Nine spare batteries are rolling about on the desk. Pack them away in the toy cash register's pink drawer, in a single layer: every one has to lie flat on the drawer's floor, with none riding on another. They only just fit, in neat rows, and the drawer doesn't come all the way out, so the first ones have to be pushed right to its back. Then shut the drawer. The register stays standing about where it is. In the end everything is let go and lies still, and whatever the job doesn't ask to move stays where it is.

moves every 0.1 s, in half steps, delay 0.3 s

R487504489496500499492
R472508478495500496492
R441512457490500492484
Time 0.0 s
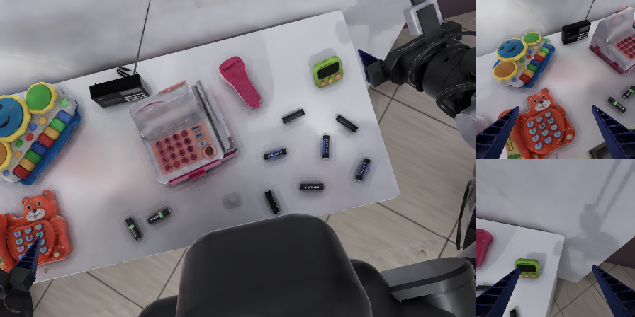C577 R549678342461557572588499548104e597680255 L380679254513559580599502483103e406640143

R417518440482502490484e510454546
R403520431481500487484e504438565
R402526427482498485484
R400522428481498487484
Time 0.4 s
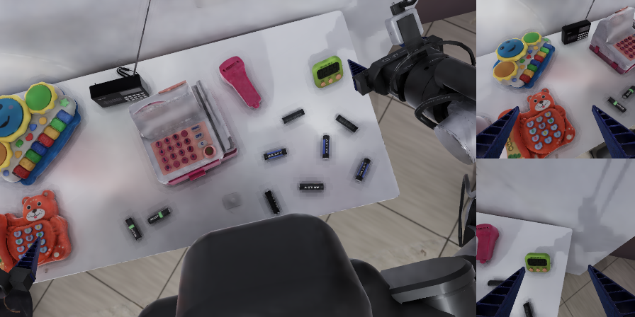C577 R538681334465565567589501545084e595677261 L380679254513559580599502483103e406640143

R400520428480498489484e438436595
R400520428483498488490e442404592
R405522430482498485500
R405522430481498487500
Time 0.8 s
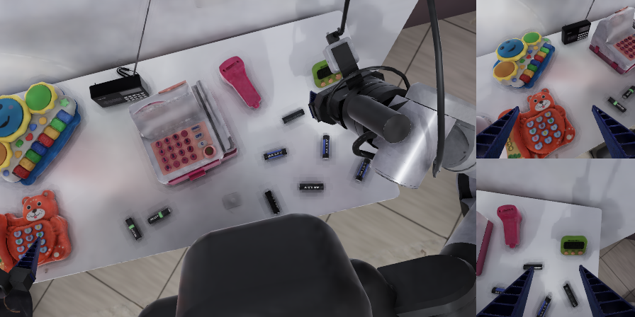C577 R518687319471577556590502544060e586666277 L380679254513559580599502483103e406640143

R403522431481500487500e385430558
R405524430481500487500e378442541
R407522433481500487500
R407522431480502489500
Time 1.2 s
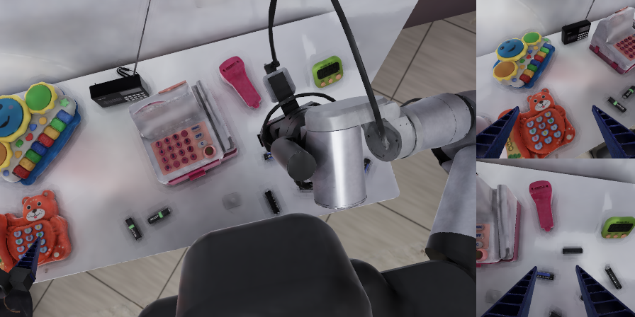C577 R497692303478587544590501543057e567651291 L380679254513559580599502483103e406640143

R405524430480504489500e379476497
R408522433480502489500e390470488
R411520438480502489500
R429530459485502493500
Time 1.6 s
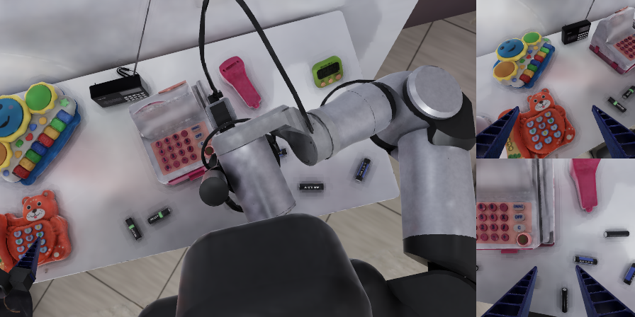C577 R477697288486594530591500542057e542645295 L380679254513559580599502483103e406640143

R446538480489502494500
R469536498495502496500e479478493
R484528509e497466501
R499512515
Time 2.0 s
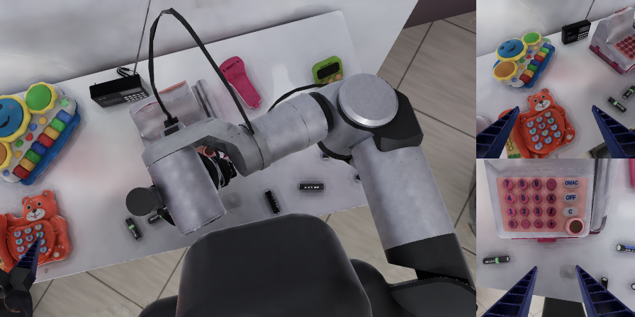C577 R462703279491598520591500542057e526643292 L380679254513559580599502483103e406640143

R503504505
hold
hold
hold
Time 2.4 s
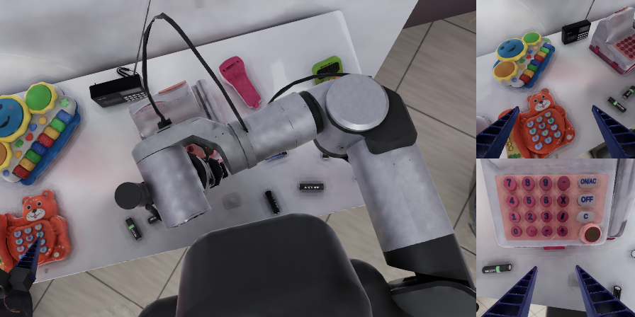C577 R460706280492598519591500541057e524640291 L380679254513559580599502483103e406640143

R497512503
R493526508
R491536514
R490540516498498499500e498494499
R492530516e498484499
R496516520
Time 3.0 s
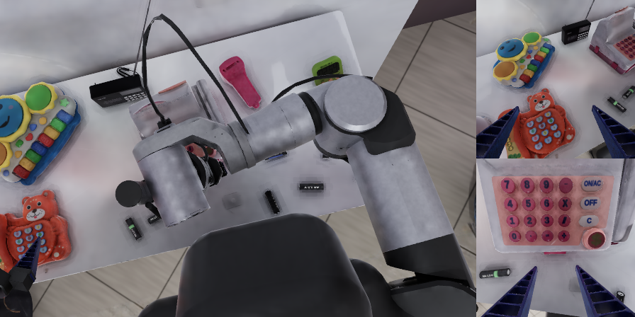C577 R459710282491598520591500541057e524641291 L380679254513559580599502483103e406640143

R497508509500502500492
R499504502500500500492
R500502500500500500484
R500502500500500500484
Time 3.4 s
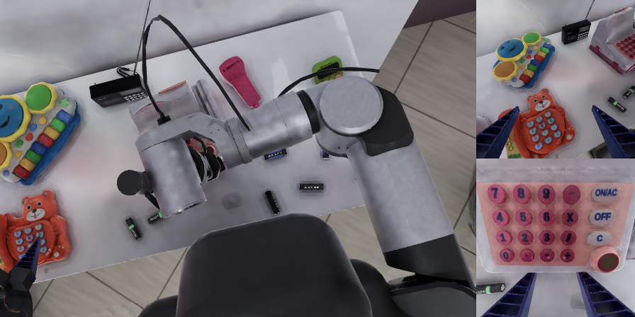C577 R458715284491598519591500542053e524640291 L380679254513559580599502483103e406640143

R501502496500500500484e500488500
R503502491500500500484e500488500
R511502479500500500484
R515502467500500500492
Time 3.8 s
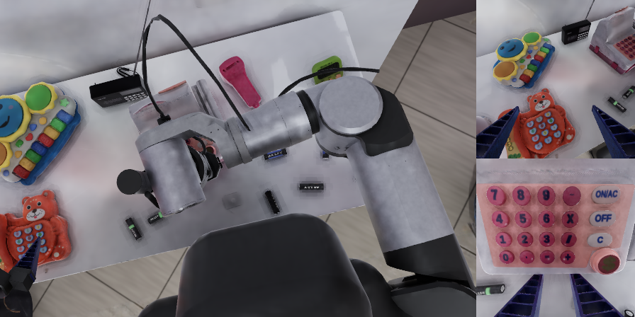C577 R458715284491598519591500542035e524640291 L380679254513559580599502483103e406640143

R520502460500500500492
R520502458500500500492
R520502460
R519502462
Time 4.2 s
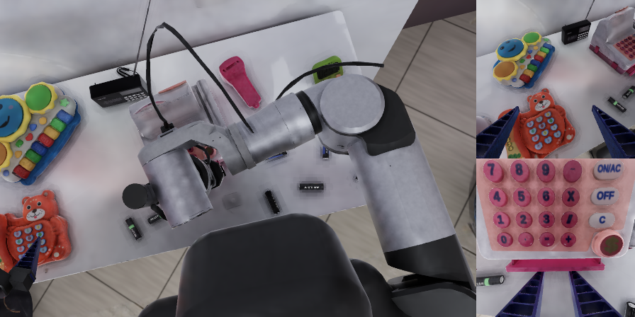C577 R460715278491598519591500541035e524639291 L380679254513559580599502483103e406640143

R517502470
R513502475e496488499
R507502485e496486499
R505500491
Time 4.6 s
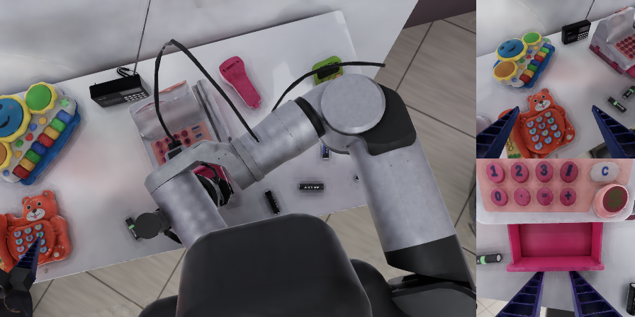C577 R464715271491598519591500542035e524638291 L380679254513559580599502483103e406640143

R504500495501498498514
R503500497501498498513
R501500498500500500509
hold
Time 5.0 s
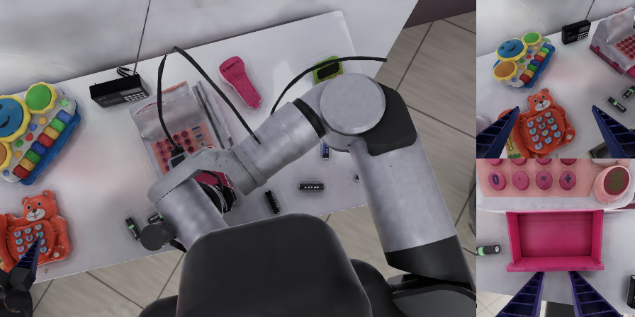C577 R465715269491598519591500542038e524637291 L380679254513559580599502483103e406640143

hold
hold
R500478500
R500458500
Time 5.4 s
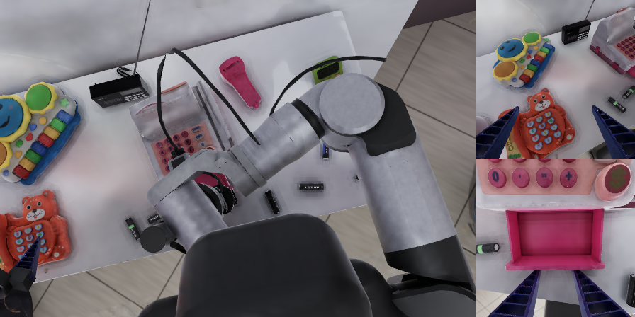C577 R465715268491598519591500542047e524636291 L380679254513559580599502483103e406640143

R506442513502500501523
R516436522502498501523
R543462553503498503513
R567490575505500504500
R584508588506502502500e614494519
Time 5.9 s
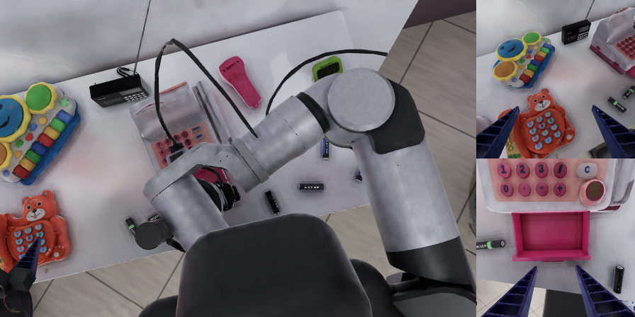C577 R467705271492598519591499542068e529632293 L380679254513559580599502483103e406640143

R586510590506500502500e619498510
R591512594506500502500
R589512593505500504500
R587510593505500504500
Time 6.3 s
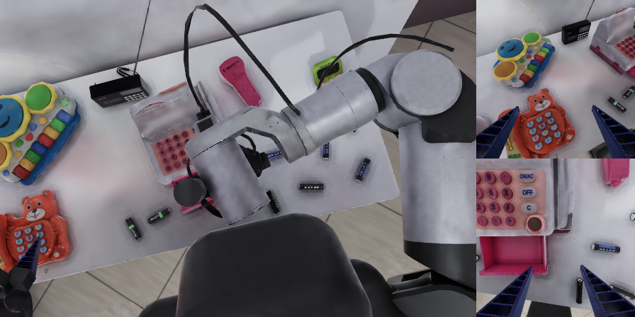C577 R483704289490597524591499542070e549630295 L380679254513559580599502483103e406640143

R586510590505500504500
R569512576505502504500
R559514564e556516479
R533534534e529530489
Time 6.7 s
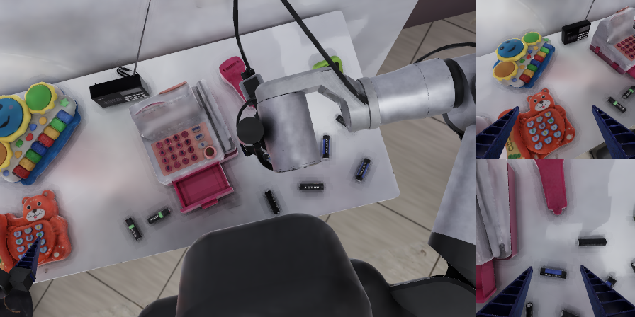C577 R501706308487595527590500544070e570631293 L380679254513559580599502483103e406640143

R514554515
R502550501
R503538499
R500518500
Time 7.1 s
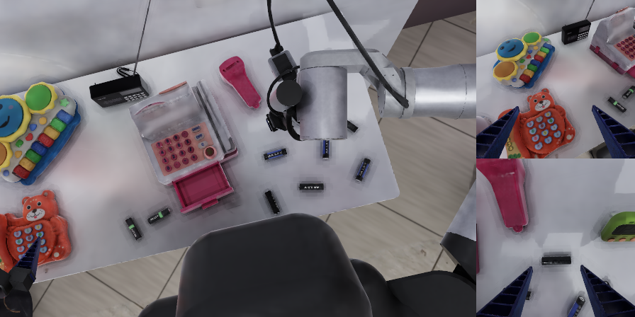C577 R509712317486595529590500543070e579634290 L380679254513559580599502483103e406640143

R501508498
hold
hold
R500502500502500501492
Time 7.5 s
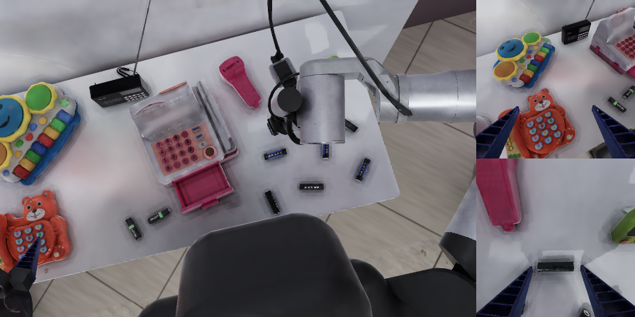C577 R509717317486595529590500543070e579637290 L380679254513559580599502483103e406640143

R498504499502500501492
R499506497500500500484
R498504499500500500484
R500480500500500500484
R498456499500500500484
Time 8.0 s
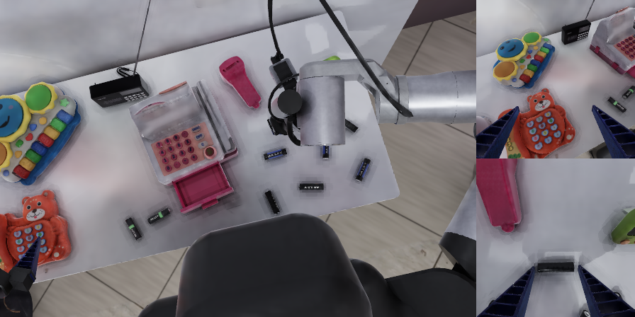C577 R509717317486595529590500543057e580637290 L380679254513559580599502483103e406640143

R479440474504500501484
R462440445504500501492
R439462412502498501492
R426480395502498501492
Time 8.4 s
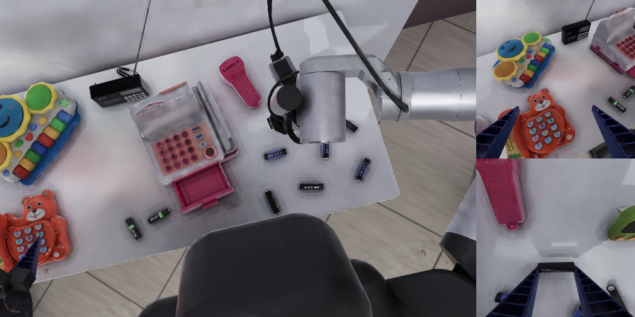C577 R508711314487595529591500541049e577635291 L380679254513559580599502483103e406640143

R406488403e383514528
R393486422e365510520
R376486450
R369488471
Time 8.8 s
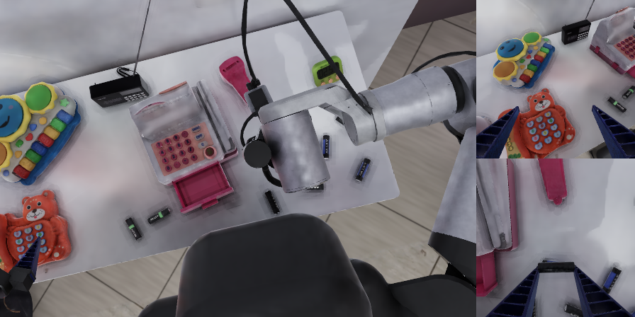C577 R493706294487595529591500542049e561633294 L380679254513559580599502483103e406640143

R387498477
R407506475
R439508480e435486480
R465508486e461482485
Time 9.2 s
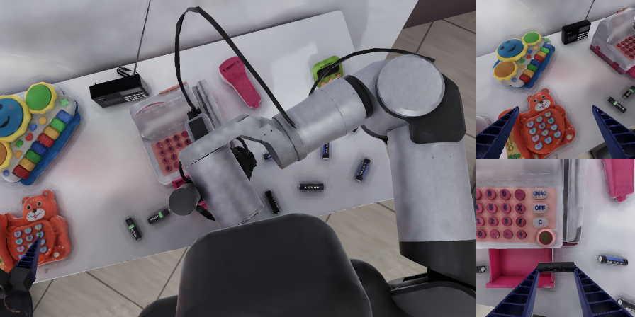C577 R468704285486595529590500543049e536634295 L380679254513559580599502483103e406640143

R487504496
R496500499
hold
hold
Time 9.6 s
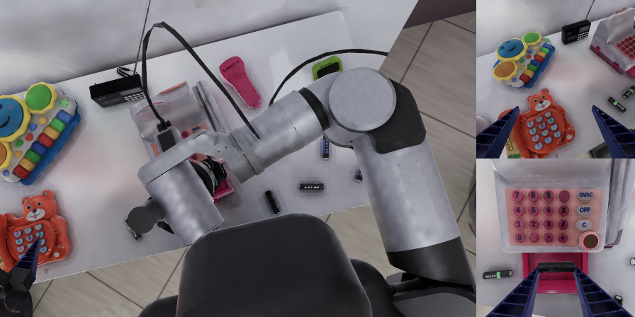C577 R459706281486595529591500543049e525633292 L380679254513559580599502483103e406640143

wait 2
R499510502
R499522502
R501534498
R501540498
R501534498
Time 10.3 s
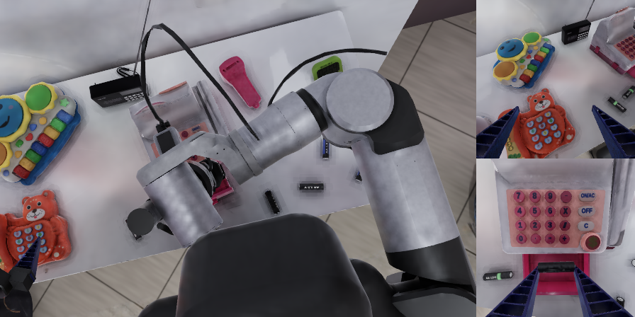C577 R459708282486594530591500542049e524633291 L380679254513559580599502483103e406640143

R500528500
R496518507
R493510515
R492504516
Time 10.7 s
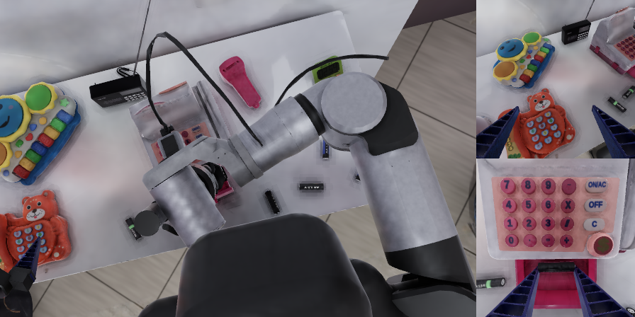C577 R459714282486594530591500542049e524636291 L380679254513559580599502483103e406640143

R493504515
R496504507500502500514
R497504503500502500509
R500504500500500500505
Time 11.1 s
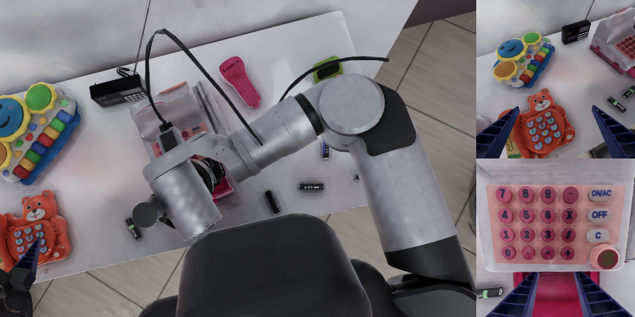C577 R457715285486594530591500542049e524637291 L380679254513559580599502483103e406640143

hold
hold
hold
hold
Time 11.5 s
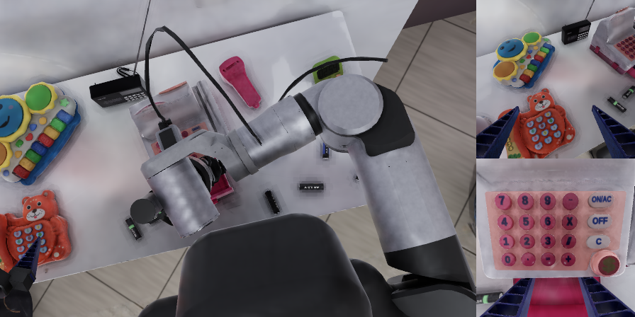C577 R457716285486594530591500541058e524637291 L380679254513559580599502483103e406640143

hold
R502478494
R503454491
R515436492500502500512
R532432494500502500512
R571462513500506500507
R604494531501510503500
R626514538500514500500
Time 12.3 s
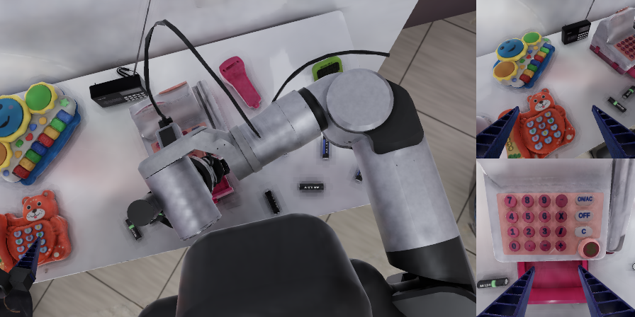C577 R461705284488595529591499540069e530633293 L380679254513559580599502483103e406640143

R629516537498512499500
R613516534498512499500
R594514527500510500500
R556534515
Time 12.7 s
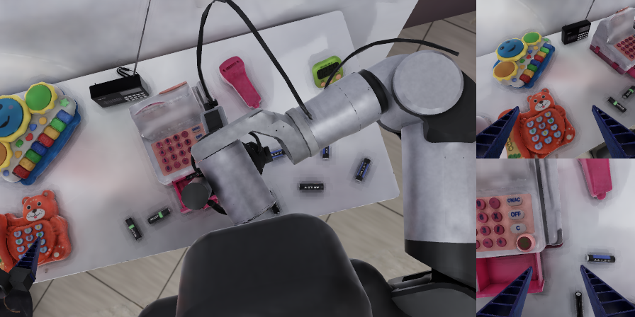C577 R485705292490595531595500532070e549632296 L380679254513559580599502483103e406640143

R528556505
R511552498
R505538497
R499520497
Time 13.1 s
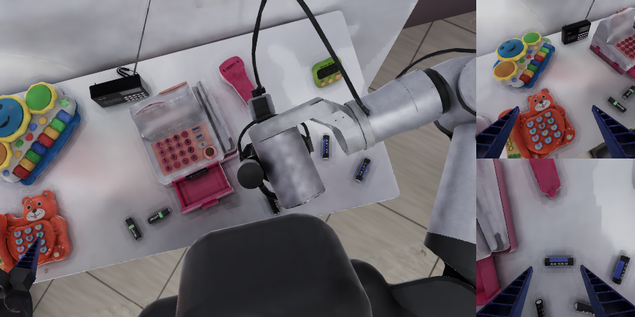C577 R498712296490594532596500528070e564634295 L380679254513559580599502483103e406640143

R501508498
hold
hold
R499502502500504500492
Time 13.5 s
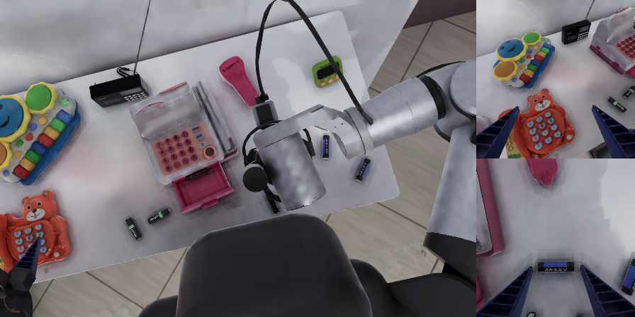C577 R499717296491595531596500528070e565637295 L380679254513559580599502483103e406640143

R497504501500506500492
R500504500500502500484
R500502500500500500484
R500482500500500500484
R498464499500500500484
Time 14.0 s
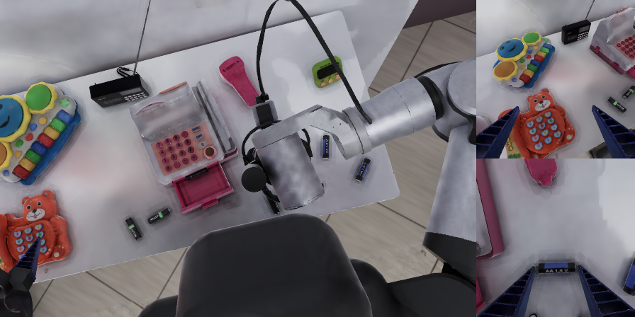C577 R499717296491595531597500526057e564637295 L380679254513559580599502483103e406640143

R472442495502496501484
R451434483502494501492
R415452471502488501492
R392472464502484501492
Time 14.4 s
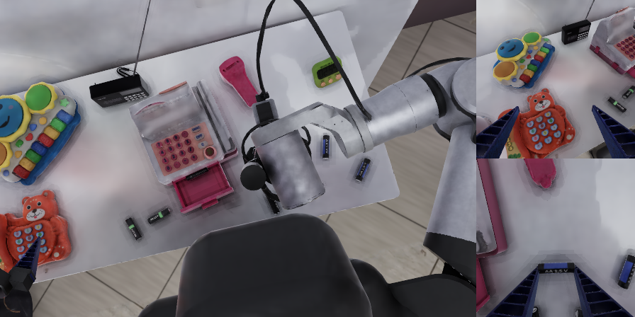C577 R498712295492595531596500527049e560635295 L380679254513559580599502483103e406640143

R386482457500484500490
R389484459500486500490
R406496466502490501490
R422504474502496501490
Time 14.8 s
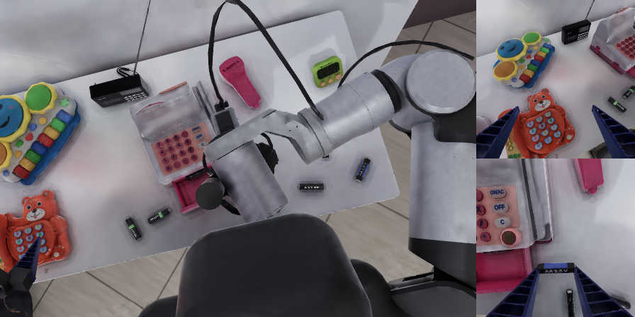C577 R478705287489595530593500537049e543632295 L380679254513559580599502483103e406640143

R447508482
R466506489
R486504497e487490494
R496500501e499488497
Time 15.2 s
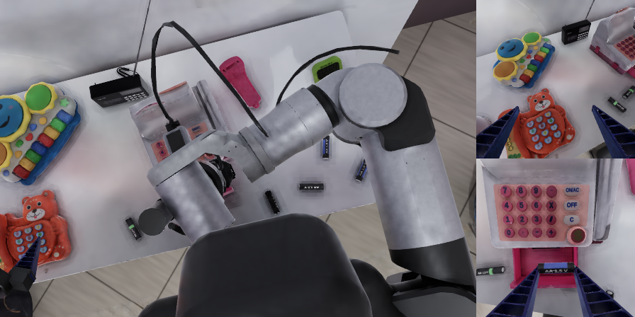C577 R461705281487595530591500542049e527632292 L380679254513559580599502483103e406640143

hold
hold
hold
R500510500
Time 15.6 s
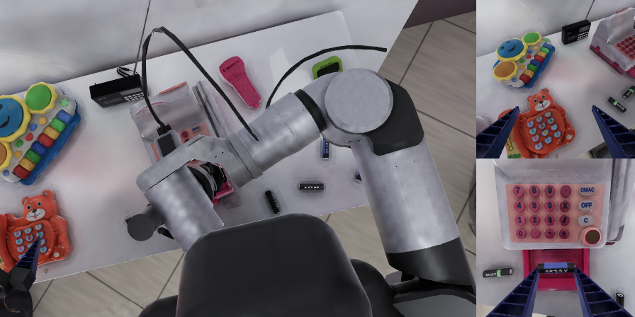C577 R460706280487595530591499542049e524631291 L380679254513559580599502483103e406640143

R500520500
R501532498
R501540498
R501534498
R500526500
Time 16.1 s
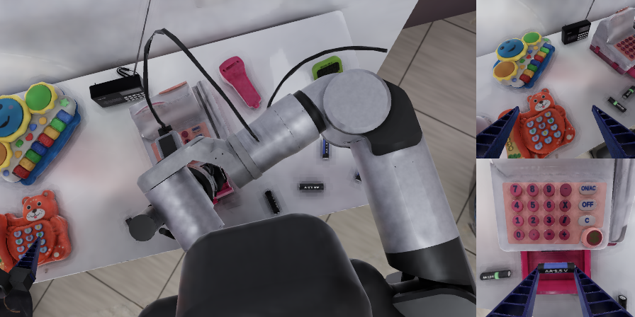C577 R459709281487594530591499541049e524633291 L380679254513559580599502483103e406640143

R494516511
R492512518
R488506523
R489502521
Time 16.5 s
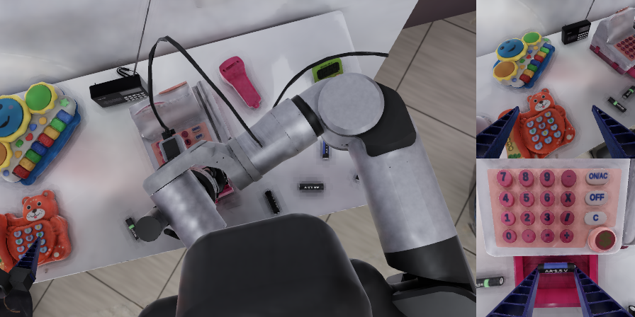C577 R459715281487594530591499541049e524636291 L380679254513559580599502483103e406640143

R492502516
R495502509
R497502503497500501514
R498504499497498501510
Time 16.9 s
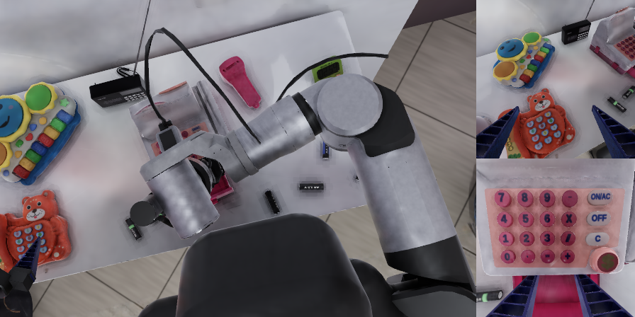C577 R457715286487594530591499541049e524636291 L380679254513559580599502483103e406640143

R500502500500500500506
hold
hold
hold
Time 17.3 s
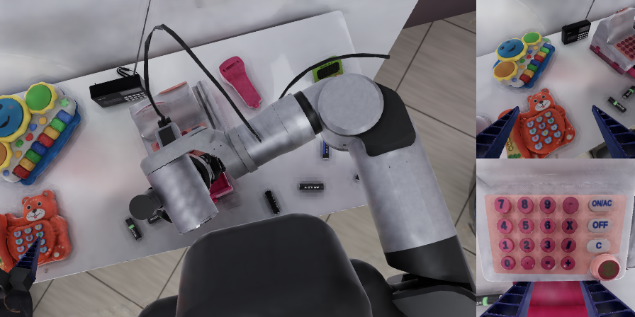C577 R457715286487595530591500541059e524636291 L380679254513559580599502483103e406640143

hold
R502478494
R503458491
R516440482497498501492
R532432475496500499492
R568462466494500498484
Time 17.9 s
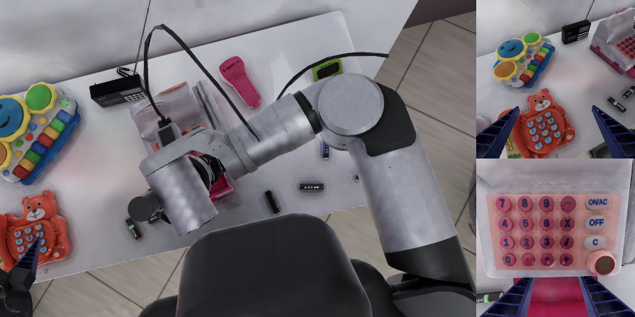C577 R457712285487595530591499541059e525634292 L380679254513559580599502483103e406640143

R599494462491500497484
R625514455485500493487
R625514454485498495494
R611516459487498496500
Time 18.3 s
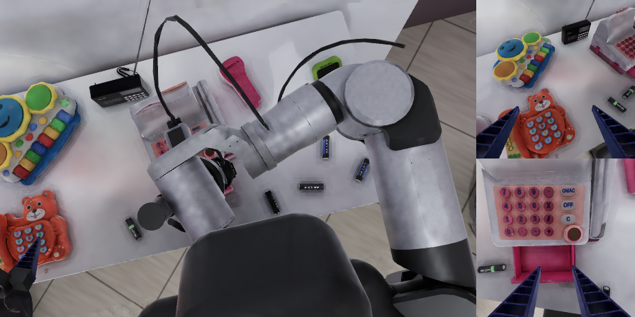C577 R471704280489596526591500540039e534630294 L380679254513559580599502483103e406640143

R592516465491500497500
R554536478494500498500
R525554487
R511550491
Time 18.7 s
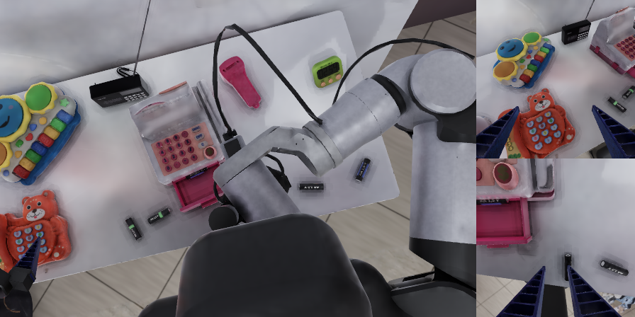C577 R494707272492598518591500540033e550632296 L380679254513559580599502483103e406640143

R505538491
R502520494
R503506497
hold
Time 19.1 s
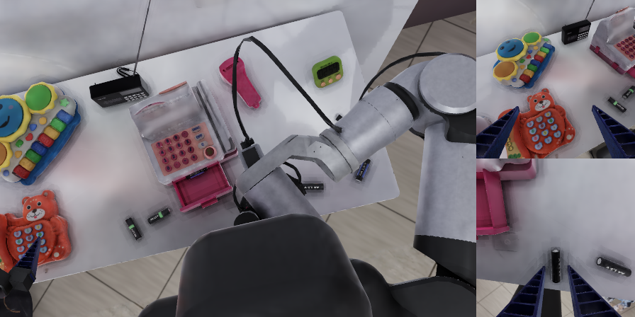C577 R497716271492598517591500541033e554637296 L380679254513559580599502483103e406640143

hold
R499502497498502499492
R499504496498502499492
R499504496498502499484
R501504498500500500484
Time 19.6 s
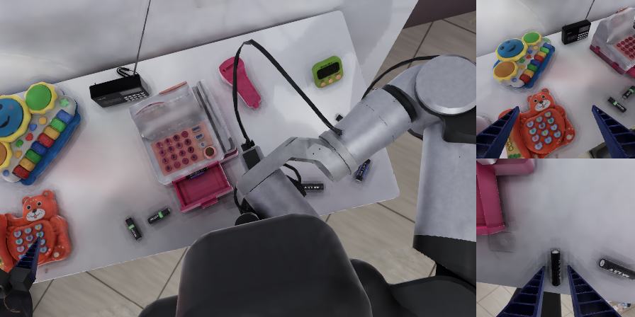C577 R497717271493598516591500541030e554638296 L380679254513559580599502483103e406640143

R500484500500500500487
R498462499500500500490
R466442514502500501495
R440436522502498501495
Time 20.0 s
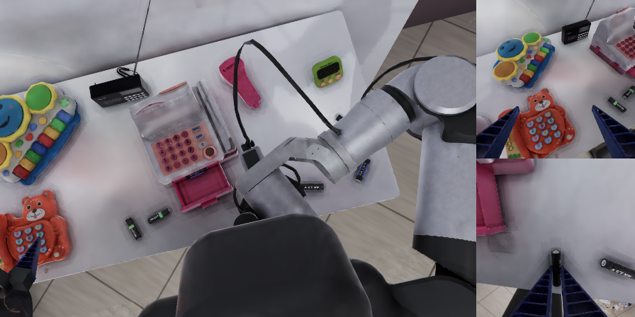C577 R497716270493599515592500540014e553637296 L380679254513559580599502483103e406640143

R406452536501498503495
R384472543
R396492539
R413502532
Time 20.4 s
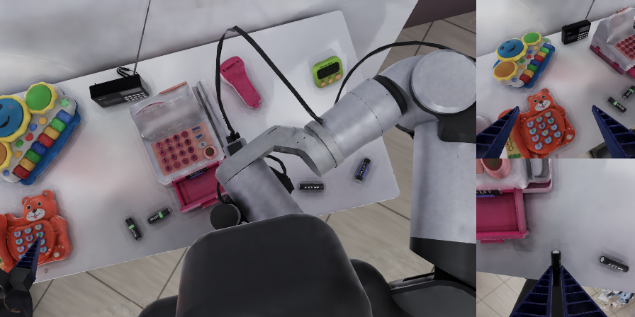C577 R486705274493598516591500542013e545632296 L380679254513559580599502483103e406640143

R442508523
R463506515
R485504508
R495500503e494490498
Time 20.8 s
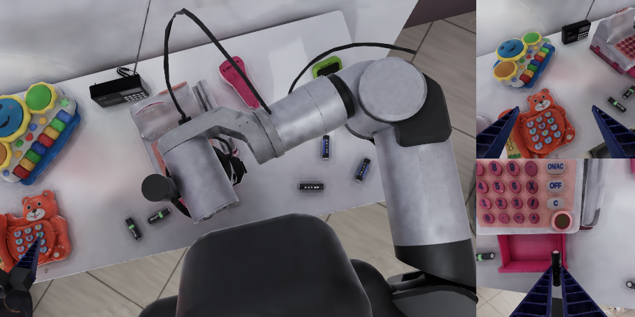C577 R468705280493599516591500541013e533632294 L380679254513559580599502483103e406640143

Re498488499
hold
hold
hold
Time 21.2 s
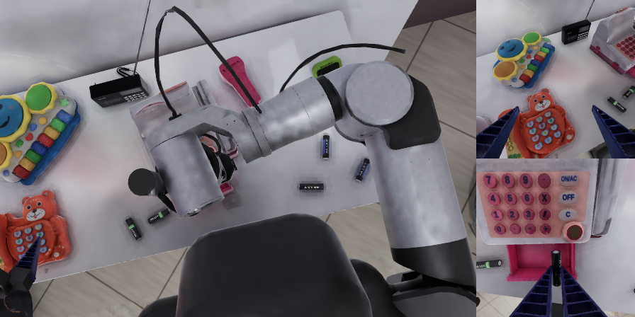C577 R466706281492598516591500541013e530632293 L380679254513559580599502483103e406640143

R499512502501498498490
R499522504
R500532500
R503538497
R502534494
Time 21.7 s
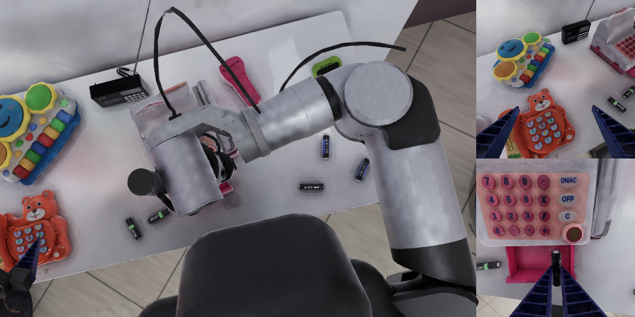C577 R466707281493598516591499542013e529632293 L380679254513559580599502483103e406640143

R502528494
R501518498
R501512498
R499506497499500502514
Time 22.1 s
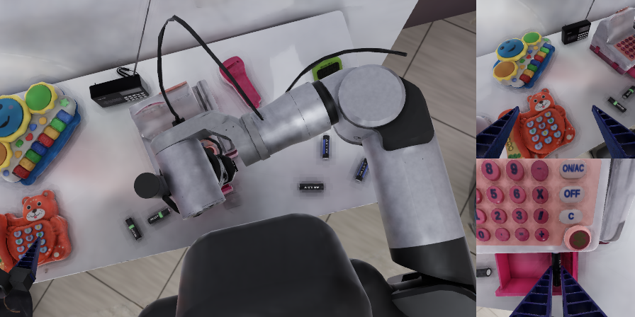C577 R466714281493598516591499542013e529635293 L380679254513559580599502483103e406640143

R501504498499500502506
hold
hold
hold
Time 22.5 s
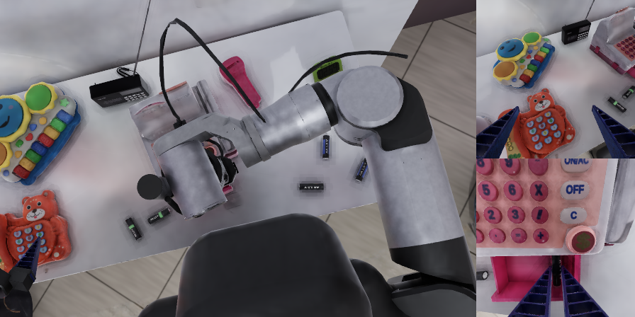C577 R466715281493598516591500542021e529636293 L380679254513559580599502483103e406640143

hold
R500482500
R500460500
R509440505500502500514
R520432509500504500514
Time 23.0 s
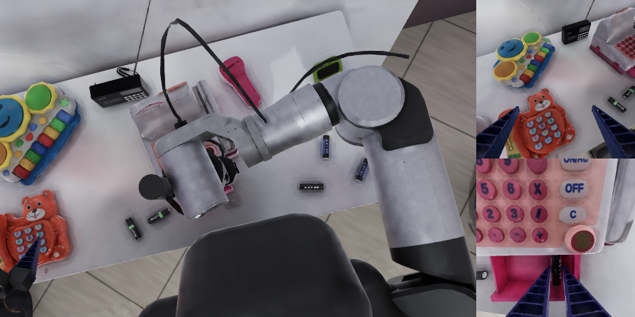C577 R466714281493599516591500541019e530635293 L380679254513559580599502483103e406640143

R557458519502512501508
R590486528502520501500
R614506532499524497500
R619508534498526499500
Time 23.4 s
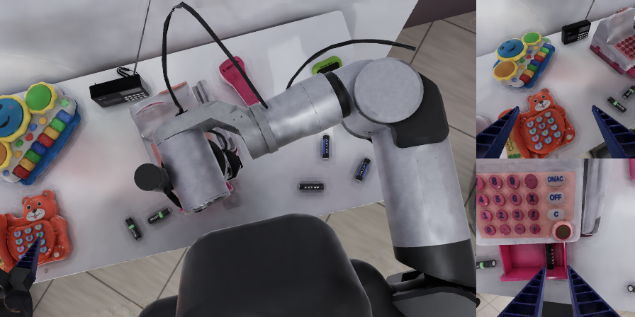C577 R472703283493598516593500537032e538630294 L380679254513559580599502483103e406640143

R620510532500526500500
R620510532500526500500
R618510533500526500500
R615508534500526500500
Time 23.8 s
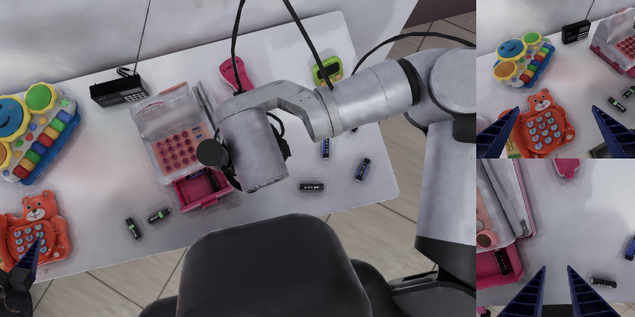C577 R497705291497598517598500518032e560629294 L380679254513559580599502483103e406640143

R596510528500522500500
R577512522500518500500e572508463
R543532510499510502500e541524480
R518552504
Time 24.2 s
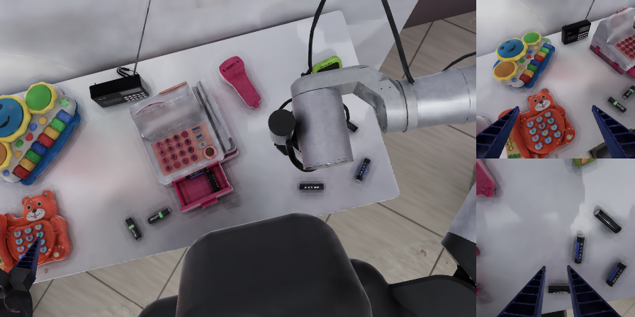C577 R520707298501598518600499499032e581629288 L380679254513559580599502483103e406640143

R505546497
R503534497
R500518500
R501506498
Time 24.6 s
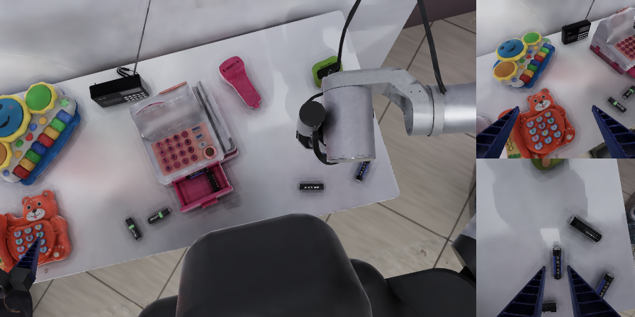C577 R526714300501598518600500495032e588632285 L380679254513559580599502483103e406640143

hold
hold
R499502497500500500492
R499504497500500500492
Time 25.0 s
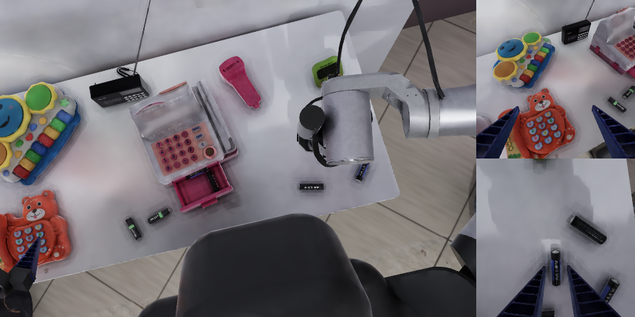C577 R526717300501598517600500495032e588634285 L380679254513559580599502483103e406640143

R499504497500500500484
R499504497500500500484
R499484497498500499487
R497464497498498499490
R469444498502492501495
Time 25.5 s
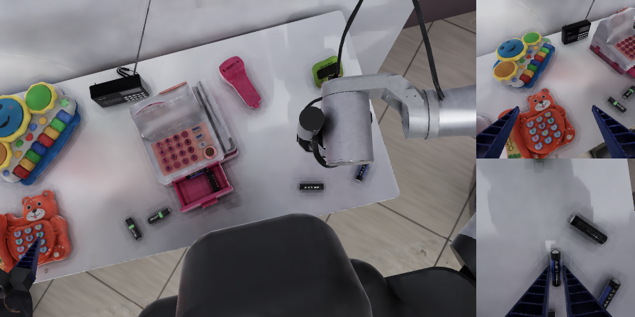C577 R526717300501598518600500494014e588633285 L380679254513559580599502483103e406640143

R447440488502488501495
R412460479502480501495
R389480471502474501490
R383488465502472501490
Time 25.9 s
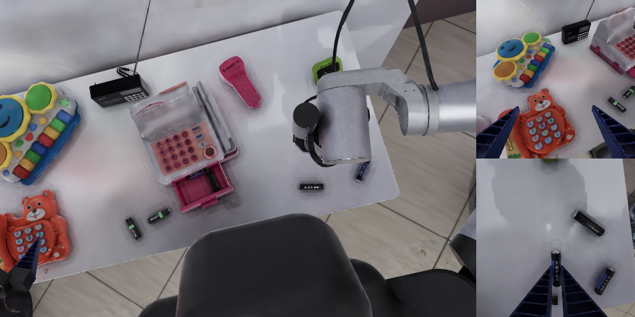C577 R521708297501599516600500499013e581631288 L380679254513559580599502483103e406640143

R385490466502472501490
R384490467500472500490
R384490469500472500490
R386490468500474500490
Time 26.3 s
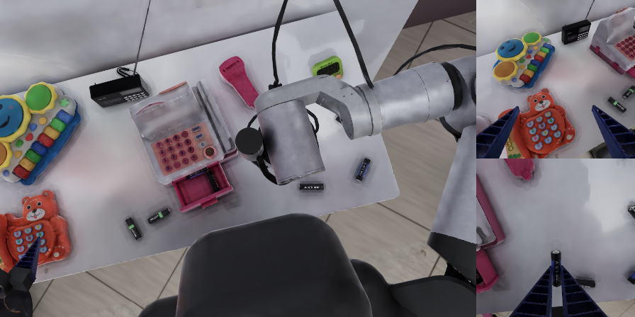C577 R497705290497599517598500518014e561632294 L380679254513559580599502483103e406640143

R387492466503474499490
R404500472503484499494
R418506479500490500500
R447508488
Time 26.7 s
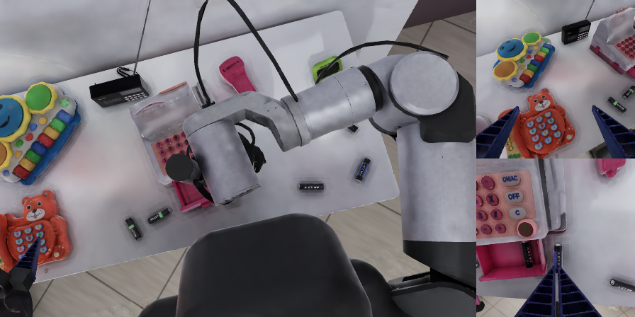C577 R473704283493599516592500538000e539632295 L380679254513559580599502483103e406640143

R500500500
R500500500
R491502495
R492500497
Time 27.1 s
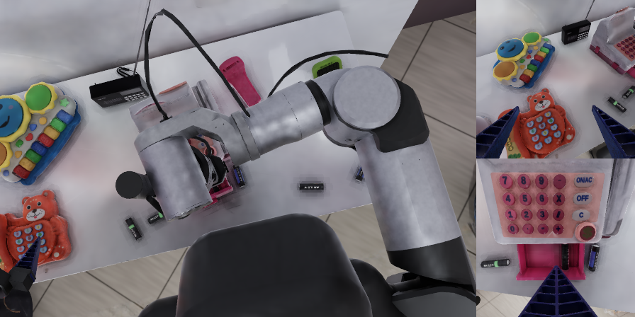C577 R463705280493599516591500542000e526633292 L380679254513559580599502483103e406640143

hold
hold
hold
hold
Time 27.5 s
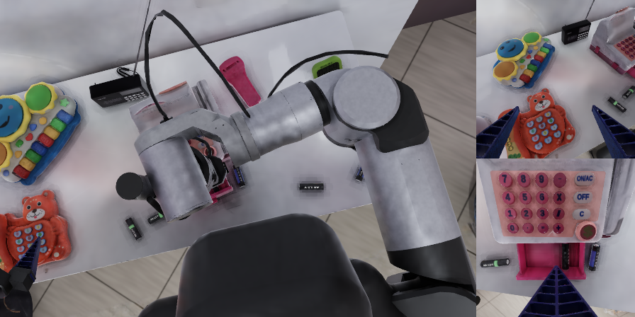C577 R462705279493599515591500542000e529633293 L380679254513559580599502483103e406640143

R515500507499502504523
R532500511497506508523
R560502516493512515516
R579502522490514522500
R571512520492512518500
R552522509496508513500
R523540499497504508500
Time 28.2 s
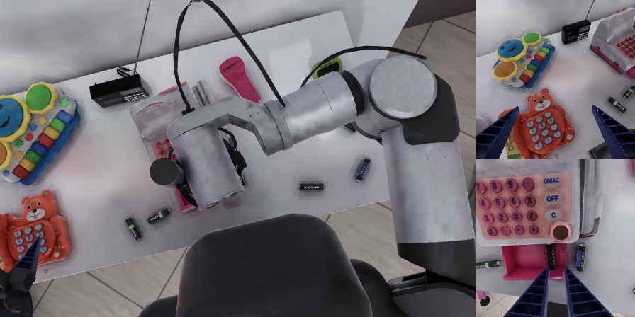C577 R473705284484598513593511534022e542635295 L380679254513559580599502483103e406640143

R504554495
R499546491
R500532494
R499516496
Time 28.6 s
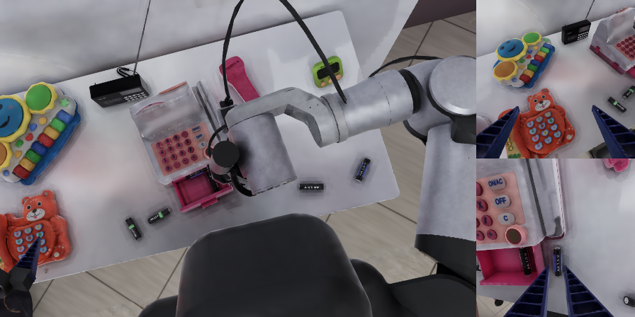C577 R479712286478597512593518531022e556639296 L380679254513559580599502483103e406640143

R499506496
hold
hold
hold
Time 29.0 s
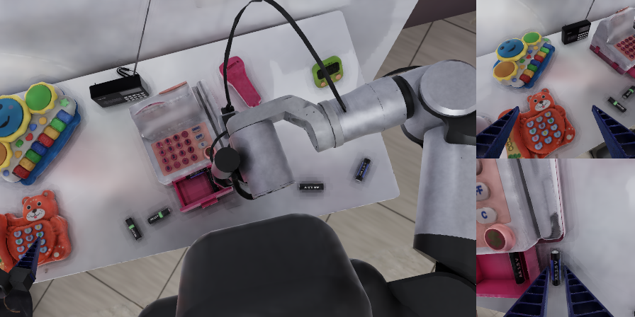C577 R479716285478597512594517531022e556642296 L380679254513559580599502483103e406640143

R499504497500500500492
R498506499500500500492
R499506497498500499487
R501504498498500499489
R501486498500498500491
R501468498500498500495
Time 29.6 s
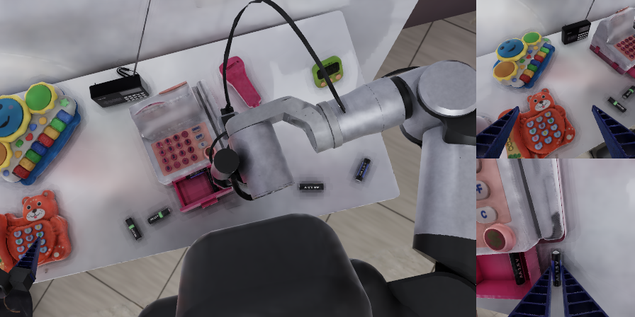C577 R479717285478597512594517531013e556642296 L380679254513559580599502483103e406640143

R484436497501496496495
R471416492503496492495
R439430488508490490490
R420454481510488484490
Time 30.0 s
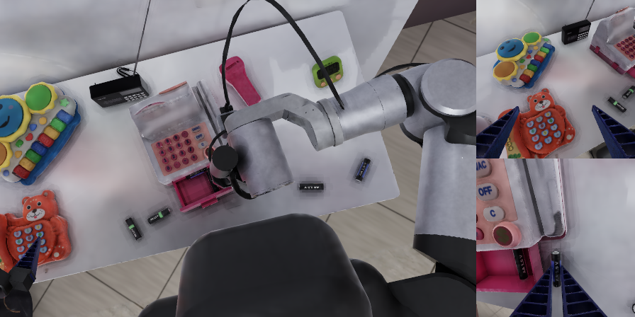C577 R479711284480597510594516532013e551639296 L380679254513559580599502483103e406640143

R427474480508488484490
R441484488507490485490
R466508495503496491490
R484526497
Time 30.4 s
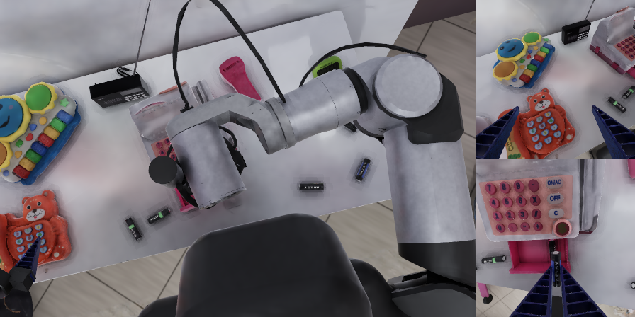C577 R465700280489598514592505540013e534632294 L380679254513559580599502483103e406640143

R496530501
R499526497e496500499
R501516498e498494499
R502504501
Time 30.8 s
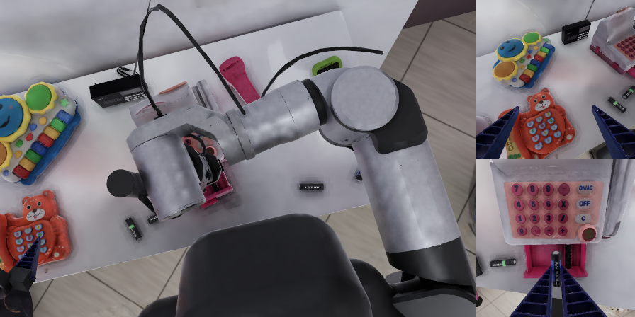C577 R460703280492598516591501541013e525631291 L380679254513559580599502483103e406640143

hold
hold
R500510500
R500520500
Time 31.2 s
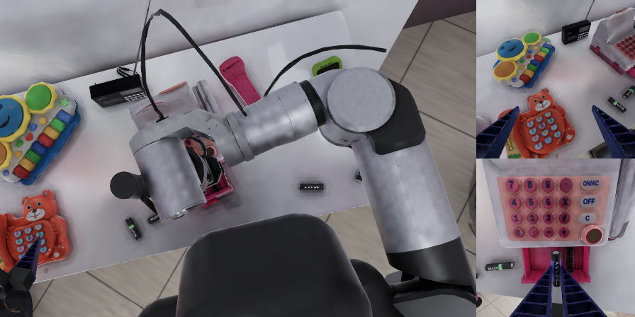C577 R460706279492599515591501541013e524631291 L380679254513559580599502483103e406640143

R503532497
R504538493
R504534495
R501528496
R504518499
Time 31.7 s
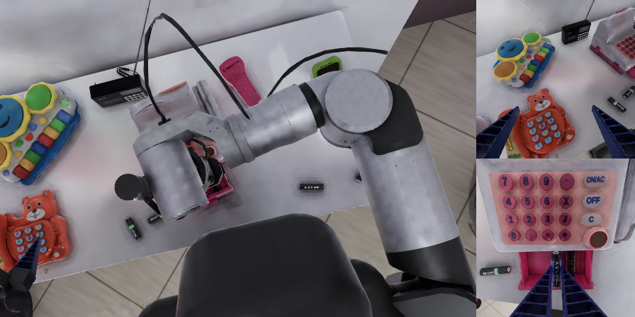C577 R460711279492598516591501541013e524633291 L380679254513559580599502483103e406640143

R508510503
R515504507
R520502509
R521502507
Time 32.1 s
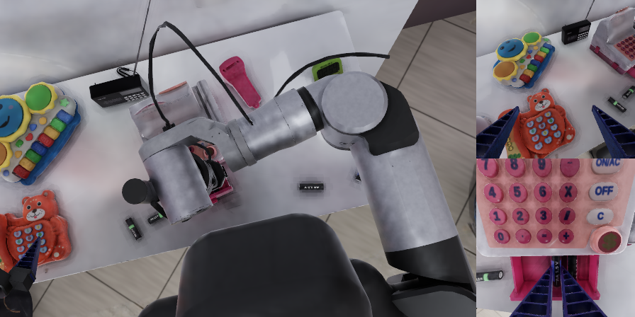C577 R461715279492599515591501541013e525636292 L380679254513559580599502483103e406640143

R517502506
R509502503501498498514
R504502501501498498507
hold
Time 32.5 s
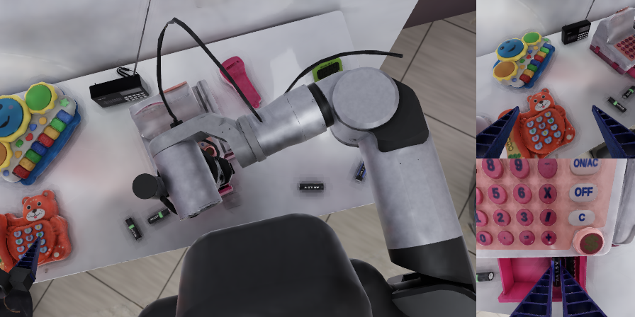C577 R465715281492599515591501541013e528636293 L380679254513559580599502483103e406640143

hold
hold
hold
R502480501
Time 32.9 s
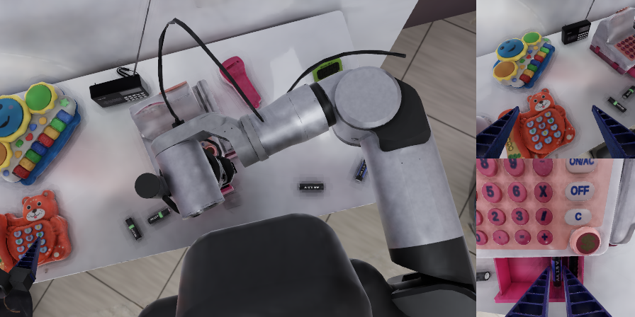C577 R465715281493599516591500542020e529635293 L380679254513559580599502483103e406640143

R502458501
R509438505501498503513
R520432509501496503513
R557458525499488502508
R590488539499482502500
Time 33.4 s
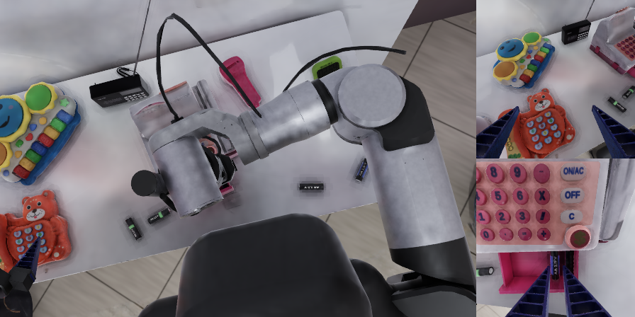C577 R466708282493599516591500542025e532632294 L380679254513559580599502483103e406640143

R612508544498480499500
R616508543500478500500
R617508546500478500500
R616510545499478502500
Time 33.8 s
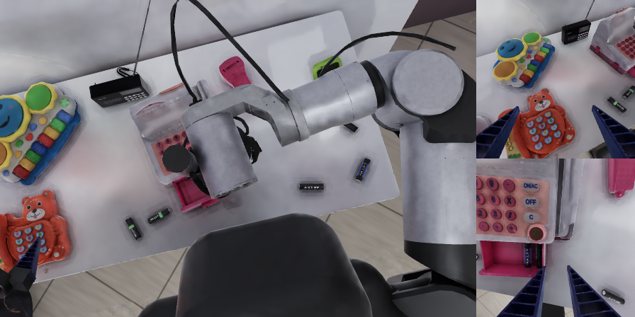C577 R483703290491598515585500553032e550629295 L380679254513559580599502483103e406640143

R617510546497480501500e627516461
R618510544498480499500e616514450
R616508545500482500500
R613508547499482502500
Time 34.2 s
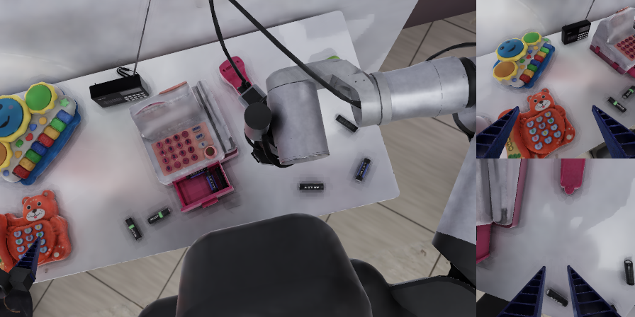C577 R508705300488598514574500567032e576629290 L380679254513559580599502483103e406640143

R597510539497486501500
R580512533498490499500
R544532519500494500500
R520552509
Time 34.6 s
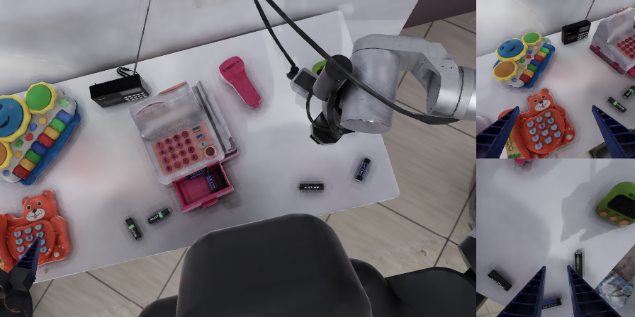C577 R531707310487598511564500577032e594629280 L380679254513559580599502483103e406640143

R507550498
R501536496
R499518497
R501508498e503512499
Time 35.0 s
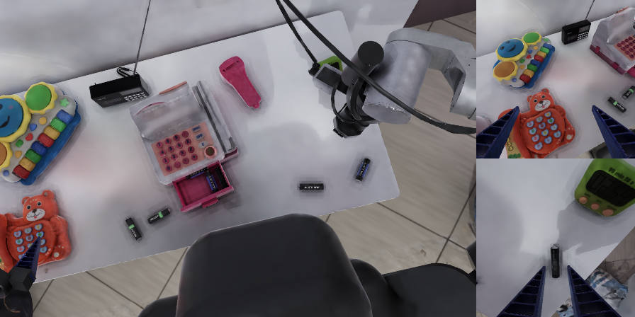C577 R537714312487598511562500579032e599630276 L380679254513559580599502483103e406640143

Re503510499
hold
hold
hold
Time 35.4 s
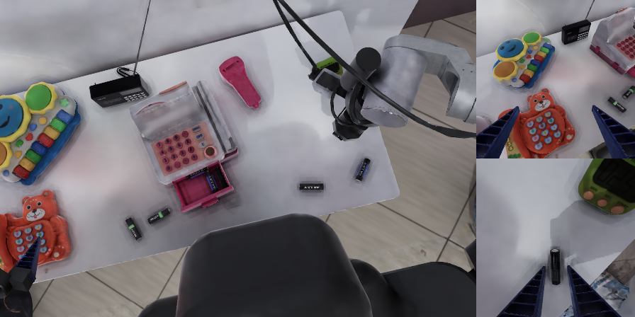C577 R537717312487598511562500579032e599632276 L380679254513559580599502483103e406640143

R497502501500498500492
R497504501500498500492
R500502500500500500484
R500502500500500500484
R500482500500500500487
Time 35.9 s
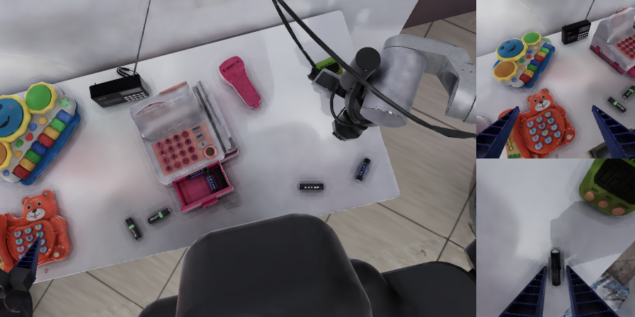C577 R537717312486598511561500579026e599633276 L380679254513559580599502483103e406640143

R498462499500500500490
R479424495502504501495
R461400485502506501495
R424418474503508503495
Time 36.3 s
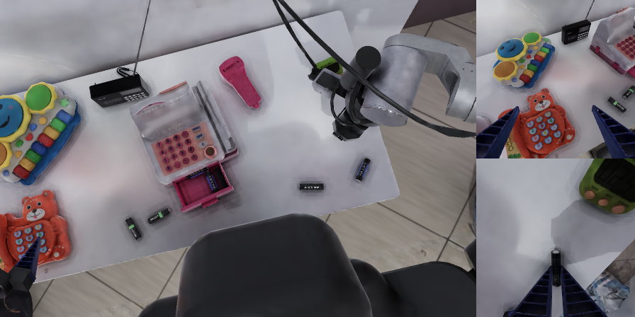C577 R537714312487599510562500579013e598631277 L380679254513559580599502483103e406640143

R399448462501512503490
R386472451500514500490
R381484452502516501490e395518562
R384492450500514500490e387514555
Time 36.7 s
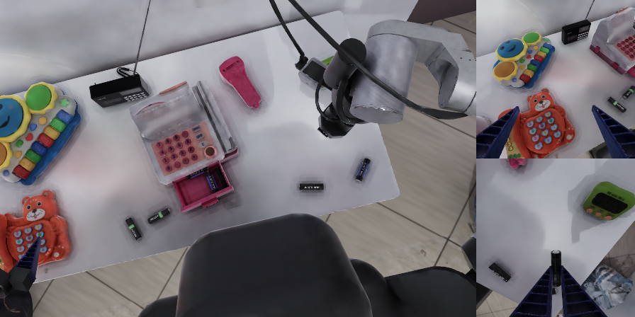C577 R524699306487599511569501573013e589628282 L380679254513559580599502483103e406640143

R384492450500514500490
R385492453503516499490
R386492451503516499490
R385492453500518500490
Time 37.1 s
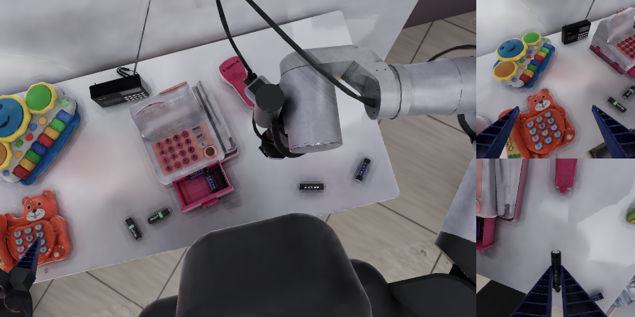C577 R499696296489599513578501563013e567630293 L380679254513559580599502483103e406640143

R384494455500518500490
R388494456503518499490e377470476
R393492455503516499490e383466465
R414500467502514501490
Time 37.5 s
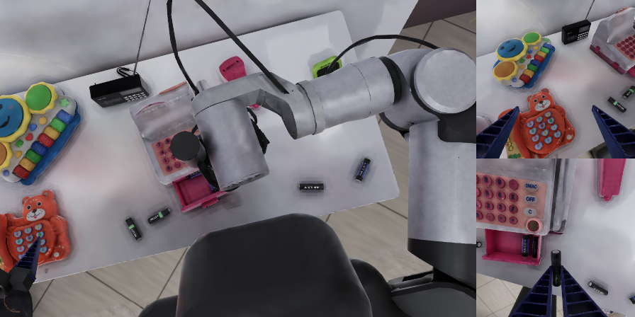C577 R475695285491599514586501552013e541629294 L380679254513559580599502483103e406640143

R432510475500512500490
R464534488500506500490
R485554495
R501550498e496512501
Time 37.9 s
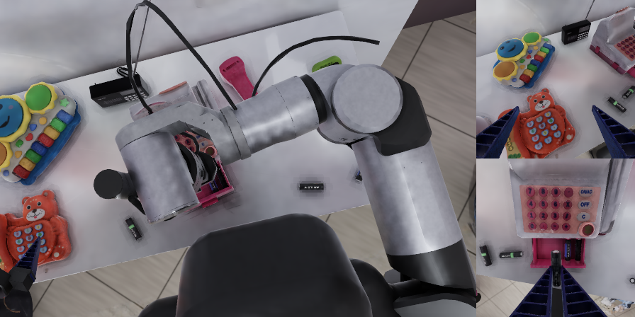C577 R456696277493599516591500542013e522626290 L380679254513559580599502483103e406640143

R501534496e498504499
R501514503
R502506501
hold
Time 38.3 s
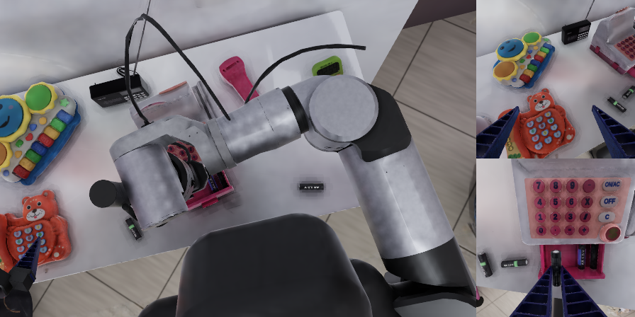C577 R454705277492598516591500542013e519629288 L380679254513559580599502483103e406640143

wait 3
R500512500
R502522501
R504532495
R504536493
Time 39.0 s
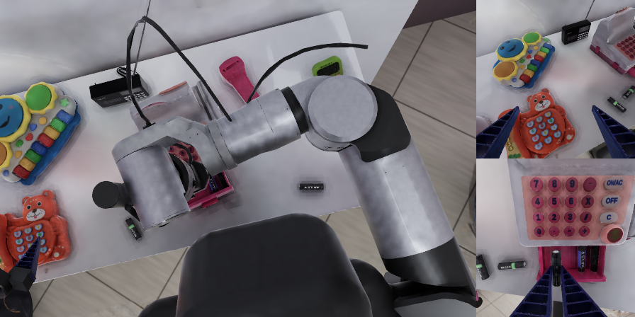C577 R454706277492598516591500542013e519630288 L380679254513559580599502483103e406640143

R502532494
R501526496
R501516498
R500510500
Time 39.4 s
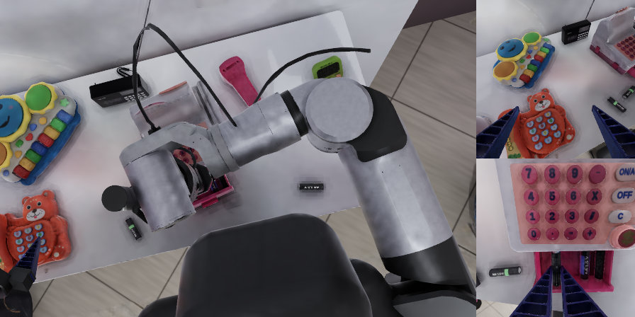C577 R455713277492598516591500542013e519632289 L380679254513559580599502483103e406640143

R498504499500500500514
R501504498500500500507
R500502500
hold
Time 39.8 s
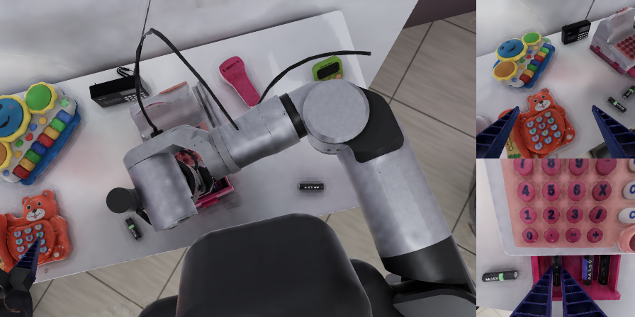C577 R455715276492598516591500542015e519634289 L380679254513559580599502483103e406640143

hold
hold
R500478500
R500458500
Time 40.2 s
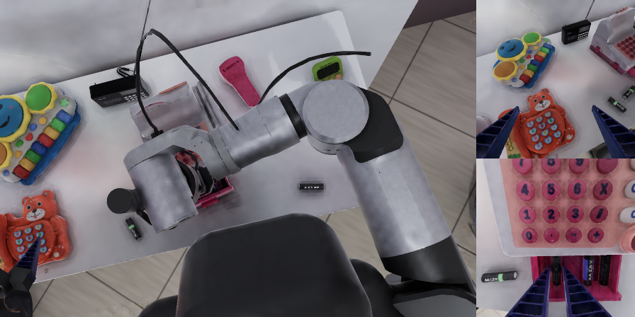C577 R455715276492598516591500542020e519633289 L380679254513559580599502483103e406640143

R509438503500502500513
R525430502500506500513
R563456508502518501508
R597488512502526501500
R621506511500530500500
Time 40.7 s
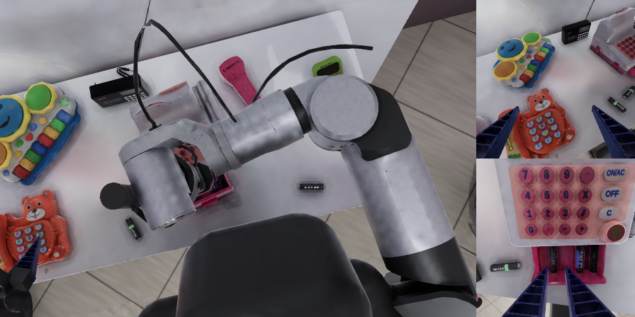C577 R458705277493599515592500539031e524629290 L380679254513559580599502483103e406640143

R625508510498532499500
R627508511499532497500
R628508509501532498500
R628508509500534500500
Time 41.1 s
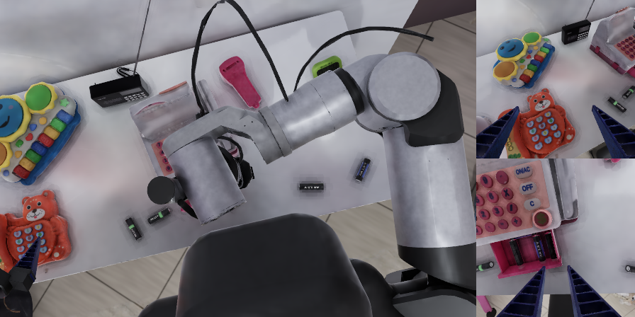C577 R480703280496598517599501517033e542626294 L380679254513559580599502483103e406640143

R625508510498534499500e627510480
R625508512498532499500e630510466
R625508512500534500500
R623506512500534500500
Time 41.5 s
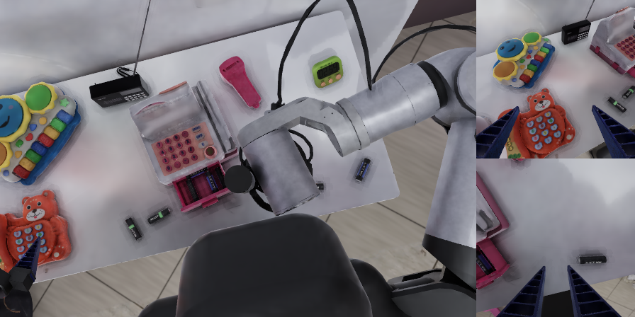C577 R507705283502598517600500491033e567625292 L380679254513559580599502483103e406640143

R621506511500534500500
R602508509500528500500
R584510507500522500500
R549532504500514500500
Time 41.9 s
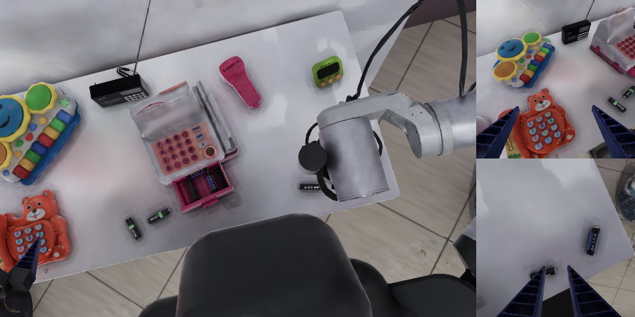C577 R533706286506599516594500466033e591624281 L380679254513559580599502483103e406640143

R523552499500506500500
R506548494
R503536492e499530510
R499518496e500522506
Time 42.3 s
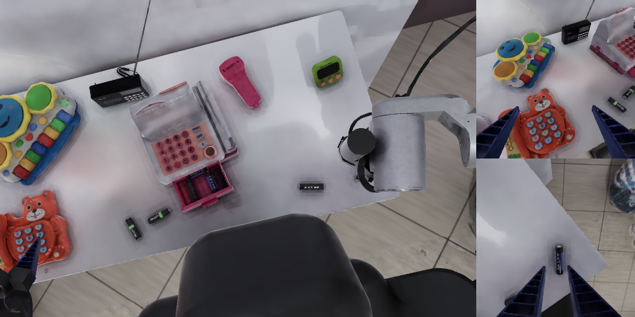C577 R544712288507598517590501457033e602623271 L380679254513559580599502483103e406640143

R501504498
hold
hold
hold
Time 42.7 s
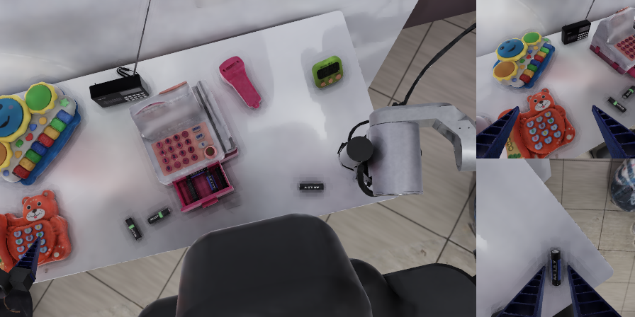C577 R544717287507599516590500457033e602627272 L380679254513559580599502483103e406640143

R499502502500500500492
R498504499501500498492
R498504499500500500484
R499502497500500500484
R498480499500500500487
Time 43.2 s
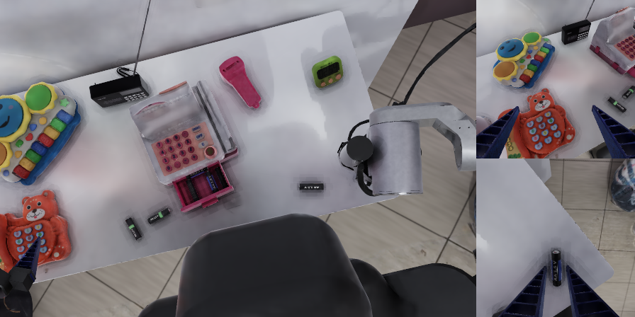C577 R544717287508598516590500456026e602627272 L380679254513559580599502483103e406640143

R496458499500498500490
R466446501502488501495
R437444498502478501495
R402462497502468501495
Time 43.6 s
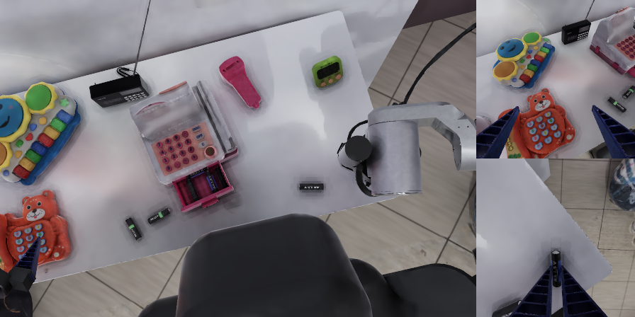C577 R544713287508599515590500456013e600627274 L380679254513559580599502483103e406640143

R381482496502462501490
R375492490500460500490
R377492488500460500490
R377492490502460501490
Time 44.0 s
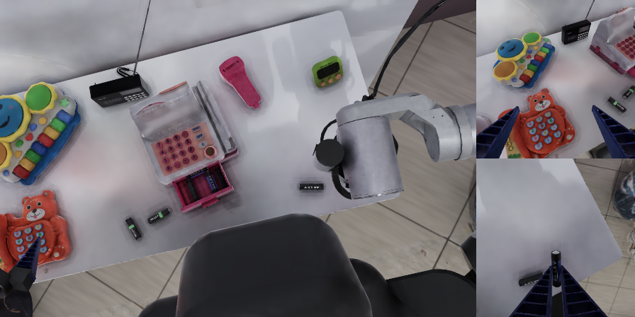C577 R526706285504599517597500477013e587627284 L380679254513559580599502483103e406640143

R378492493502460501490
R378492493500460500490
R378492493500462500490
R379492491502464501490
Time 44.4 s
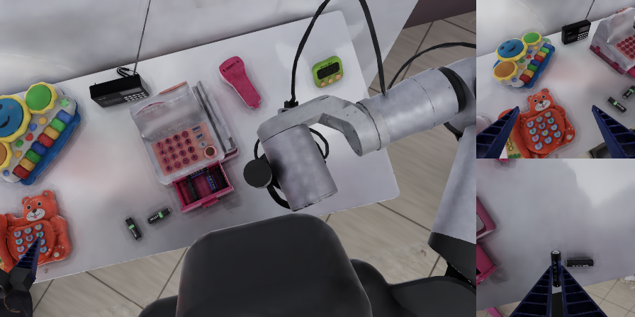C577 R500705283499599517600500507013e561631294 L380679254513559580599502483103e406640143

R379492491502464501490
R393500493502474501490
R406508496502484501490
R437510498500492500490
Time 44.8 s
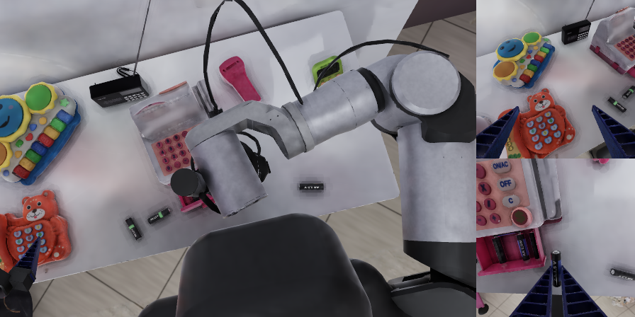C577 R475703280494599516593500536013e539632295 L380679254513559580599502483103e406640143

R462508500
R483504501e484488492
R494500500e493486496
hold
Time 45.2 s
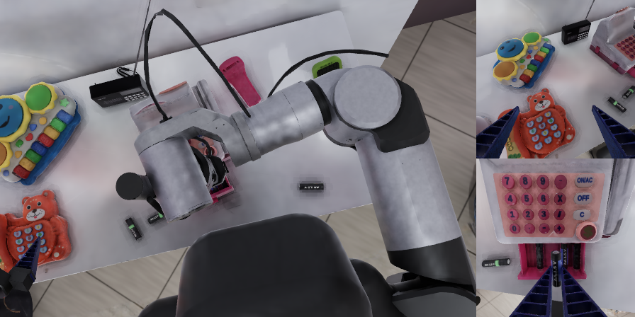C577 R461705279492599515591501542013e526632292 L380679254513559580599502483103e406640143

hold
hold
R500512500
R500522500
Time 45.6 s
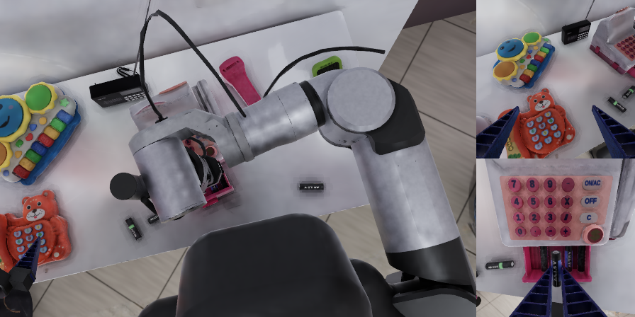C577 R460705279492598516591500542013e524632291 L380679254513559580599502483103e406640143

R501534496
R502538494
R502534494
R501526496
R497516495
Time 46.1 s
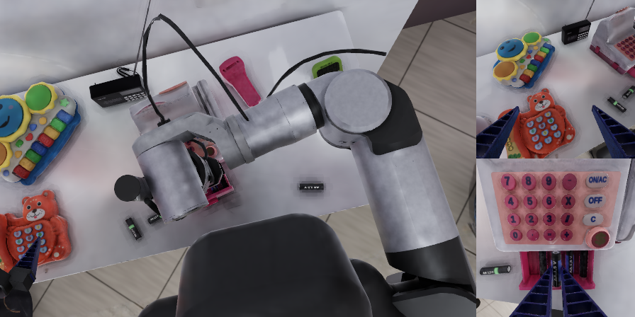C577 R460711279492598516591500542013e524634291 L380679254513559580599502483103e406640143

R494510494
R485506493
R482504492
R482500492
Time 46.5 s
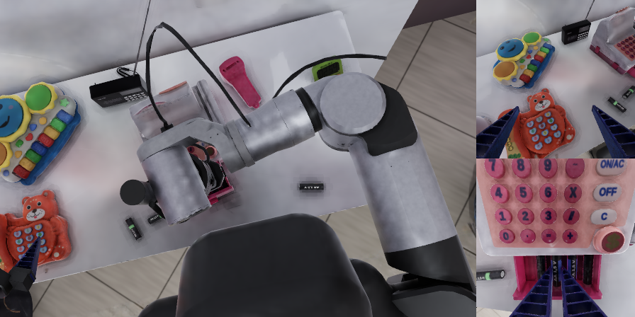C577 R459714278492598516591500542013e523636291 L380679254513559580599502483103e406640143

R483498494
R489500496500500500514
R494500498500500500506
hold
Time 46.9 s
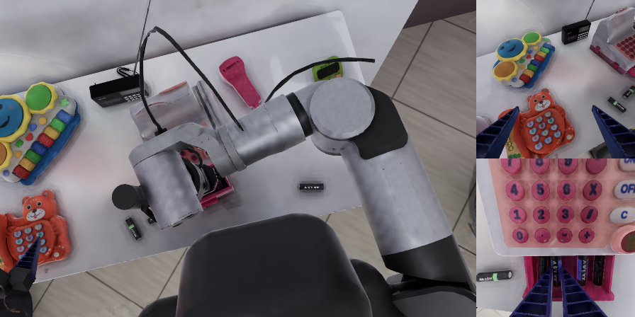C577 R456715277492598516591500542013e520637290 L380679254513559580599502483103e406640143

Re496490499
Re496490499
hold
hold
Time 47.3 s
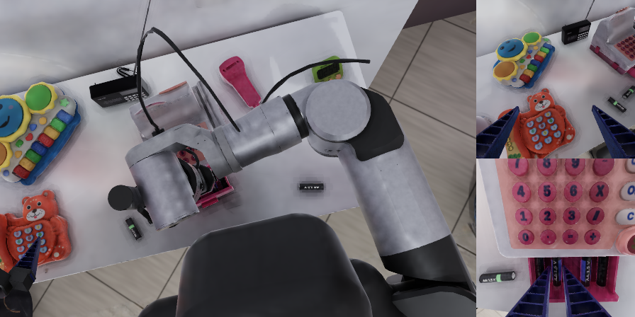C577 R455715277492599515591501542019e519636289 L380679254513559580599502483103e406640143

hold
R500482500
R500462500
R506440500502494501514
R517432499502490501514
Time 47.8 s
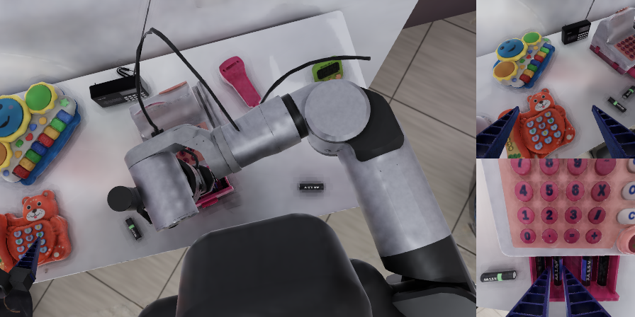C577 R456714277493599515591500542019e520634289 L380679254513559580599502483103e406640143

R549458500500474500508
R576486500500458500500
R598506497498450499500
R602508497497446501500
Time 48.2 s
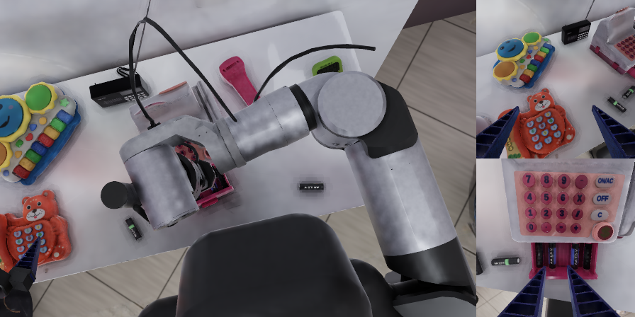C577 R460703278491598516586500550032e526630291 L380679254513559580599502483103e406640143

R606510498500446500500
R604508497500446500500
R603508495498446499500
R605510495498448499500e625520481
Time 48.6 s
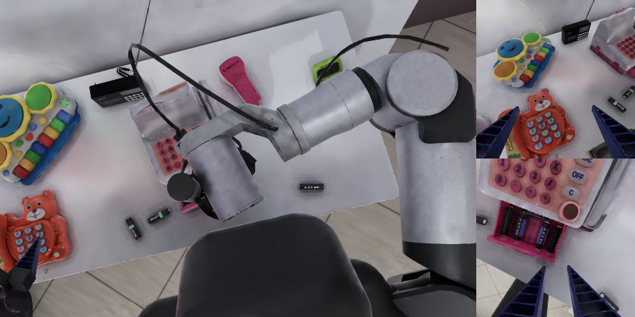C577 R482704278486598511561499579032e547630295 L380679254513559580599502483103e406640143

R602510497497448501500e625520468
R600508498497450501500
R582510496500460500500
R565514495500468500500
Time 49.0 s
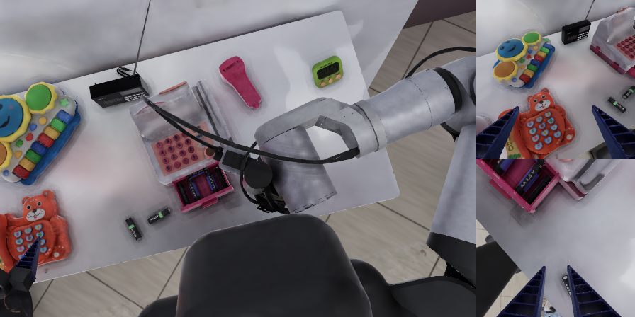C577 R503706279483598505525499597032e571631292 L380679254513559580599502483103e406640143

R535532495500482500500
R514552496
R504548493
R503534491
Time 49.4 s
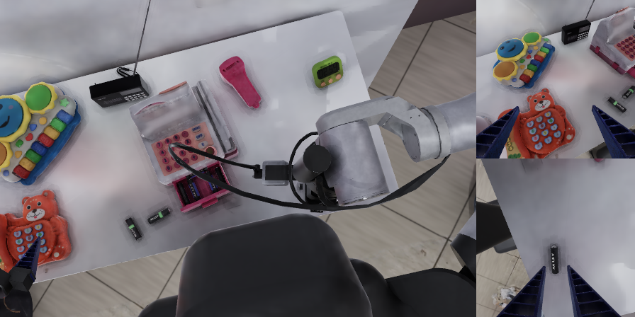C577 R517709279483598502502498600032e588632285 L380679254513559580599502483103e406640143

R499516496
R499506496e503514499
Re503510499
hold
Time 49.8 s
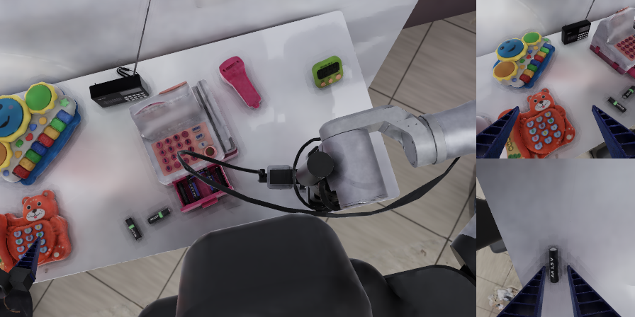C577 R518716279483599501501499600032e589636284 L380679254513559580599502483103e406640143

hold
hold
hold
hold
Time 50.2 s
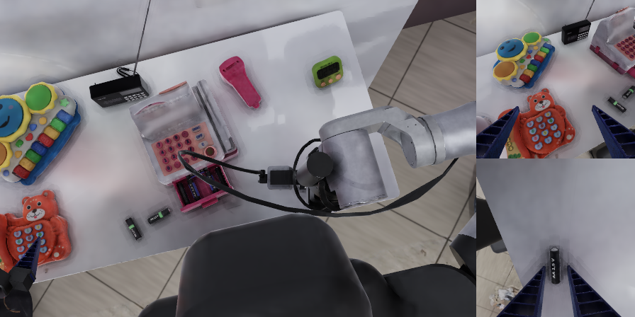C577 R517717279483598501501499600032e589637284 L380679254513559580599502483103e406638144

R498502499497498501492 L504502499496500501492
R498504499497498501492 L511506499489500501492
R500504500500502500484 L523512501477500505484
R500504500500500500484 L534516501468500506484
R501482498500500500487 L546520501460498507484
R499462497500502500490 L551524500455494508484
R475448504502514501495 L557526500456492506484
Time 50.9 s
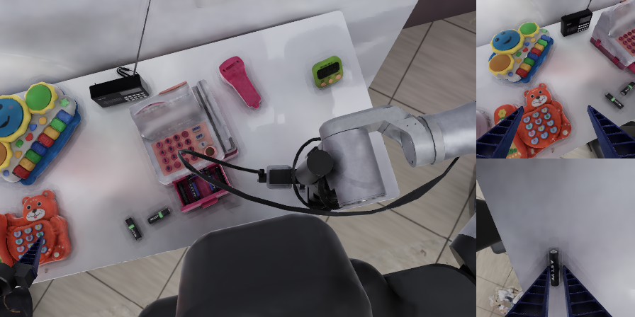C577 R517717279482598501501500600014e589637285 L384681254511570571599501485084e403629147

R454444504500528500495 L558528498456486504484
R427460505502542501495 L557528500461480504484
R407480507502554501490 L557526500463478502484
R402490503500558500490 L555524500466474499484
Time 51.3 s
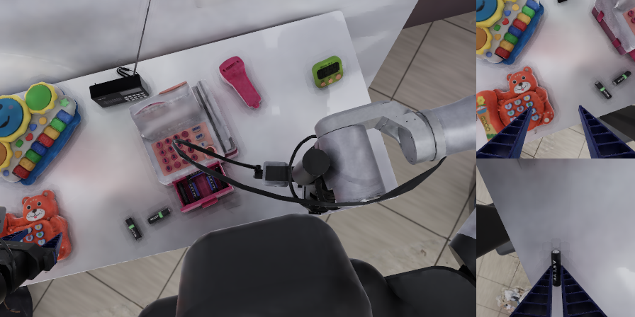C577 R513708278483599501513501599013e582634288 L395687254502589545600500495061e394614161

R403492505500560500490e381510527 L554524503472468497484e444518616
R403492505502558501490e383504515 L549522504478464497490e458526606
R404492504500560500490 L547520505482462496500
R406492504500560500490 L541518503487464496500
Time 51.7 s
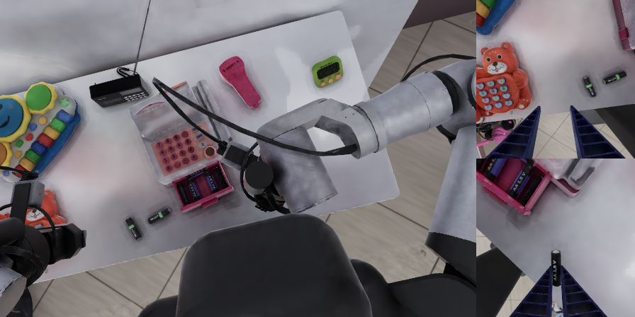C577 R493705279485598509554500584013e560634295 L406692254496598521598500518037e383610183

R405492506501558498490 L537516502489466494500
R414500505501540498490 L527512501493472496500
R422508505500524500490e425484479 L521510501494478498500
R446510505500512500490e451484483 L515506501496486499500
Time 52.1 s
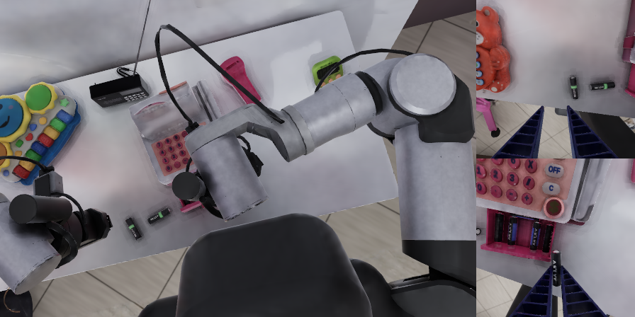C577 R473703279491599515585500552013e538634295 L415696254495599509589500545034e378613199

R465508505 L510504501498492499500
R485506501 L504502501
R496502501
hold
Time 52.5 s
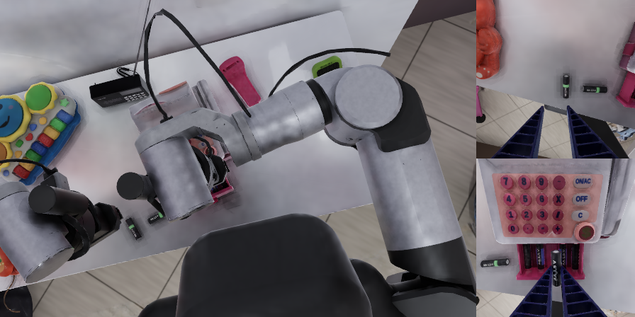C577 R461705279493599516591500542013e526632292 L419698255496600506583500555034e378614205

hold
R498510499
R498522499
R501532496
R503538492
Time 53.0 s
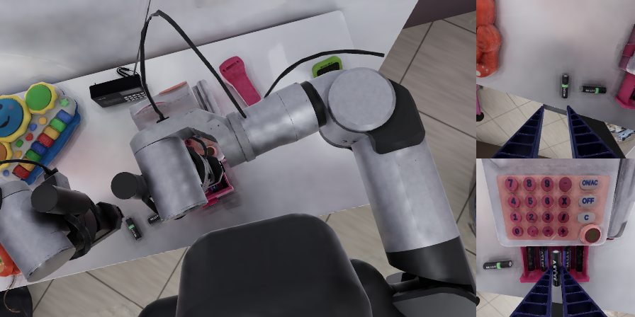C577 R460706280492598516590500543013e525633291 L419698255496600506583500556034e378614206

R503534492
R504528495
R503518499
R501510496
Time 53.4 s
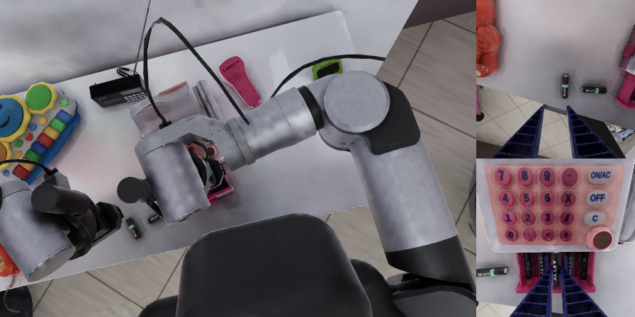C577 R460712279493598516590500543013e524636291 L419698255496600506583500556034e378614206

R499506497500502500523
R499504497500502500523
R501504498500500500516
hold
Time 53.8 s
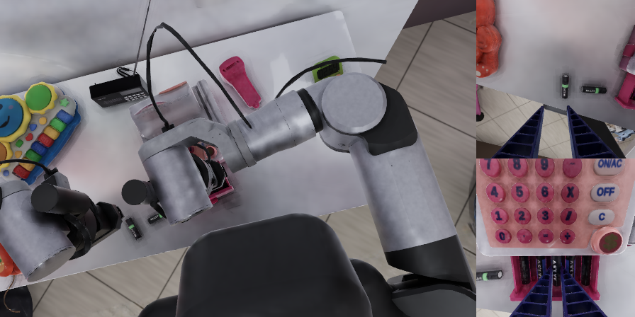C577 R460715279493598516591500542018e524637291 L419698255496600506583500556034e378614206

hold
hold
hold
hold
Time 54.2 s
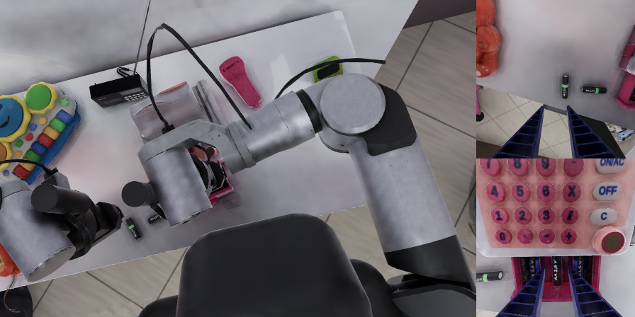C577 R460715279492598516591500542034e524637291 L419698255496600506583500556034e378615207

R502482501 L511522504
R502464501 L525544508500504500500
R506438506500500500506 L527572503499506497500
R514426509499500502506 L521586501
R546444526 L513570492
R578470537 L507546492
R604486543498500499500 L501522496
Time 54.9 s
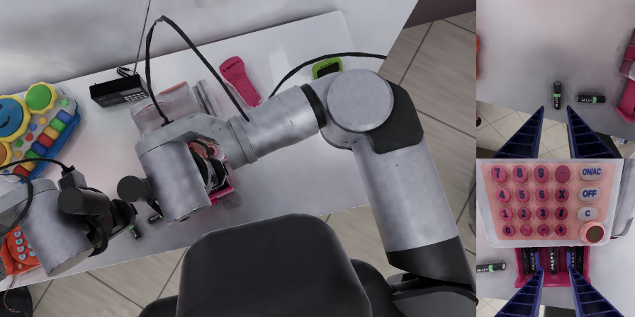C577 R463705280493599515591500541039e529633293 L423711258496600508584499554034e377618213

R607488545 L501506496
R611490548e620484500
R611490546498500499500e618484489
R611492548
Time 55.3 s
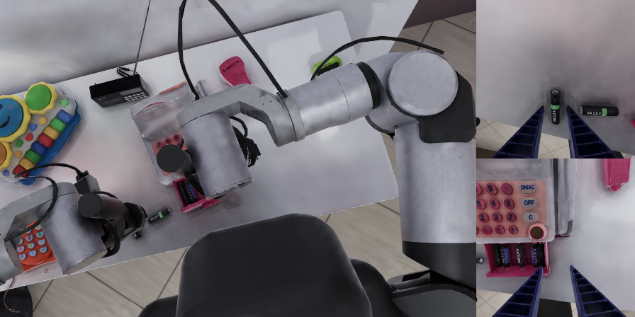C577 R483701289493599515591500541040e548630295 L423716257496600506584500554034e377622217

R605490546498500499500
R587490538
R571492532
R547494522497502501500
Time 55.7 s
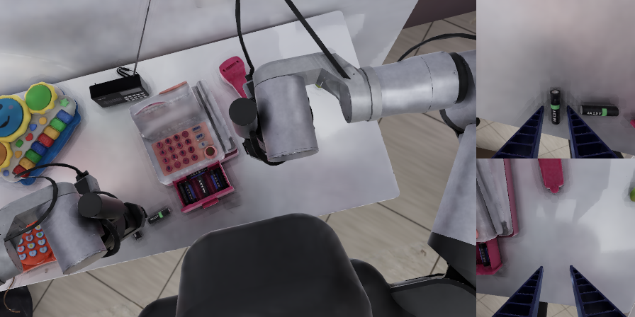C577 R506699299494599514591499542040e570628292 L423716257496600506584500554034e377622217

R529496514
R510496508
R501496503
R496496501
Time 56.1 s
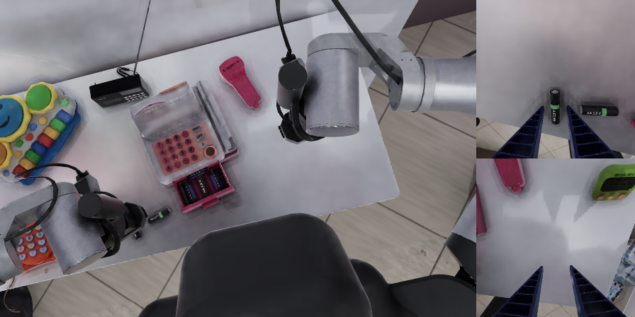C577 R518698304495599512591500541040e581627288 L423717257496600506584500554034e377622217

R497496501
R497496501
R497496501
hold
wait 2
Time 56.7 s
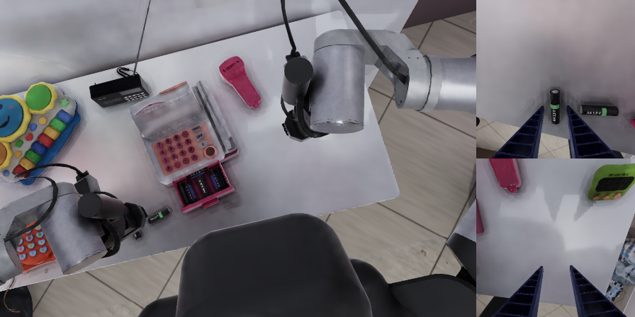C577 R518698304494599512591500541040e583626287 L423716257496600506584500554034e377622217

L500502500500500500492
L500504500500500500492
L500504500500500500484
L501504498498500499484
L502486501499500502486
L502468501499500502490
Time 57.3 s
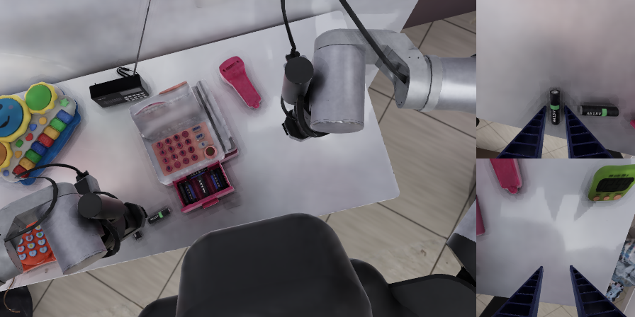C577 R518698304494599512591500541040e583626287 L423717257497600506584499554021e377621217

L521448518502504501490
L537438529502506501495
L567454552503512499495
L590474566502514501495
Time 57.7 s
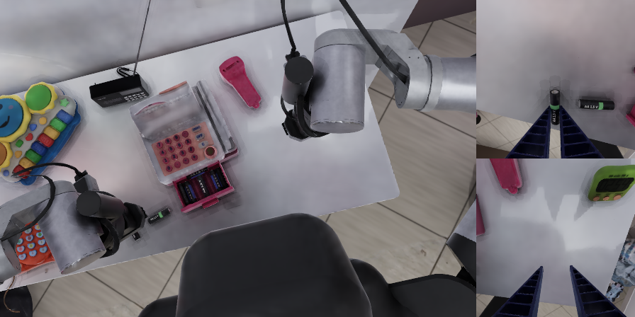C577 R518698304494599513591500541040e583626287 L425711256496600505584501554013e379621221

L598486565502514501490e564490618
L595488564502514501490e573482603
L576496555502510501490
L562504546
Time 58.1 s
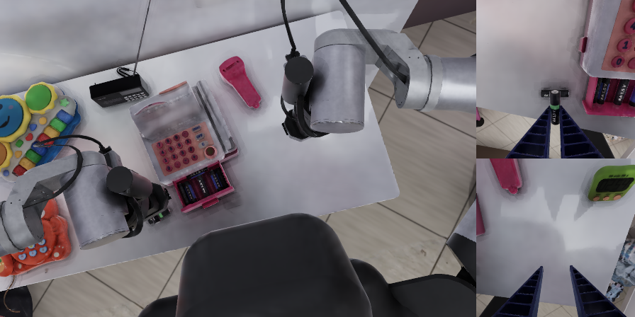C577 R518698304494599513591500541040e583626287 L443704268497600506589500546013e386620236

L540508530
L525508521
L511506510
L503502503
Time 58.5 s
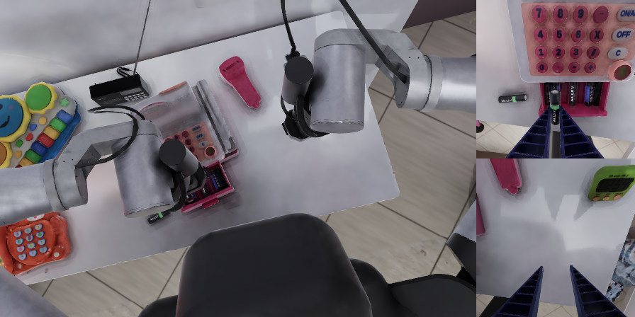C577 R518698304494599513591500541040e583626287 L456705276498600507591499542013e397619250

hold
hold
L502510501
L503522497
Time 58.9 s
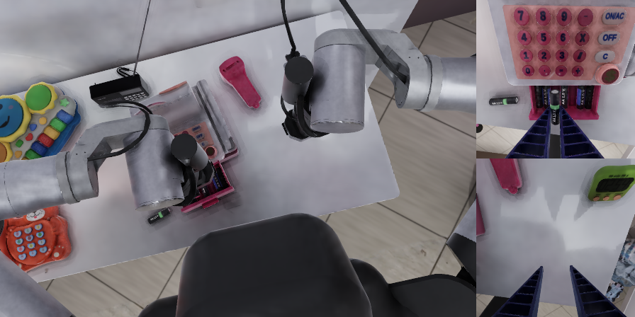C577 R518698304494599513591500541040e583626287 L457705277497600507591499542013e399620253

L503528491
L503528491
L502522494
L501516496
L501508498497502501514
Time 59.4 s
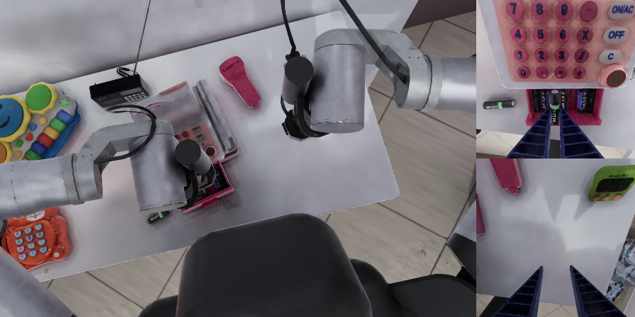C577 R518698304494599513591500541040e583626287 L458710277497600507590499543013e399622254

L501504498497502501507
hold
hold
hold
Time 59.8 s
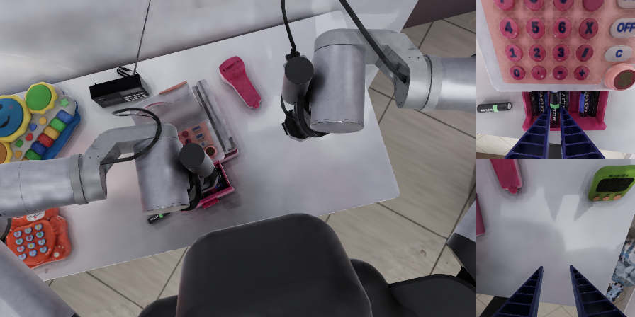C577 R518698304494599513591500541040e583626287 L458712276497600506591500542022e400623255

hold
L498484499
L500464500
L496450501504512499513
L488448498504524499513
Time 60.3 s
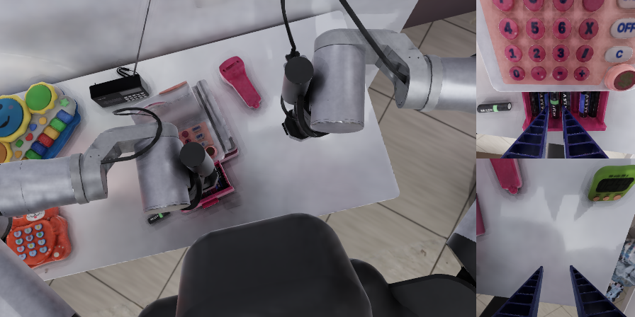C577 R518698304494599513591500541040e583626287 L458711276497600505591501542020e400622254

L475472485504550499507
L467496480506570500500
L461508472506578500500e460490451
L461508472506580500500e458488442
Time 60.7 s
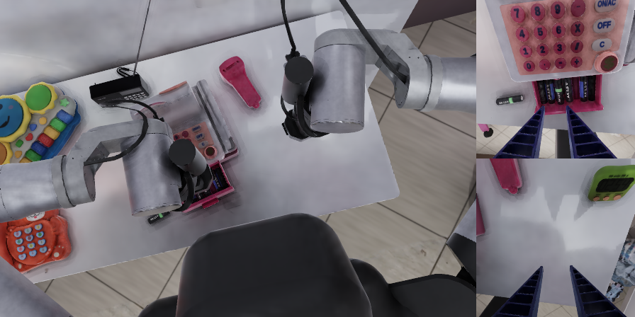C577 R518698304494599513591500541040e583626287 L455702275498600509598500521032e396619249

L456510473504580499500
L459510471505580497500
L459510471505576497500
L463508473503574497500
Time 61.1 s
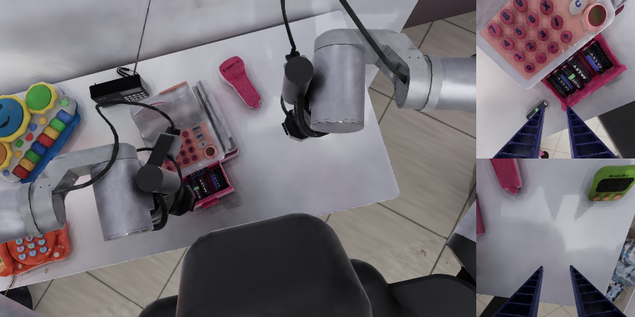C577 R518698304494599513591500541040e583626287 L447704270505599512592500461032e388617238

L470512477501560496500
L475514481501546496500
L487534487501526498500
L496550494501508498500
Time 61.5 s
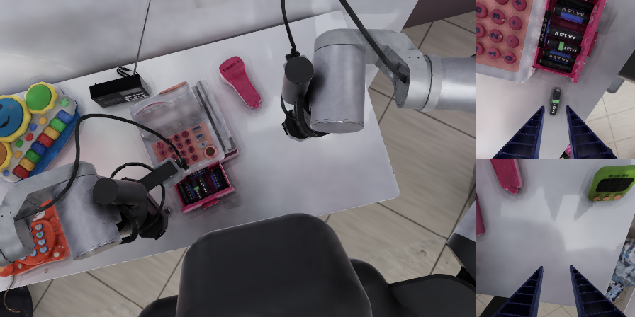C577 R518698304494599513591500541040e583626287 L439706265513599510558501419032e381618226

L500546494
L500532494
L501514498
L503504499
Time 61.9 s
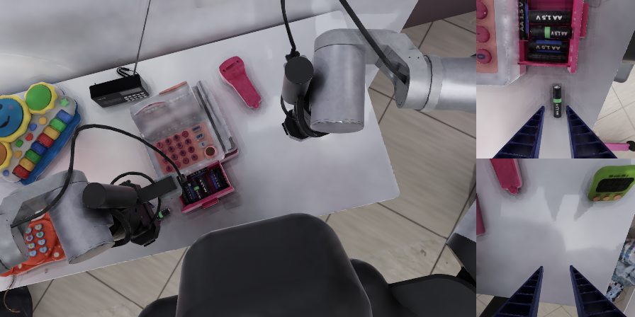C577 R518698304494599513591500541040e583626287 L437714263515598509548501412032e379621223

hold
hold
hold
hold
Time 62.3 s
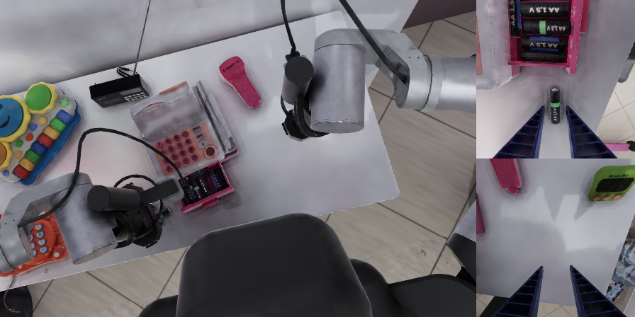C577 R518698304494599513591500541040e583626287 L437716263515598509548500412032e379622224

L499502502500500500492
L500504500500500500492
L500504500500500500484
L501504498500500500484
L503484499500498500487
L503466499500498500490
L508448509502482501494
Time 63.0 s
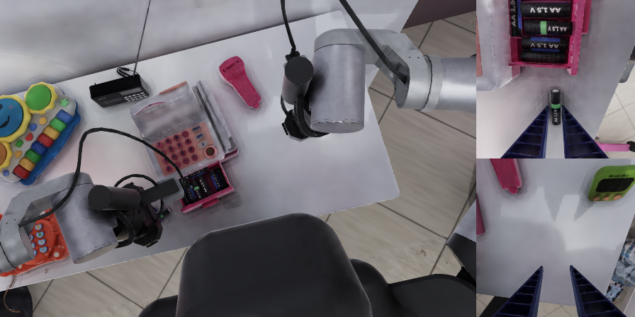C577 R518698304494599513591500541040e583626287 L437716263515598509548501412014e379621224

L516442514500464500495
L530460523502444501495
L538482530502426501490
L542490525500422500490
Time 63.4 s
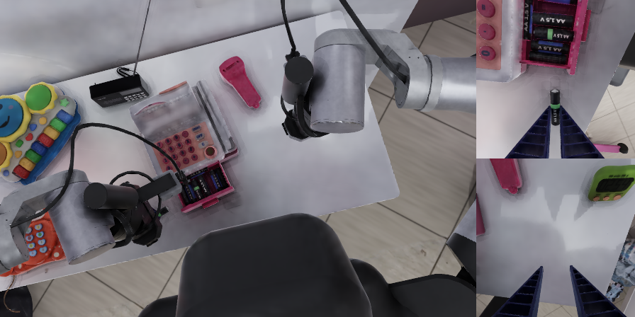C577 R518698304494599513591500541040e583626287 L439707264514598510561499421014e381619226

L540490526500424500490
L541490529501422503490
L540490530501420503490
L540492530502424501490
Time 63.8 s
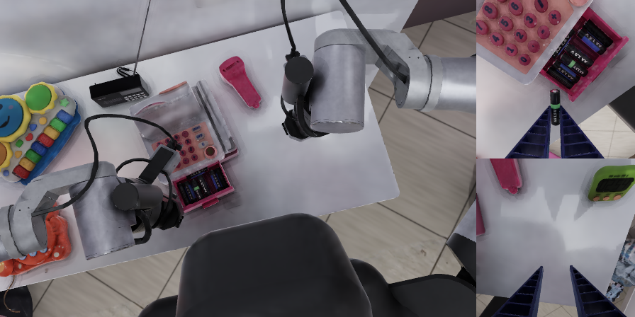C577 R518698304494599513591500541040e583626287 L448705269506599516595499469014e387618237

L539492528500426500490
L543500529500446500490e561486550
L548506533502466501490e562490546
L536508525499484502490
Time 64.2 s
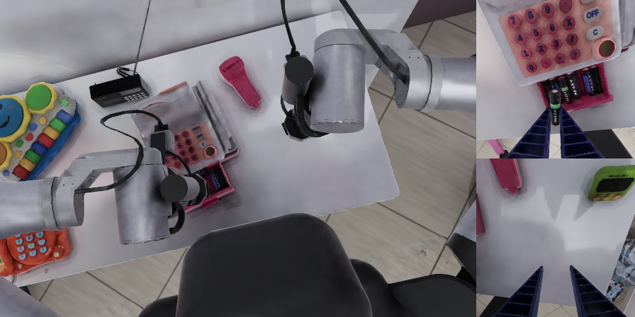C577 R518698304494599513591500541040e583626287 L456703275496599516596500528014e397617250

L526506517
L511504510
L503500503
hold
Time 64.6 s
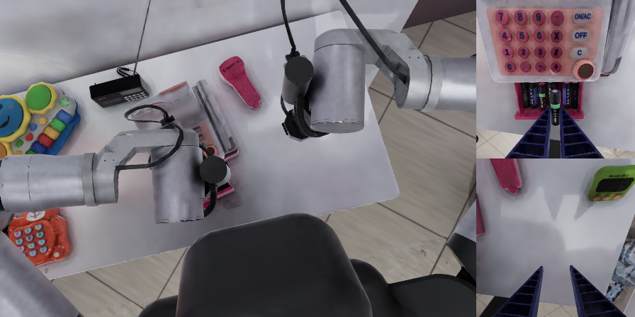C577 R518698304494599513591500541040e583626287 L464705280493599516591500542014e406616257

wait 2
L498512499
L499522497
L500532494
L503534492
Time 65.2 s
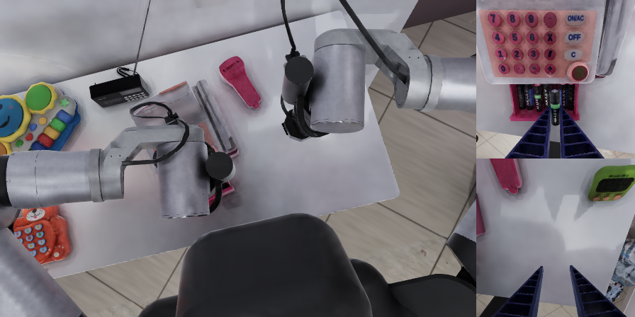C577 R518698304494599513591500541040e583626287 L465705281493598516591500542014e408617258

L503526492
L502516494
L501508498500500500514
L501504498500500500507
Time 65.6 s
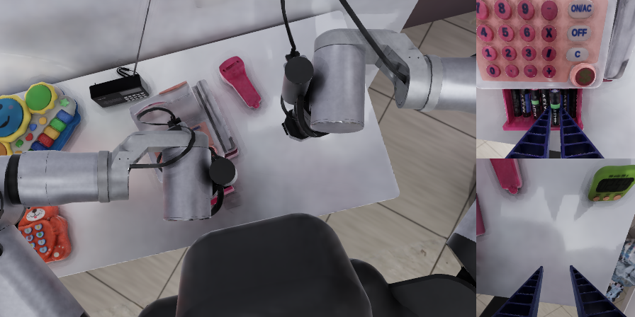C577 R518698304494599513591500541040e583626287 L465711280493598516591500542013e409619260

hold
hold
hold
hold
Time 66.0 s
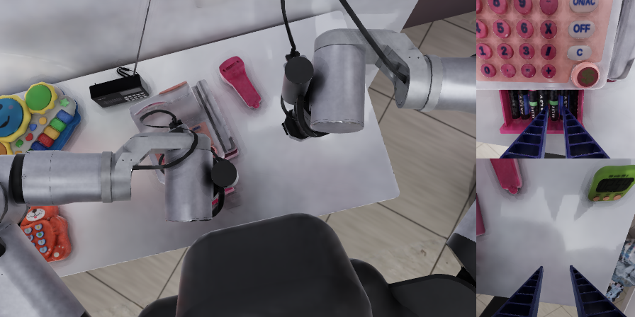C577 R518698304494599513591500541040e583626287 L465712280492598516590500543021e409620260

L499482496
L501460492
L505458468503500499529
L508470439503500499529
L505484442500502500518
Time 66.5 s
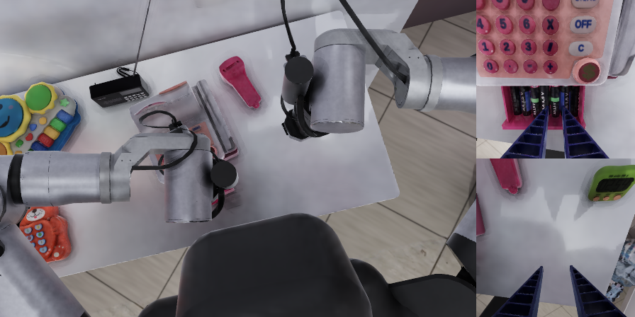C577 R518698304494599513591500541040e583626287 L465709279492599515590500543020e409618259

L503490461
L500494481
L499496496
hold
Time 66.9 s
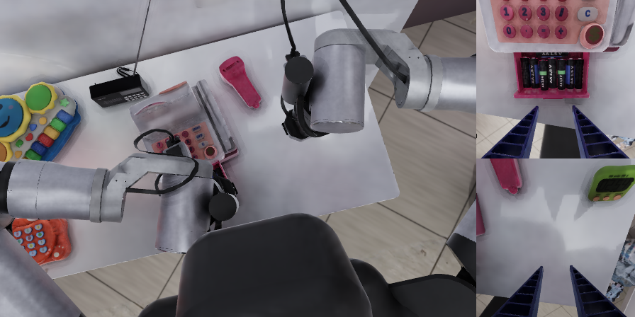C577 R518698304494599513591500541040e583626287 L466705268493599516590499543049e408615258

hold
L499516502
L500536500
L496544501
L491542508
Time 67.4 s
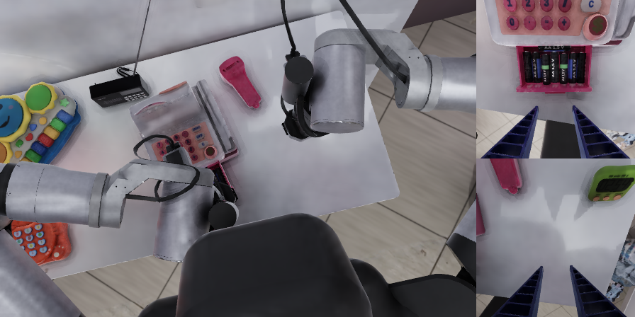C577 R518698304494599513591500541040e583626287 L466705268493598517590499543049e408615258

L487524525
L482510534
L478502547
L476502553
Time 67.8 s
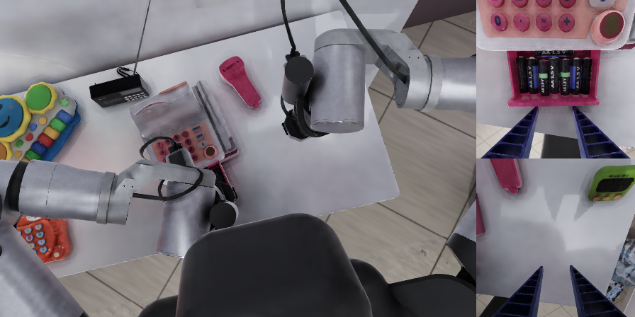C577 R518698304494599513591500541040e583626287 L465713270493598516591500542049e407619259

L476500551
L478500545
L484502535
L489502526
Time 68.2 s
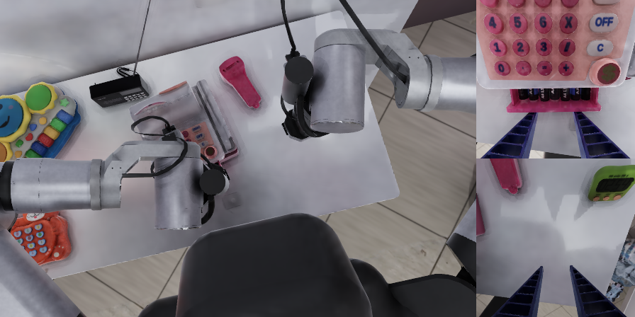C577 R518698304494599513591500541040e583626287 L460713280493598516591500542049e405620258

L494502511
L497500503
hold
hold
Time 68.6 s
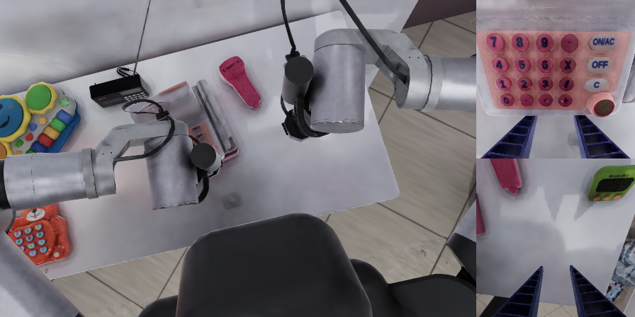C577 R518698304494599513591500541040e583626287 L458713285493598516591499542049e404620257

hold
L508490484
L516478465
L521448456500504500530
L520424458500504500530
L517434474502502501518
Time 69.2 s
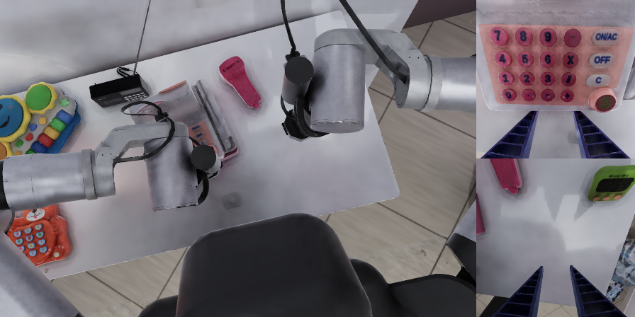C577 R518698304494599513591500541040e583626287 L459711282493599516590500543049e404618256

L509458486
L503480492
L503492499
hold
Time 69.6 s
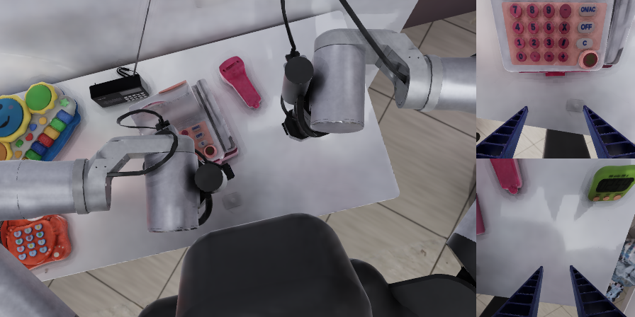C577 R518698304494599513591500541040e583626287 L462699275493599515591500542079e405612254

hold
hold
hold
hold
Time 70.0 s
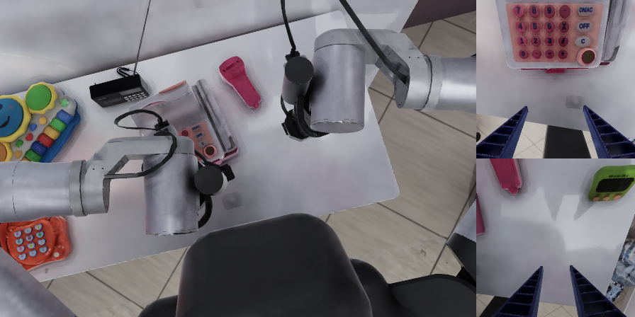C577 R518698304494599513591500541040e583626287 L462698275493598516591500542079e405611254

hold
hold
hold
hold
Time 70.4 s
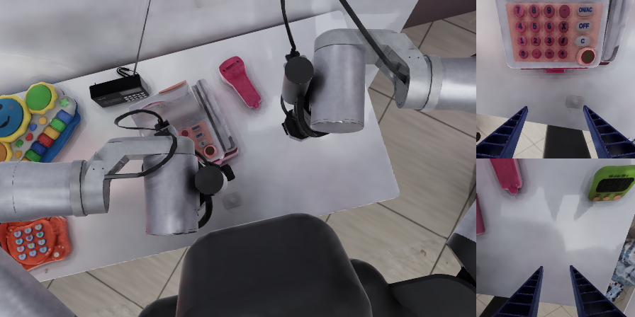C577 R518698304494599513591500541040e583626287 L462698275493598516591500542079e405611254

hold
hold
hold
hold
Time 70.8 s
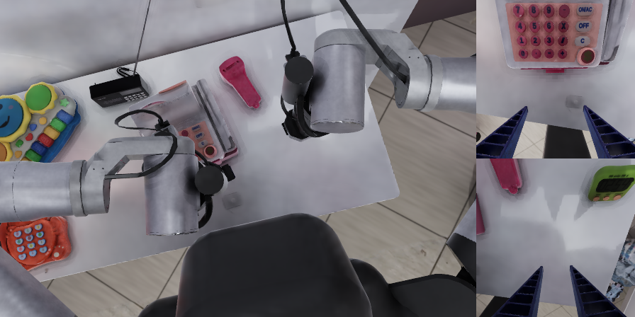C577 R518698304494599513591500541040e583626287 L463698275493598516591500542079e405611254

done
